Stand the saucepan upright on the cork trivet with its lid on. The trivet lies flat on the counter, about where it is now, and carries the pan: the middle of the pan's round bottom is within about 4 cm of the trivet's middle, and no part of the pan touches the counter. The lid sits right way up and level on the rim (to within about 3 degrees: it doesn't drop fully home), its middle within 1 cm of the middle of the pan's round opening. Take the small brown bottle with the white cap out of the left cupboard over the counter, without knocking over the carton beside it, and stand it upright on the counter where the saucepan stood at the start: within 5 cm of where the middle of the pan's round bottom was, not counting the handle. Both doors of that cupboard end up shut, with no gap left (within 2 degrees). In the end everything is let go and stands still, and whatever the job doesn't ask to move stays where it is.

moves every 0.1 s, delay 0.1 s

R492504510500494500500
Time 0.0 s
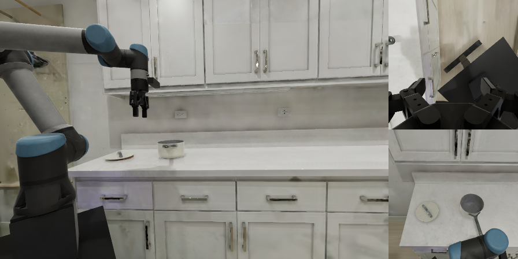C504 R442501422498600498492498400085

R485508520500489500500
R471515539500478500495
R463520550500472501495
R454524559500467501492
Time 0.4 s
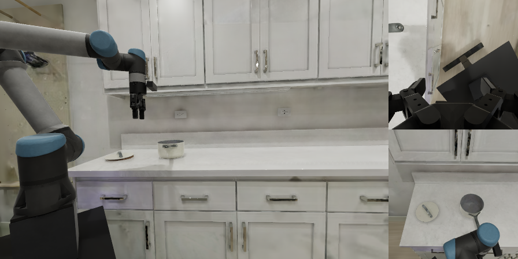C504 R436503431498600498509498400083

R453525559500467501500
R453525560501466501494
R453525560500466501500
R453526560500466501493
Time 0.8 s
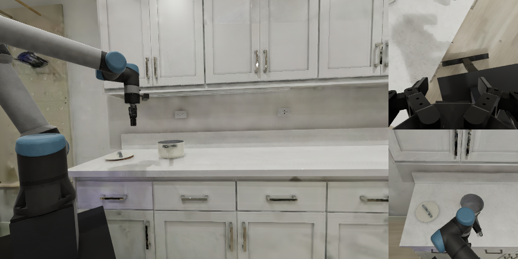C504 R420511453499600498548499413076

R452526560500466500500
R454525560501466500493
R453524560500466500500
R454524560500466501494
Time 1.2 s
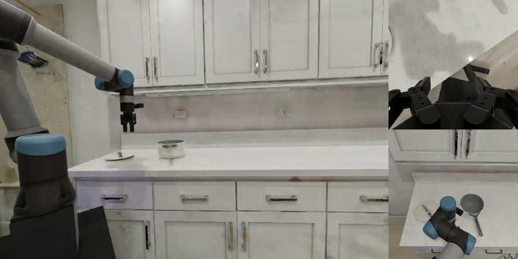C504 R404520475500600499580499440069

R453524560500465501500
R454524560500466501494
R453524560500466500500
R454524560500466500493
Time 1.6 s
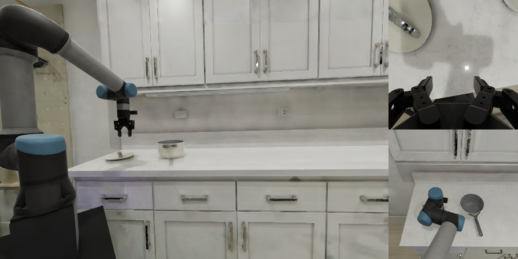C504 R388528497500600499598500479063

R454524560500465500500
R454524560500466500493
R453524560500466500500
R455524557500467500494
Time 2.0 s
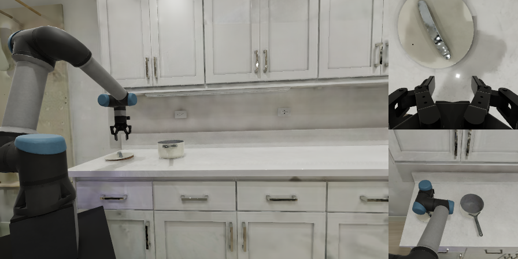C504 R372536519500600499598500521056

R457523555500468500500
R467519542500476500500
R475514531500482501500
R488508513500492501500
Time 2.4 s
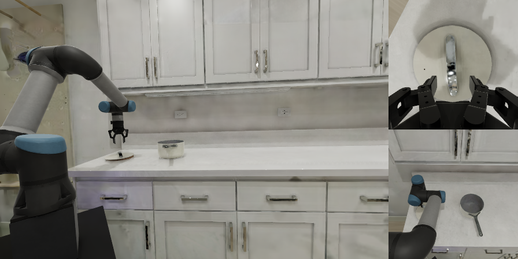C504 R359543537500600500584500554051

R494504505500496500500
R498502499
R498501499
R499502499
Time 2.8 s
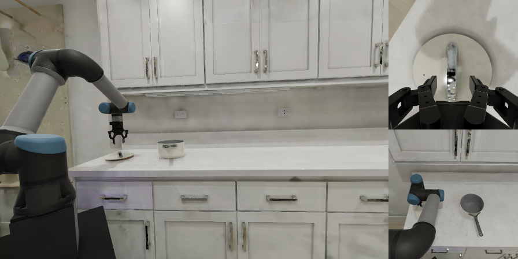C504 R357544540500600501582499558051

R499502498
R499502499
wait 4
R503509496
R505519492499501500500
R508529489499502500500
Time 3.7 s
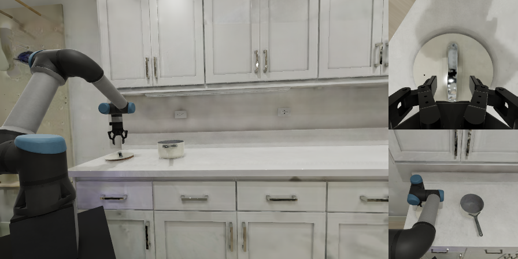C504 R357546539500600500581500558051

R508533490
R507531493
R505527496500501500500
R503520498
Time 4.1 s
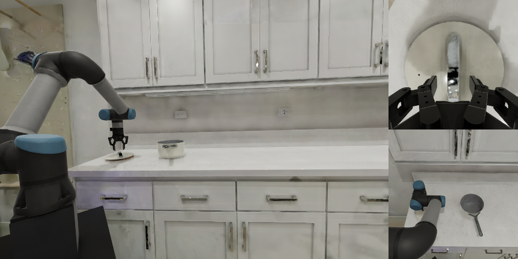C504 R359556536500600500582500557051

R503516499
R502509500500501500460
R502505500500501500460
R502502500500500500460
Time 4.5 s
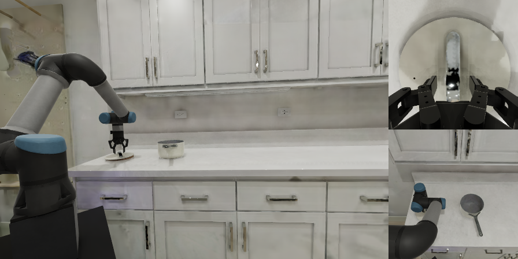C504 R359561536500600500583500556044

R502502500500500500463
R502501500500500500477
R502501500500501500479
R502501500500500500479
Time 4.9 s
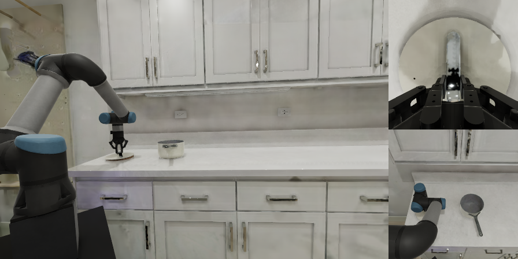C504 R359561536500600500583500556021

R502501500500500500479
R502501500
R502501499
R502501499
R503490499500502500490
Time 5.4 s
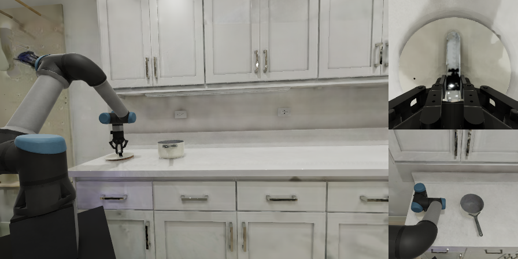C504 R359561536500600500583500556021

R505478500
R510457500500505500490
R514442502500507500490
R528436503501510500490
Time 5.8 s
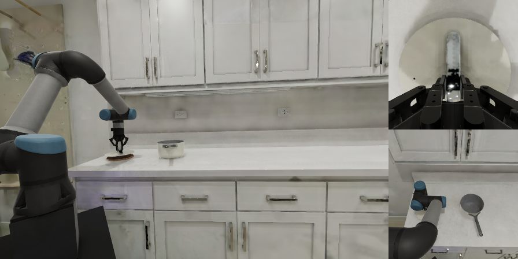C504 R361553535500600499585500553021

R540440504501510500490
R557457505502511500490
R566469505501512500490
R573484505501512500490
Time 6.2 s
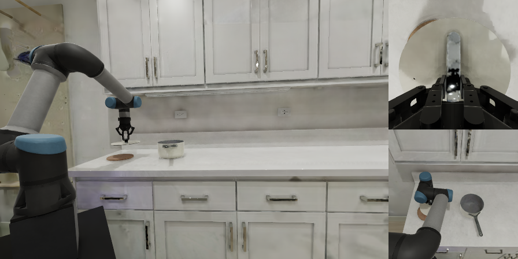C504 R376536536500600499591501542021

R574489505501512500490
R574494505501511499490
R575496505501511499490
R575496505501511500490
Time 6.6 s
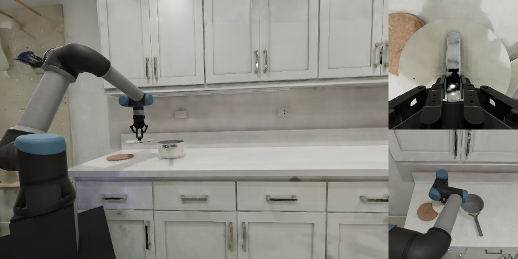C504 R402534537500600499596500528021

R575496504501511500490
R573496504501511500490
R572497504500510499490
R557497504501508500490
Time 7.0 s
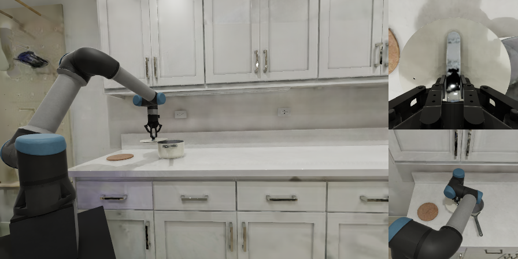C504 R428533537500600499599500515021

R543497503501506500490
R521497502501503500490
R510497502
R501497502
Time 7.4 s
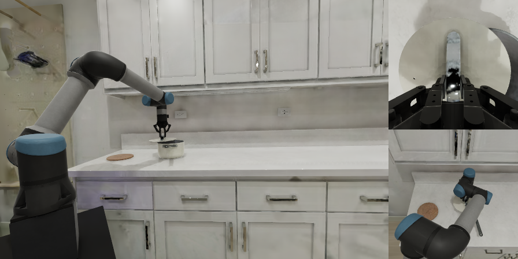C504 R442534538500600500600500508021

R501496502
R501496502
R500497501
hold
hold
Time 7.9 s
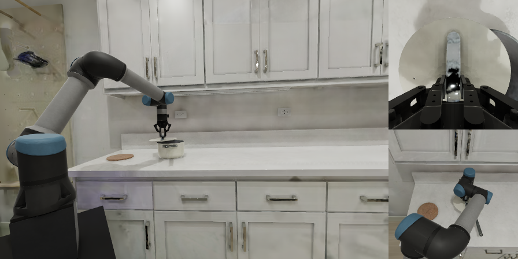C504 R442533538500600500600500508021

R510499499
R519499498
R531500497
R534501496
R533502496
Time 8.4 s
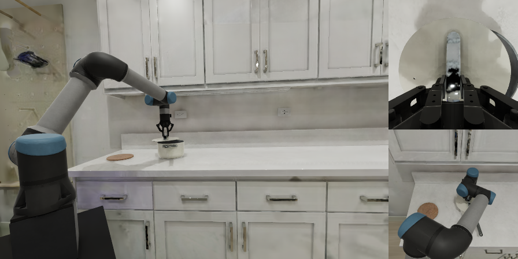C504 R449533537500600500600500508021

R528502496
R516505497
R507508498
R501509499
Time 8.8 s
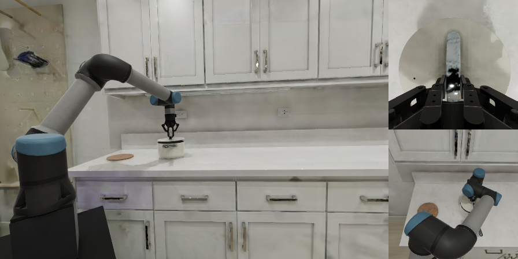C504 R457533536500600500600500508021

R501509499
R500507499
R500506499
R500504499499500500527
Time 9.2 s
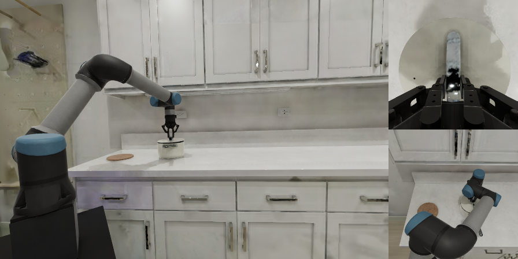C504 R457535536500600500600500508021

R500505499499500500527
R500504499500500500527
R500503499500500501521
R500502499500500501509
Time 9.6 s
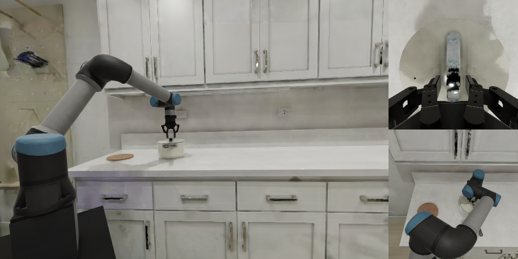C504 R457536536500600500600500508043

hold
hold
hold
R501491494
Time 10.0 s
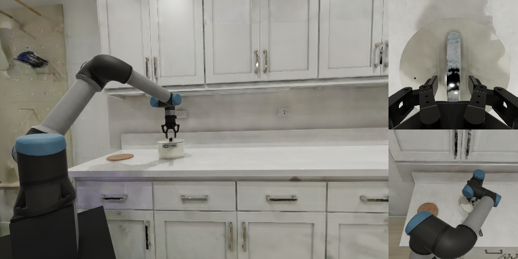C504 R457536536500600500600500508048

R501481489502500500500
R502480473513500501500
R503487460523500502500
R505494449532500503500
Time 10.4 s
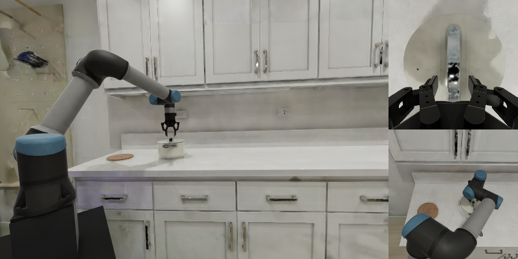C504 R458531530499600508600500508048

R506494449533500503500
R505499449534500503500
R505502450533500503500
R504508454532500503500
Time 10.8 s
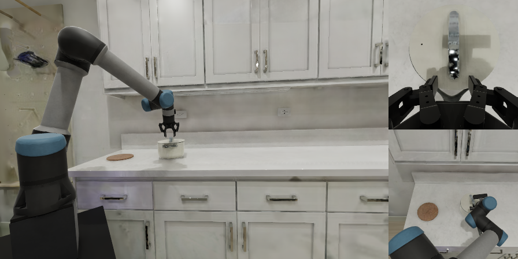C504 R459531512496588547600500508048

R504509457530500503500
R503508468523500502500
R503505476517500501500
R501502489508500500500
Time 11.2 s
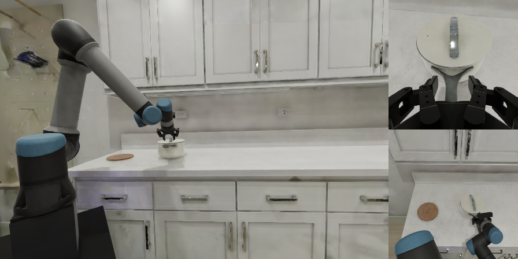C504 R460534498493567574600501509048

R500502495503500500500
hold
hold
hold
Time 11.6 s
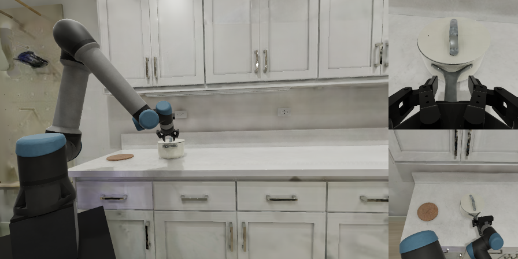C504 R461535496493563577600500508048

hold
R498510504500501500500
R496521508500502500500
R495529510
R496528509500502500500
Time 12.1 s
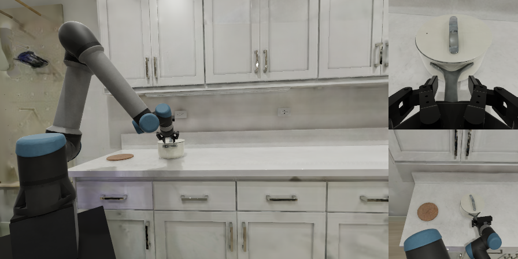C504 R460539498495563577600500507048

R497523507
R498519505
R498511503500500501460
R499506501500500501460
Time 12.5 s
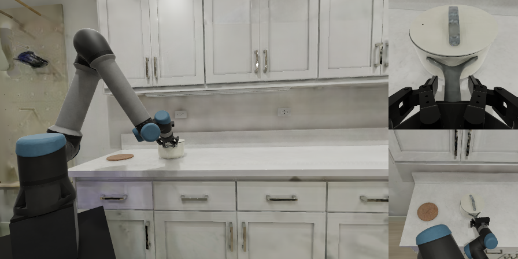C504 R459547500496563578600500506048

R499501500500500500460
R499501500500500500466
R499501500500500500474
R499501500500500500474
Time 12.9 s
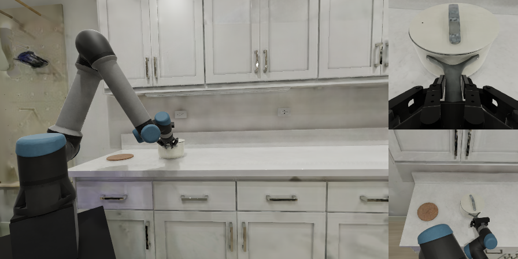C504 R459547500496563578600500505026

R499501500500500500474
R500498500502500500490
R500494500505500501490
R500488500508500501490
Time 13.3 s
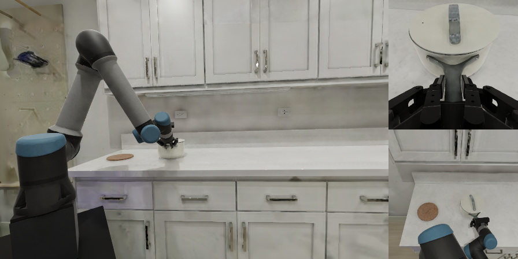C504 R459547500496562578600500505026

R500484500509500501490
R501474500506500500490
R501466500504500500490
R501465501
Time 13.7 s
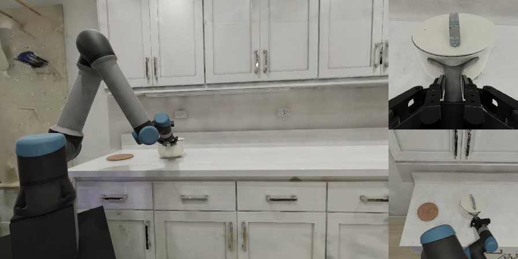C504 R459542500495556583600501506027

R502470501
R503481501
R503487501
R503492502
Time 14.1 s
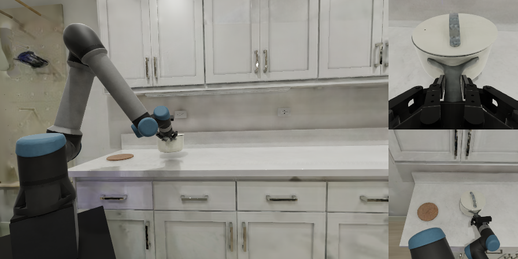C504 R458535500494555583600502505027

R503492502
R502493501
R501496500
R501497500
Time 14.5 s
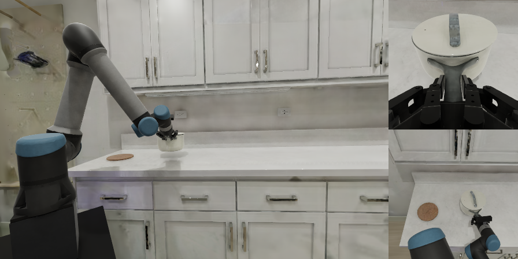C504 R459533500495554584600501506027

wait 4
R493499500501499500490
R486498501501498500490
R471496501501496501490
R462494501500494502490
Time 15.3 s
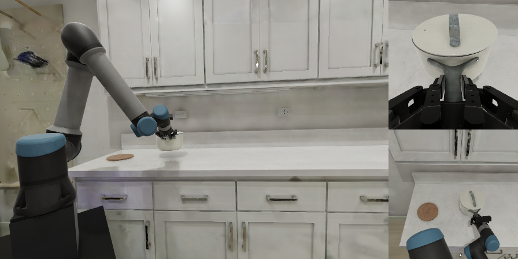C504 R456532500494553584600501507027

R448493501500492503490
R441492501500491504490
R435494501500491503490
R435496501500492503490
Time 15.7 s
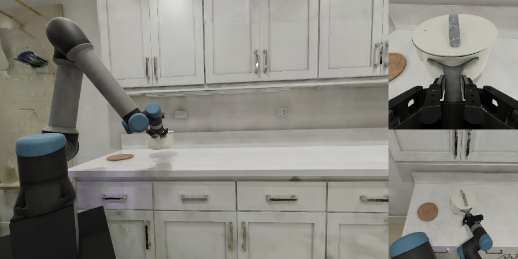C504 R439529501485553584599504516027

R435499501500492501490
R434501502500493501490
R434502502500493500490
R434503502499493501490
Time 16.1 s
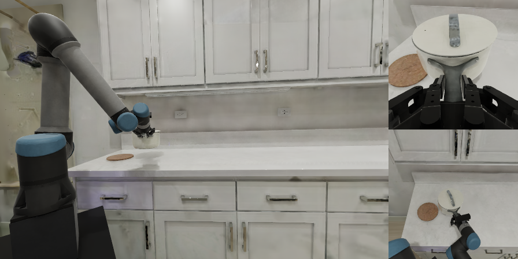C504 R417528502476552582597505525027

R435504501499493500490
R436506501499493500490
R436508501500493500490
R436509501500493501490
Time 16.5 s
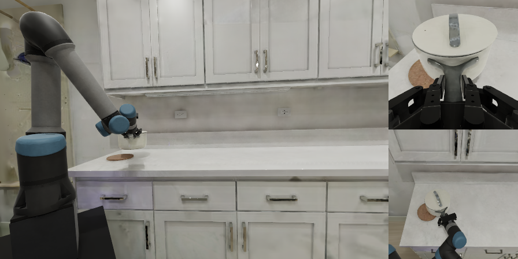C504 R394529503470552580594504533027

R443516501499494501490
R451523500499495501490
R471530500499497500490
R483532499
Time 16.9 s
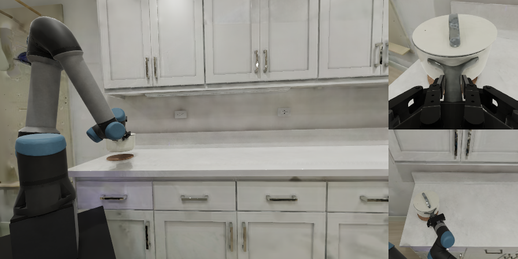C504 R376534504464552577592505540027

R495527499498500500490
R496522498497500500490
R498515498496500499490
R498513498496500499490
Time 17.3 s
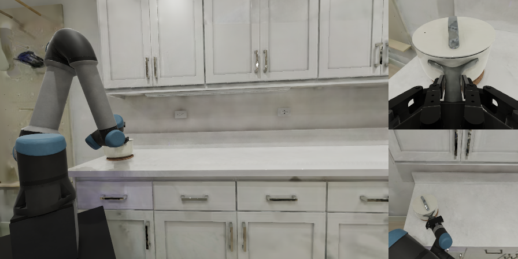C504 R373542504463553576591505540026

R498509498
R499507498
R499506499499500500520
R499506499499500500520
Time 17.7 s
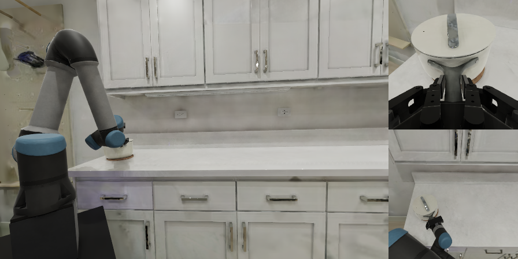C504 R373543504464555576591505540026

R498506498499500500520
R498505498498500500514
R499504498
R500503499
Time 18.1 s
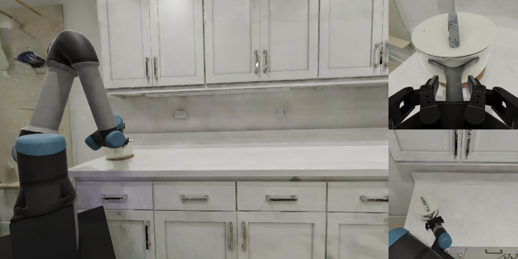C504 R373544504464555575591505540046

hold
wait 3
R501488498
R501475496
R504456494
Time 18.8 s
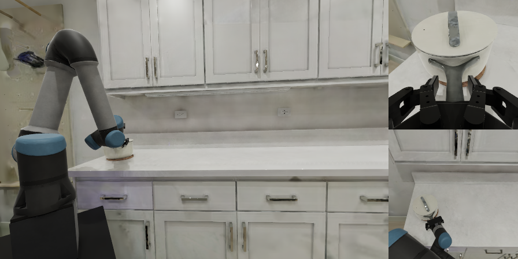C504 R373543504464556575591505540046

R506447494
R511437496501502500500
R513434499502504499500
R519431503502506499500
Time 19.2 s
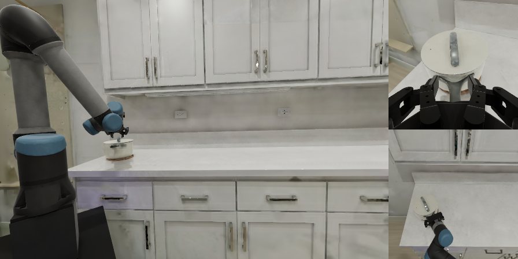C504 R375524501464556575592506539046

R522429506502507499500
R526426509501508499500
R527426510501509499500
R528425510502509499500
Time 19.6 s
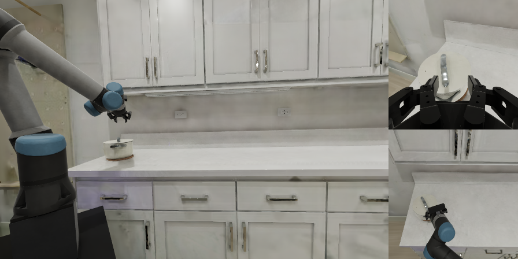C504 R383499503472555579595504532046

R529426510502509499500
R528426510502509499495
R528426510501509499495
R528426509502509499494
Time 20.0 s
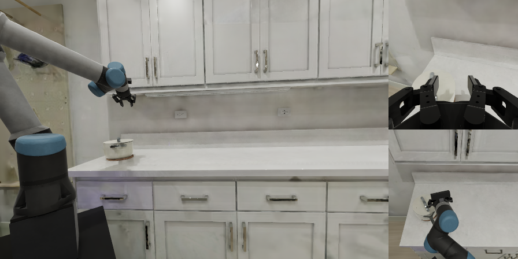C504 R393473507481554582598503521044

R528425509502509499500
R528425509502510499500
R528426510501510500500
R528427510501509500500
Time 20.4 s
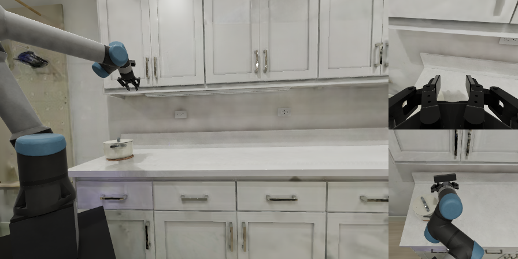C504 R402447510491552585600501510040

R528427510501509500500
R527429509502509499500
R526432509501509499500
R520448507501506499500
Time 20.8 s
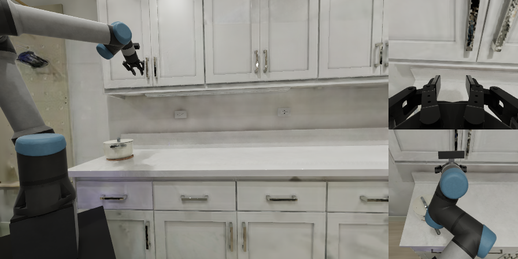C504 R412421514501551586600501499040

R515462505501505500500
R507483502
R504492501
hold
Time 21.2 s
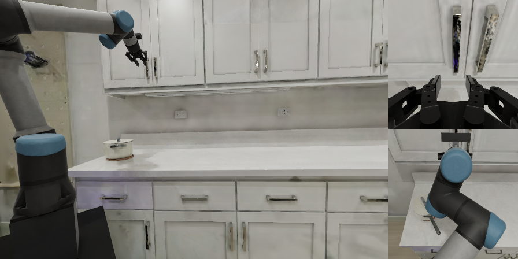C504 R416409515506550587600500493040

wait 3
R501504511
R501508523
R501512535500500500495
R501513539500499500495
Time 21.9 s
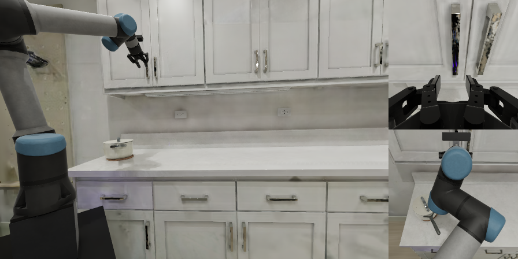C504 R417411520506550587600500493040

R500510534500499500492
R500507527
R499503519500500500495
R500502518
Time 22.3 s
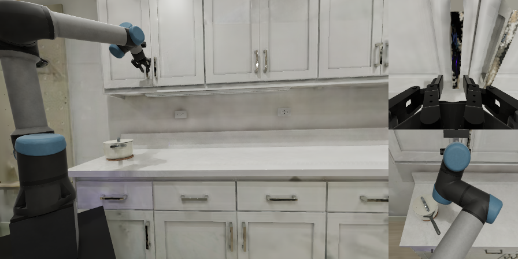C504 R418414531505550586600501493032

R499501511
R499500505
R498500500
R498499500
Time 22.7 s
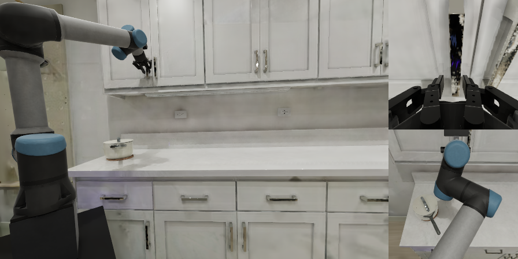C504 R418415535505550586600501493030

R498499500
R498499500
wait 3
R498500500500499500489
R498500499500500500489
R498500499500500500485
R499500498500501500495
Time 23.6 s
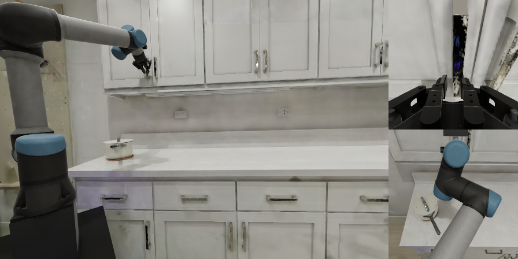C504 R418414535505550587600501494020

R500501498500500500492
R499501498
R499501497500500500485
R498501497500501500487
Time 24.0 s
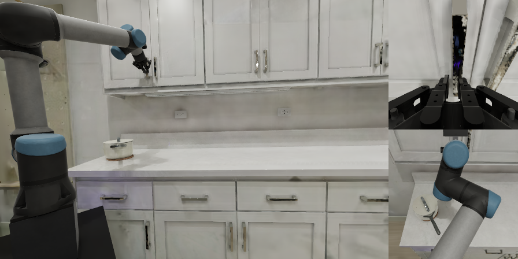C504 R418414534506550587600500493013

R498501493500502500487
R497501491500503500487
R496501487499504500490
R496501485499505500490
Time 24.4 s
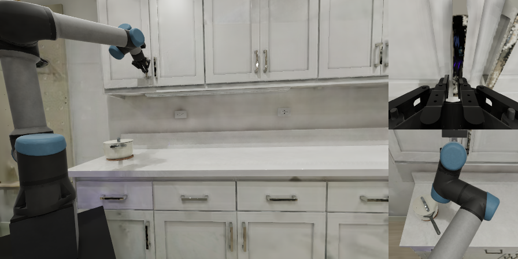C504 R417414531509550586600500490013

R496501485500505500490
R495501485500505500490
R495501485500505500490
R495501484500505501490
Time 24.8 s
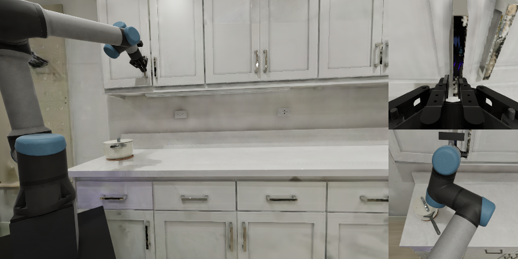C504 R416414526514550585599500484013

R494501484500505501490
R494501485500505500490
R494501485500505500490
R494501485500505500490
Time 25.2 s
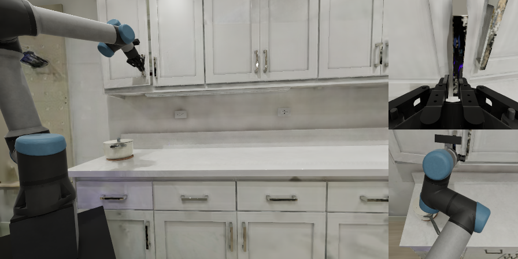C504 R414414521520550584597500477013

R494501485500505501490
R494501485500505500490
R493501485500505500490
R493501485500506500490
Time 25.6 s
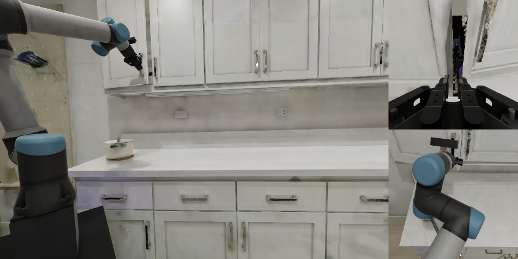C504 R412414515525550583596500471013

R493501486500505500490
R493501486500505500490
R492501486500505500490
R492501486500506501490
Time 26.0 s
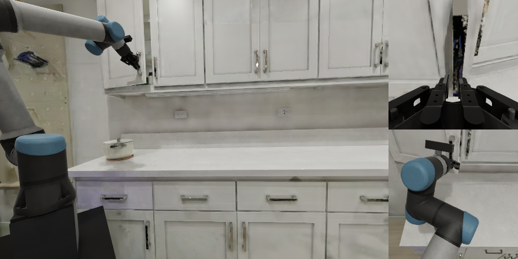C504 R410414510531550581593500464013

R492500486500505501490
R491501486500505500490
R491501486500505500490
R491500486500505500490
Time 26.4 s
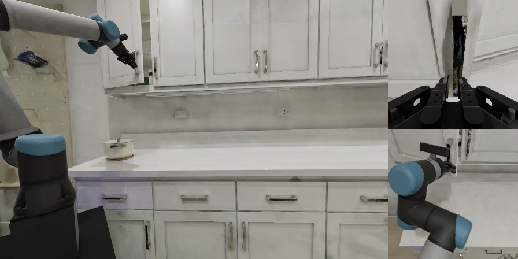C504 R407414505536550579591500458013

R491500486500505500490
R491501486500505500490
R490500486500505500490
R490500487500505500490
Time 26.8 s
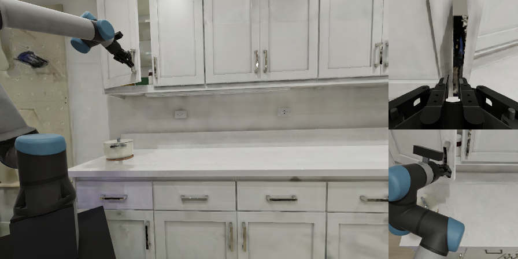C504 R404414500542550576588500452013

R490501487500505500490
R490500487500505500490
R489500487500505500490
R490500488500505500490
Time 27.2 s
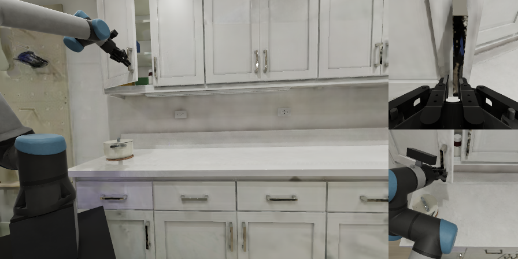C504 R401414495546550573584500446013

R489500488500505500490
R489500488500505501490
R489500488500505500490
R488500488500505500490
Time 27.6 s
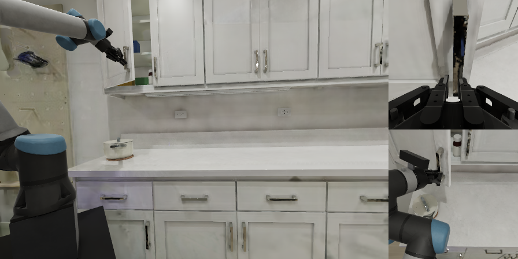C504 R398414491551550570581500441013

R488500488500505500490
R488500488500505501490
R488500489500505500490
R488500489500505500490
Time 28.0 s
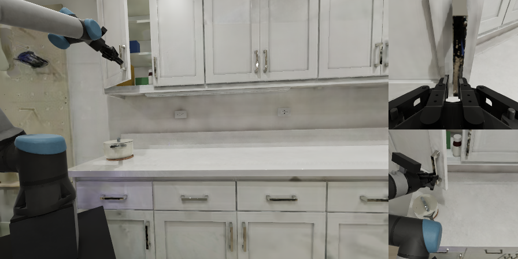C504 R394414487555550567577500436013

R488500489500505500490
R488500490500505500490
R487500490500505500490
R487500490500505500490
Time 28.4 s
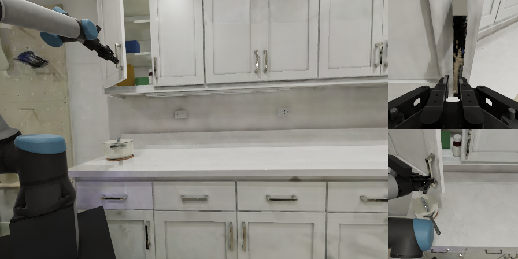C504 R389414483560550563572500431013

R487500491500505500490
R487500491500506500490
R488500491500506500490
R487500491500505501490
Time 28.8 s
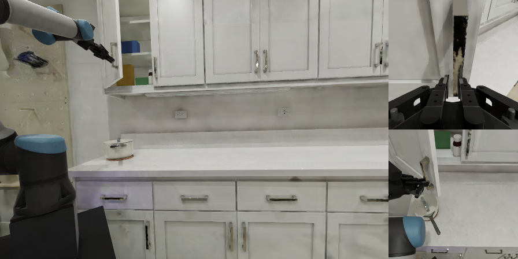C504 R385414479564550558567500426013

R487500492500505500490
R487500492500505500490
R487500492500505500490
R486500492500505500490
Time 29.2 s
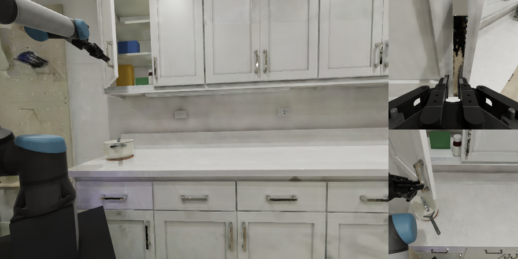C504 R380414476568550554562500422013

R486500493500506500490
R486500493500506500490
R486500493500505500490
R486500493500505500490
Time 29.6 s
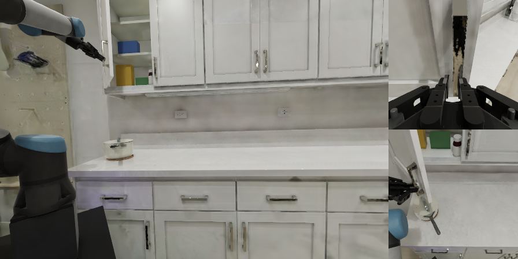C504 R375414473571550549557500418013

R486500494500505500490
R486500494500506500490
R486500494500505500490
R485500494500505500490
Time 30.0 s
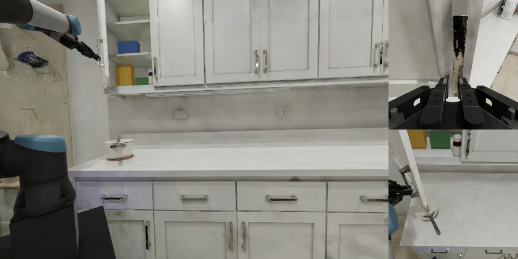C504 R370414470574550545551500414013

R485500494500505500490
R485500495500506500490
R485500495500506500490
R485500495500505500490
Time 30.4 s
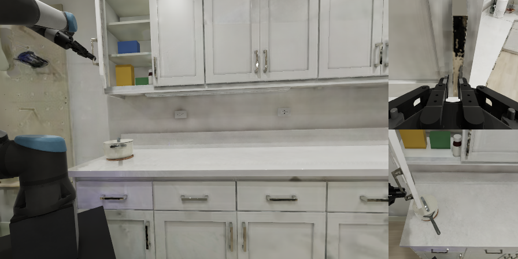C504 R365414468577550539545500411013

R484500495500505500490
R485500496500505500490
R485500497500505500490
R486500497500505500490
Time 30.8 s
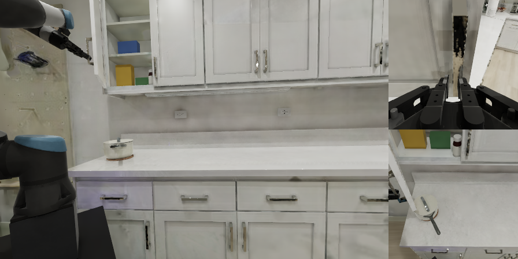C504 R360414466579550535540500408013

R489500498500504500490
R490500499500503500490
R491500499500503500490
R490500499500503500490
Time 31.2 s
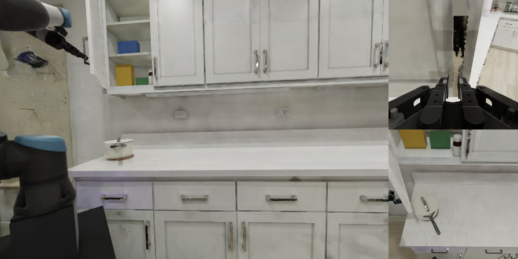C504 R356414464581550530535500406013

R491500499500503500490
R492500499500502500490
R493500500
R496500501500501500523
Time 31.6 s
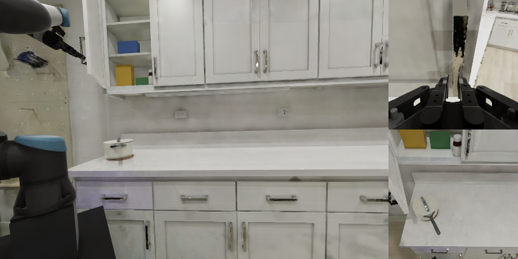C504 R353414464582550528532500405013

R497500501500501500523
R491493499500501500523
R484486496500501500515
R486488497
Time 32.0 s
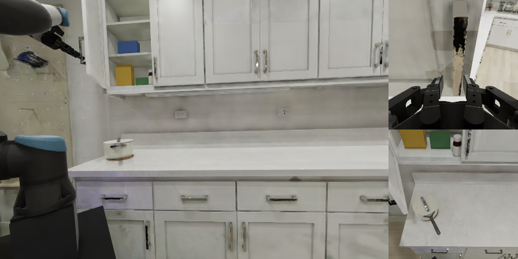C504 R351413463582550527531500405034

R493496499
hold
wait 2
R488501497
R477501492
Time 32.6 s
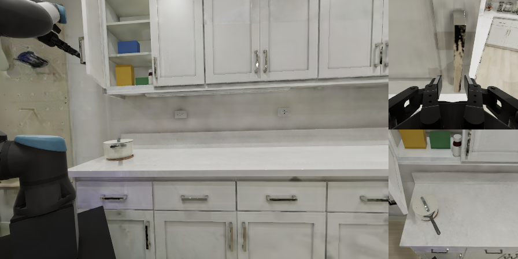C504 R348411462583550527531500405036

R487499473498492503500
R507498457497484505500
R533496451496478507500
R543496459497479506500
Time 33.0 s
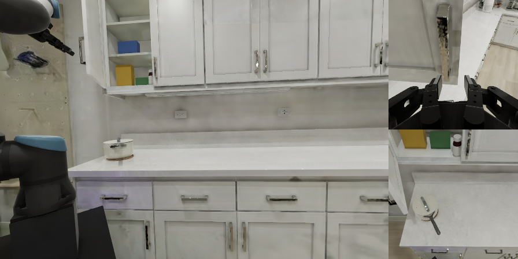C504 R346411452577554535542499409036

R552497473497484505500
R553498482498488504500
R555498493498492503500
R555499498498494502500
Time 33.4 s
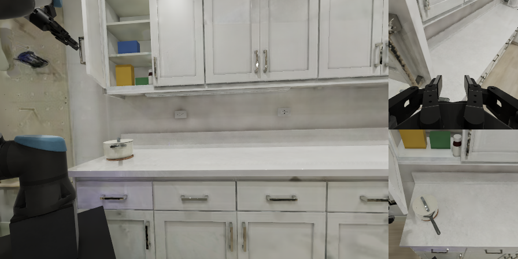C504 R363410443565560547559500419036

R556499506498496501500
R556499510499496501500
R557499517500495501500
R556499520500493501500
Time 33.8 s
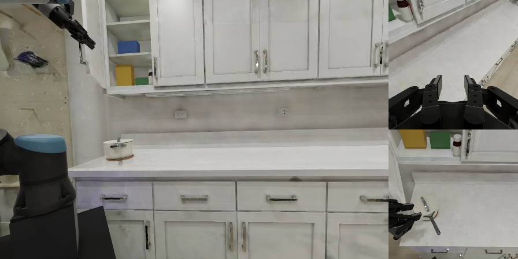C504 R383409445560562550564500423036

R555500528500491500500
R554500533500488500500
R553501544502485499500
R552500550503482499500
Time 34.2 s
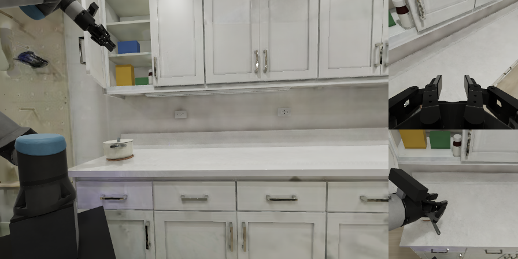C504 R402409455553562558573501432036

R547501558503479498500
R543501561503477498500
R536502566504476498500
R533501568505475498500
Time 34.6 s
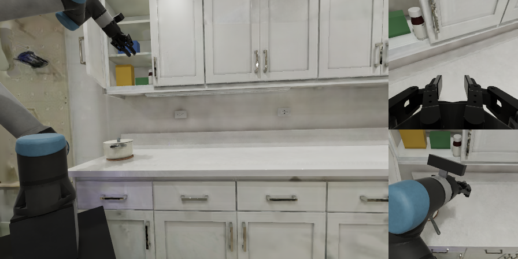C504 R419409476537558573589501454036

R529501569505475498500
R528500568505475497500
R523503564504480498500
R518504560503485498500
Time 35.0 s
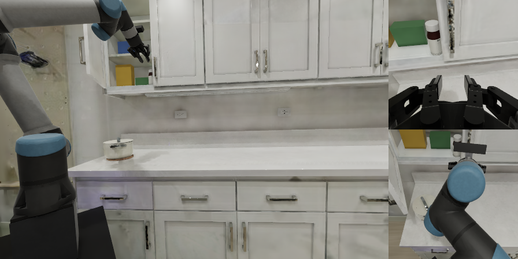C504 R429409500514553584599501483036

R510507554502492499500
R507508550501496499500
R503509545
R503508542
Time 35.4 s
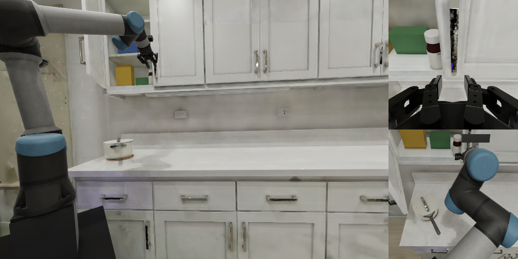C504 R433412519506551586600500494036

R502506532
R502504525
R502502518500501500494
R501502517500501500494
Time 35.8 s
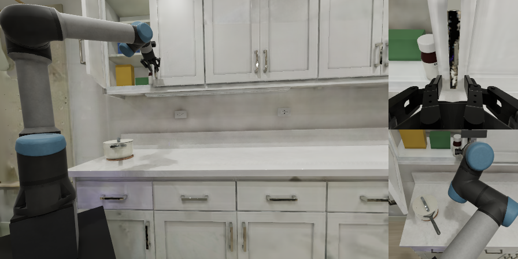C504 R434414530506551586600500494036

R501501511500501500494
R500501505
hold
hold
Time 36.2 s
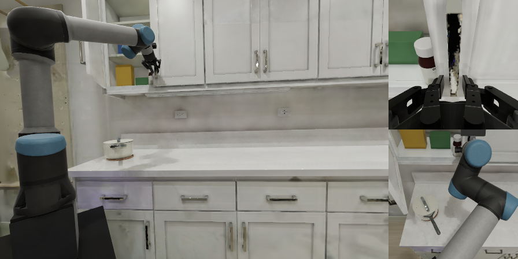C504 R434415534506551586600500493030

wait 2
R501499500501500500489
R501499499501500500489
R501500499500499500485
R501501498500499500495
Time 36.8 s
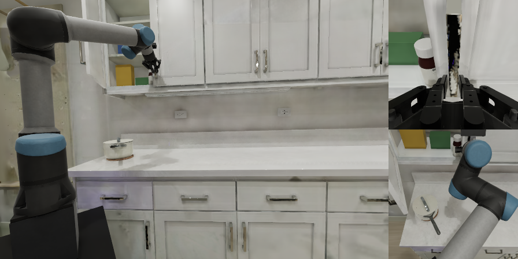C504 R434415534506550586600500493019

R501500498500499500492
R501500497
R500500496499500500485
R500500495500499500487
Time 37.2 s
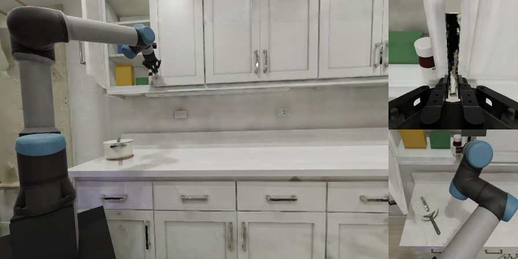C504 R434415533505550586600500494013

R501500492500498500487
R501500490500497500487
R501500486500496500490
R502500484500495500490
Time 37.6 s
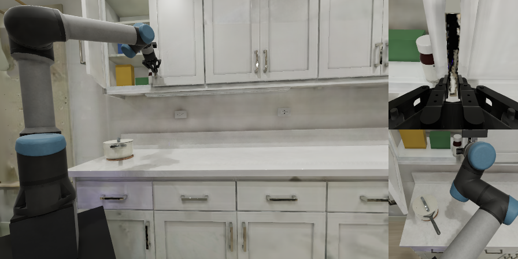C504 R434415531503550586600500496013

R502500482500494500490
R502500487500496500490
R502500487500497500490
R503500486500496500490
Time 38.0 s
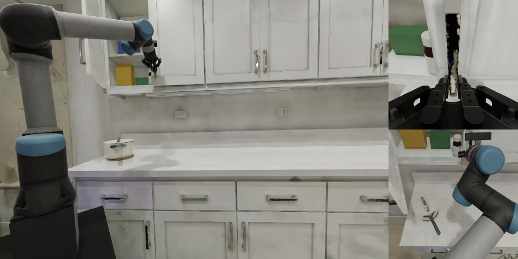C504 R435415526498550587600500503013

R503500482500495500490
R502500488500497500490
R503500488500497500490
R503500487500496500490
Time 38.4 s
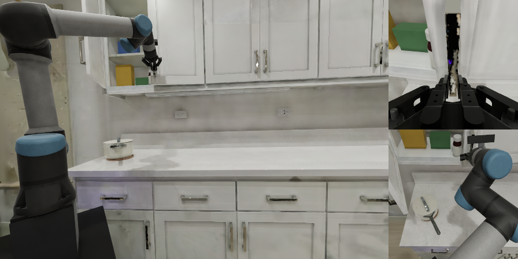C504 R435415522494550586600500507013

R504500484500495500490
R503500488500497500490
R503500489500497500490
R503500489
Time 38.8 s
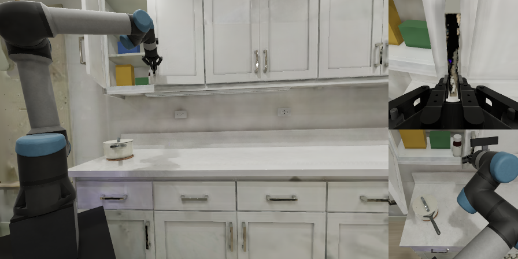C504 R436415517489550586599500512013

R504500489500497500490
R503500490500497500490
R503500491500497500490
R503500492
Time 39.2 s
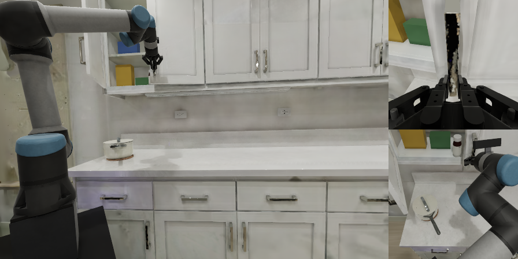C504 R437415514486550585599500516013

R502500495500499500523
R502500497500499500523
R503493490500499500523
R504485483500500500515
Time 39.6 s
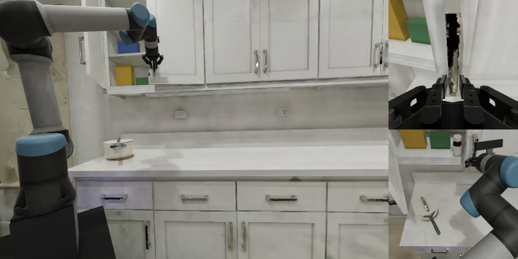C504 R437415512484550585598500518026

R504486485
R502493493
hold
hold
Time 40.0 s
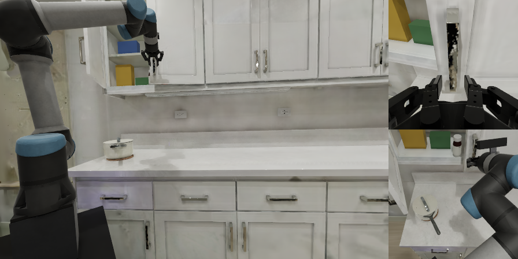C504 R438411508485550585598500518036

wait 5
R497500490500504500500
R493500480500508500500
R478501483500517500500
R466502493500523500500
R455504509500528501500
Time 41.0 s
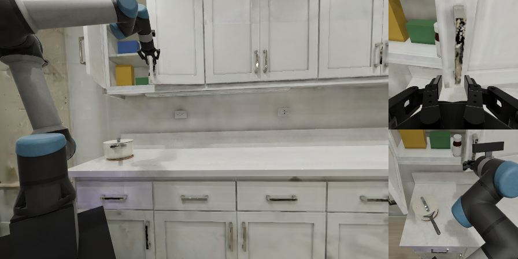C504 R434411503496550586600499505036

R453505517500529501500
R455507535500526501500
R459509546500523500500
R472511561500517500500
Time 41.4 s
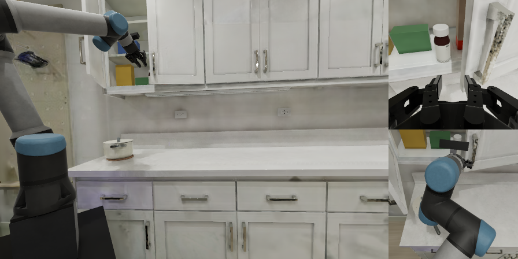C504 R418412511525550583596500471036

R480511567500514500500
R494512566500517501517
R500514560500523501517
R506512541500522500524
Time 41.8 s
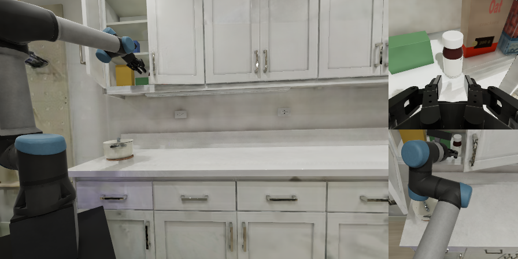C504 R413416534543550575587500451042

R505509527500517500513
R503505511500508500508
R500503506500503500500
R498502502
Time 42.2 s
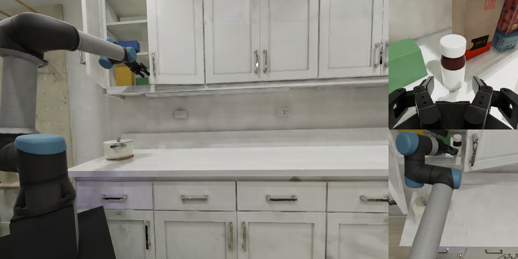C504 R415419542556550566576500435060

R498502501
R499502501
R499502501
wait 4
R508504508500501501506
R516506516500501501506
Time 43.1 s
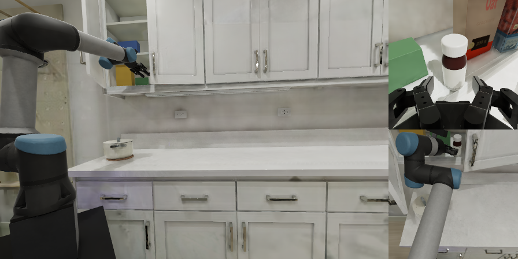C504 R415419543556550566576500435060

R522508523500501500506
R522508524
R518505519
R514501514
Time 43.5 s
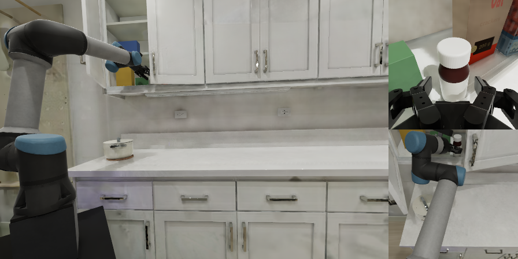C504 R421422550557550565576500435066

R508498507500500500460
R505498504500500500460
R503498500500500500460
R502498500500500500460
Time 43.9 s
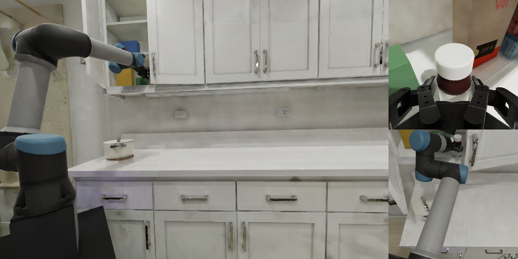C504 R424423553556550566576500435048

R502498499500500500460
R501498500500500500460
R501499499500500500460
hold
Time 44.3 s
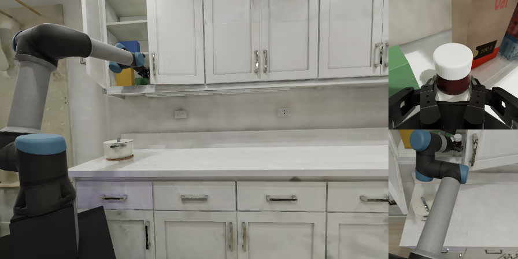C504 R424422553556550565576500435045

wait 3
R497492496
R493485492
R482482479500498500490
R473485469500495500490
R468491462501486500490
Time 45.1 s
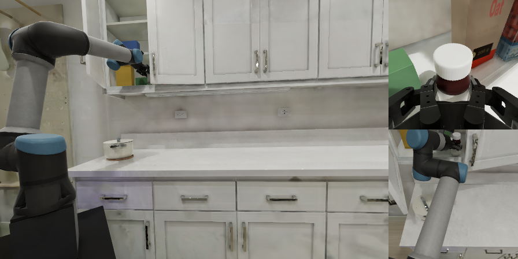C504 R421418549556551566577500436045

R469495463501479500490
R474515466500475500490
R477530469500476500490
R489555480500483500490
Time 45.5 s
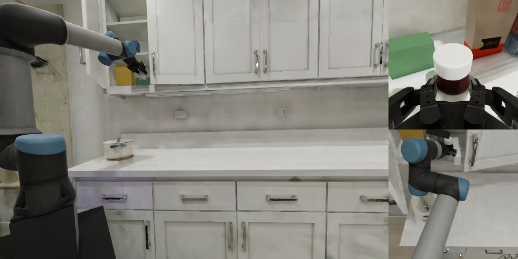C504 R411419536538550578590500456045

R497565490501490500490
R505575499500495500490
R505576500500496500490
R506576500500496500490
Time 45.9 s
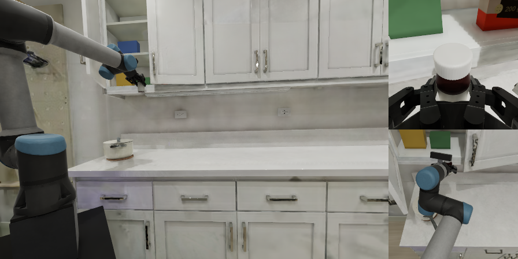C504 R409442532527550582595500469045

R506577499500496500490
R509577500499496500490
R510577501499496500490
R517576502499496500490
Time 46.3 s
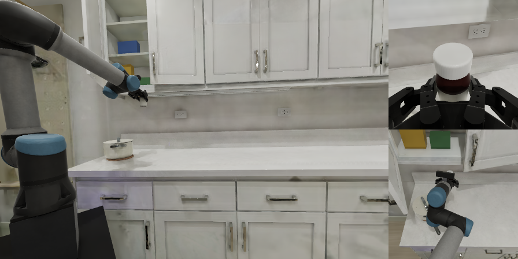C504 R412469532523550584596500474045

R522574502500495500490
R531572503500495500490
R535569505500495500490
R543565506499495500490
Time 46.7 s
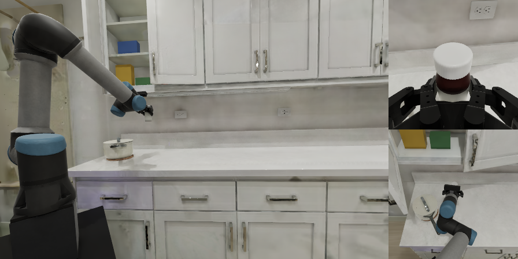C504 R420495533518550585598500480045

R547561506499494501490
R554556507500494501490
R556551508500494500490
R556551508500495500490
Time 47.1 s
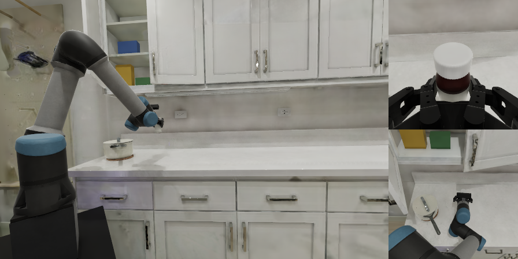C504 R438516535511550586599500487045

R552552508500495500490
R540557506500497500490
R529559505500497500490
R514550502
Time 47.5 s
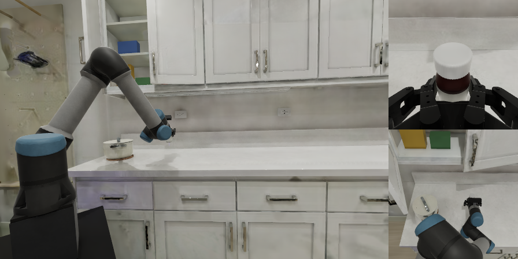C504 R455535538507550586600500492045

R508538501
R502519500
R501509500
hold
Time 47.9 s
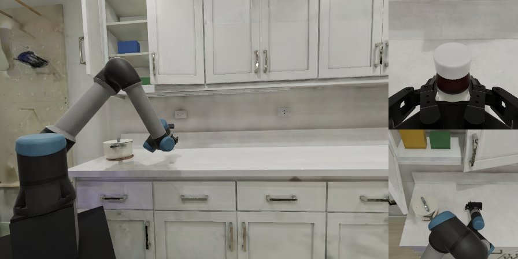C504 R457547538506550586600500493045

hold
R500509501
R500518501
R500526501
R500528500
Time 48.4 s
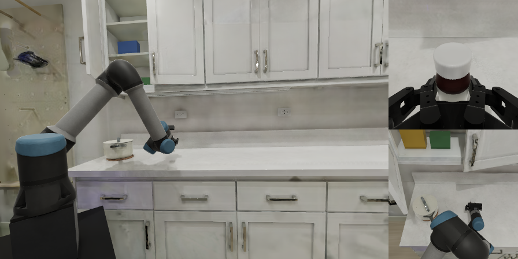C504 R458551538506550586600500493045

R500521500
R499514500
R500506500
R500504500
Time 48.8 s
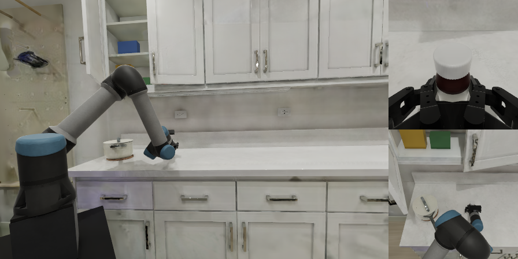C504 R458557538506550586600500493045

R500502501500500500523
R499501501500500500523
R499501501500500500523
R499501500500500500519
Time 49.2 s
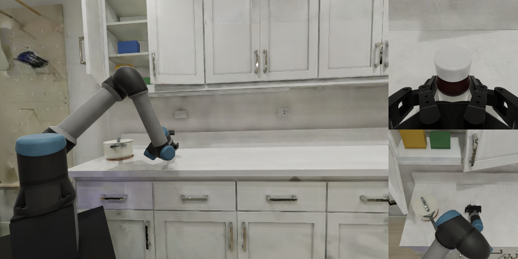C504 R458558538506550586600500493055

R499501500500500500507
hold
hold
R499496488
R498492475
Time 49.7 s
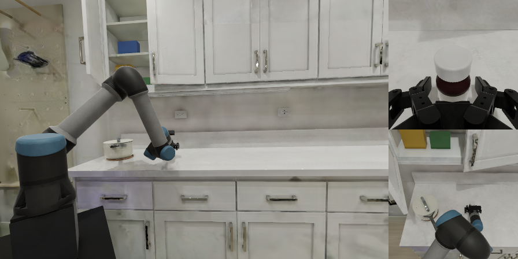C504 R458558538506550586600500493068

R497484458
R496480451
R486469450500502499492
R476463453500504499492
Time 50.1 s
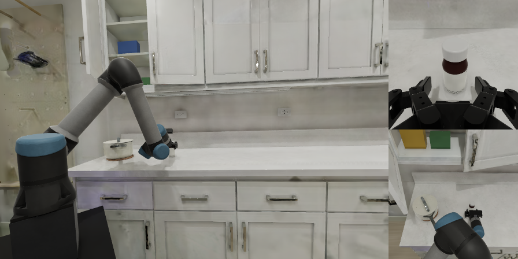C504 R456553524506550586600501493068

R461453463500507500480
R454449469500509500488
R448445475501509500476
R447446475501509499487
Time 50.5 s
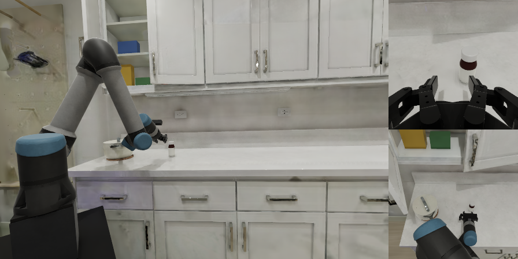C504 R442537511513551585599501484048

R446447476501509500476
R445447476500509500487
R443449476500509500478
R441451477500509499489
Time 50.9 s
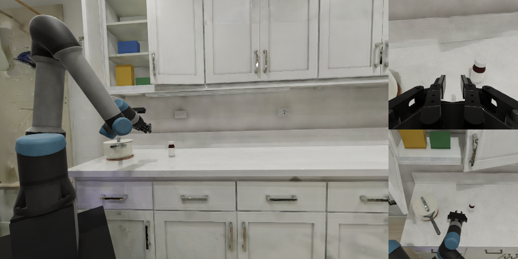C504 R422519502523550583596500473024

R438455478500510500483
R436457479500510500492
R433461481500511500488
R432463482500511500495
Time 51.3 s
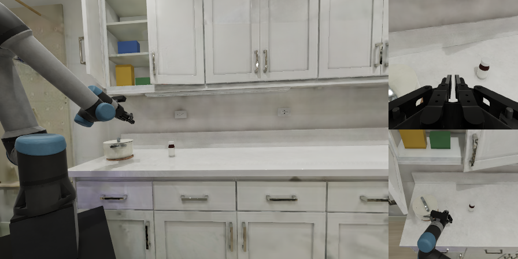C504 R400503495533551580592500462007

R429467484500511500494
R428470485501510500500
R426473487501510500500
R426475488501511500500
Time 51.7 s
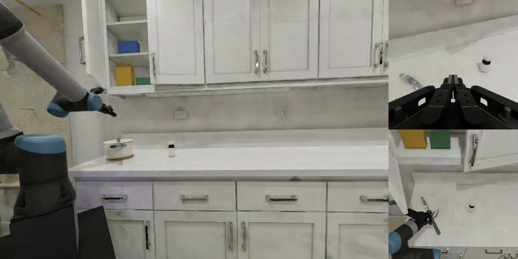C504 R375492490544551574586500449001

R428470489500511500500
R430465489500511500500
R440452490500510500499
R447444491501509500499
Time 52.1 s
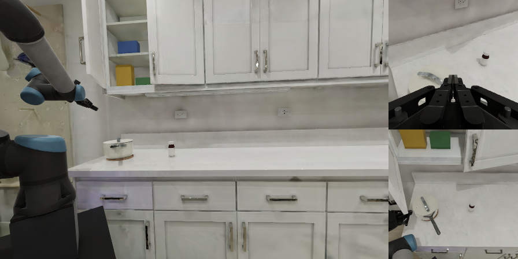C504 R349481486554551568579500438001

R463432494501507500499
R472427495501506500499
R487422497500505500499
R493421498500504500499
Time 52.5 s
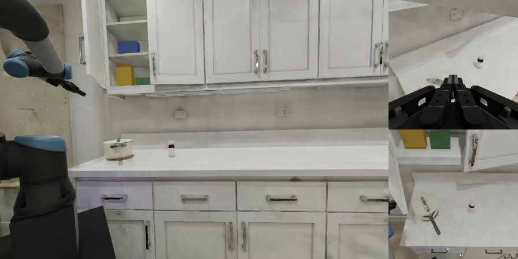C504 R336457484560550563573500431001

R508430503
R518440506501502500499
R527467508
R529484508
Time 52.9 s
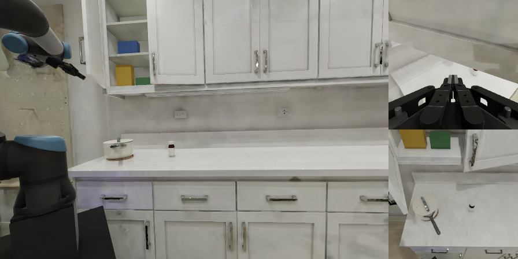C504 R339434485562550561570500429001

R519498505
R510498502
hold
hold
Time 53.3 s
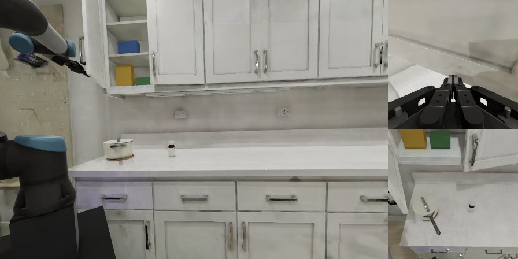C504 R345431487562550561570500429001

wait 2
R504500500
R506500501
R509500502500499500499
R510500502500498500499
R515500504500496500499
R518500505499495500499
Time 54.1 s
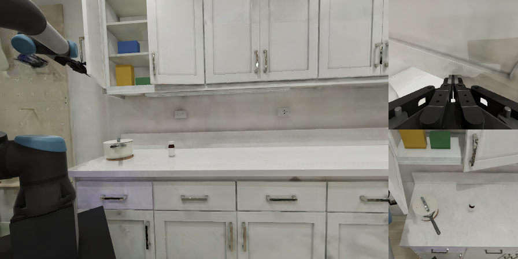C504 R348431487561550562571500430001

R526500509499493500499
R531501511500491500499
R540501517500489500499
R544501521500487500499
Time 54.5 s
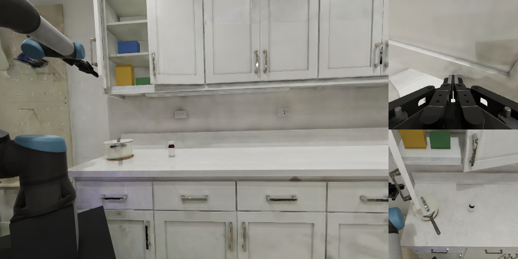C504 R357431491555550567578500437001

R546500527500486500499
R546500530500485500499
R543500535500485500499
R542500538500485500499
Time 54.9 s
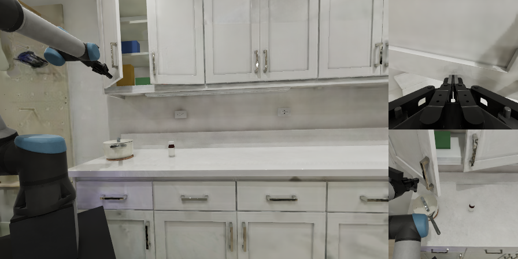C504 R373431500542550576588500452001

R537501542500485500499
R535500544500485500499
R530500548500485499499
R527499549500485499499
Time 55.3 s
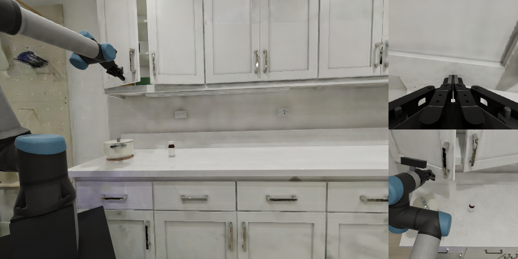C504 R386432515526550582595500469001

R521500547500486500499
R517499544500487500499
R512500536500490500499
R510499530500492500499
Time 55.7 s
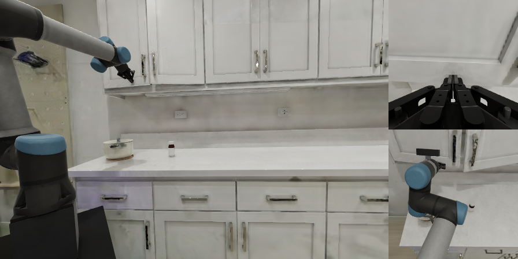C504 R393432531512550586599500486001

R506500516500496500499
R503499508
hold
hold
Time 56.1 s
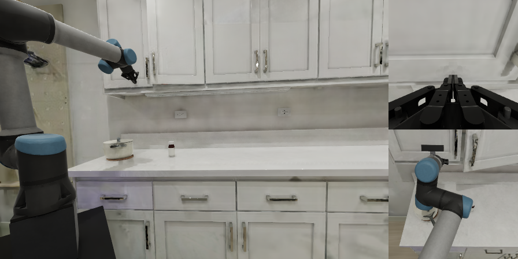C504 R395431537507550586600500491001

hold
hold
R506501490
R511501480
R522502460
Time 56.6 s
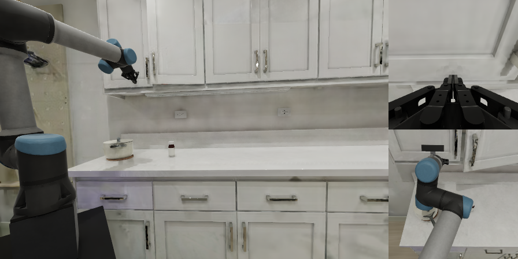C504 R396432535507550586600500491001

R527501449
R535502439500499500499
R537502439
R547502446500498500499
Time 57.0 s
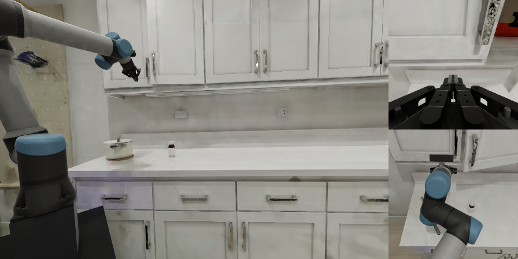C504 R406432518507550586600500492001

R553502453
R564501470500498500499
R568501481500497500499
R572499498500497500499
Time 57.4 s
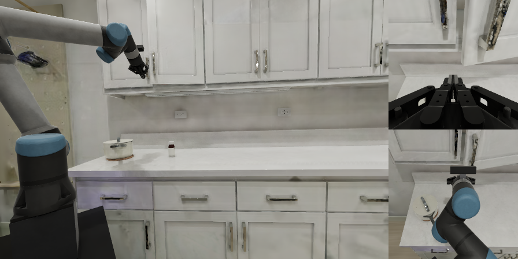C504 R425432502505550586600500495001

R572498506500497500499
R571498514500497500499
R571498516500496500499
R553499527
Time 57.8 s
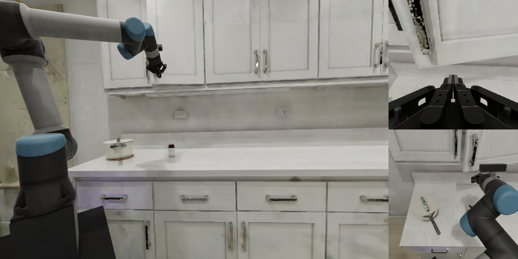C504 R451432504501550586600500499001

R536499536
R512500537
R503499530
R497500516
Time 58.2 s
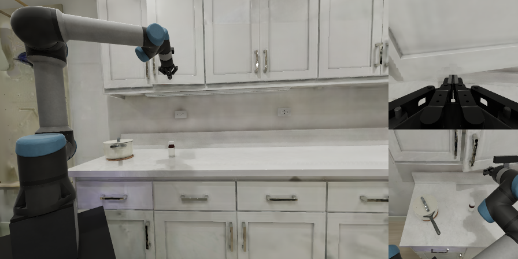C504 R463431516500550586600500500001

R499500507
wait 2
R499500503
R499500505
R498500508
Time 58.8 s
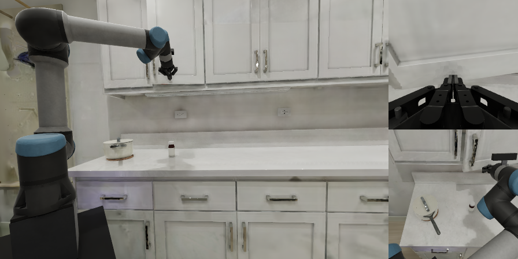C504 R462431519500550586600500500001

R498500508
R498500510500501500499
R498500512
R497499515500502500499
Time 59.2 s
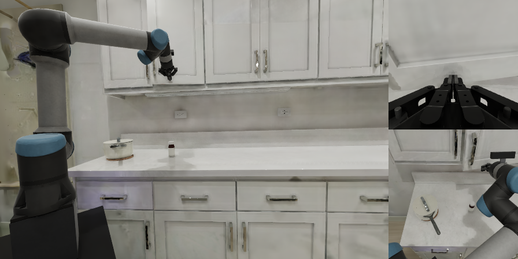C504 R462432522500550586600500500001

R496499517500503500499
R497500512
R499500506
hold
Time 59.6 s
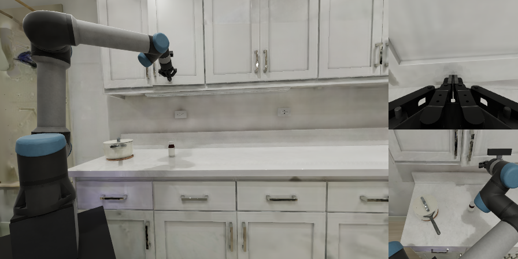C504 R461431527503550586600500497001

hold
hold
hold
hold
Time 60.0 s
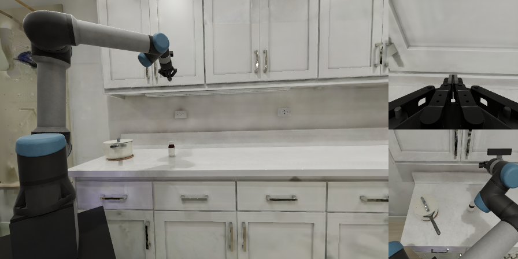C504 R461431527503550586600500497001

hold
R503499488500500500517
R507498477500501500517
R512496461500502500540
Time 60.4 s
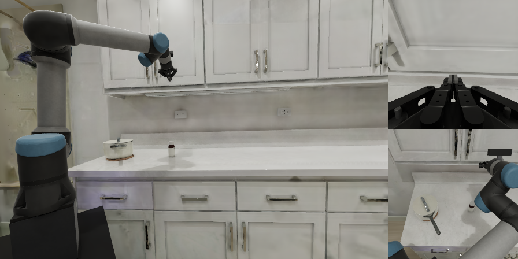C504 R461431525503550586600500497007

R514495454500503500534
R513495457500503500540
R510496465500503500533
R505499482500501500521
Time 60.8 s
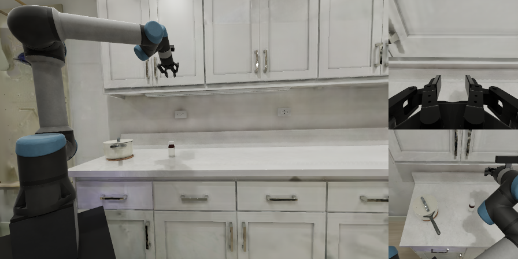C504 R465430512505550586600500494039

R502500491500501500510
hold
hold
hold
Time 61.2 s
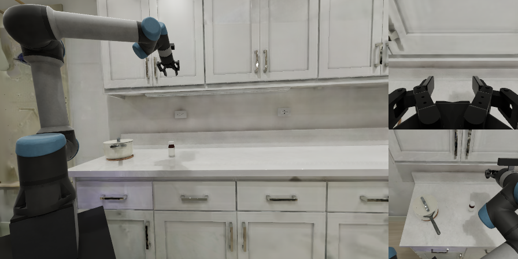C504 R467429508506550586600500493060

hold
hold
hold
hold
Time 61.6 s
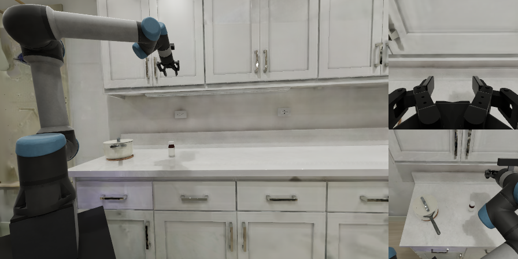C504 R467429507506550586600500493060

hold
hold
hold
hold
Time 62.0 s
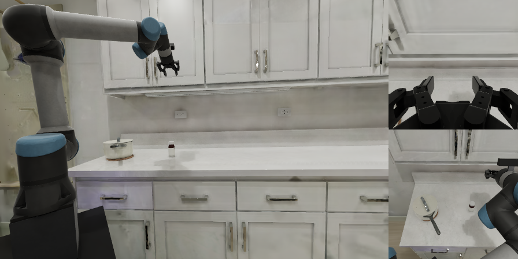C504 R467429507506550586600500493060

hold
hold
hold
hold
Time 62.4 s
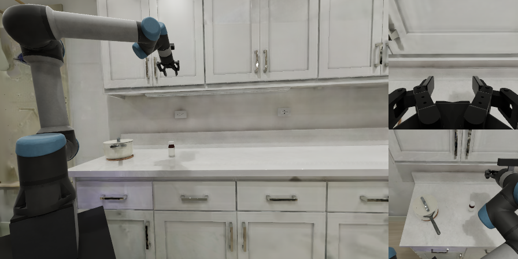C504 R467429507506550586600500493060

done
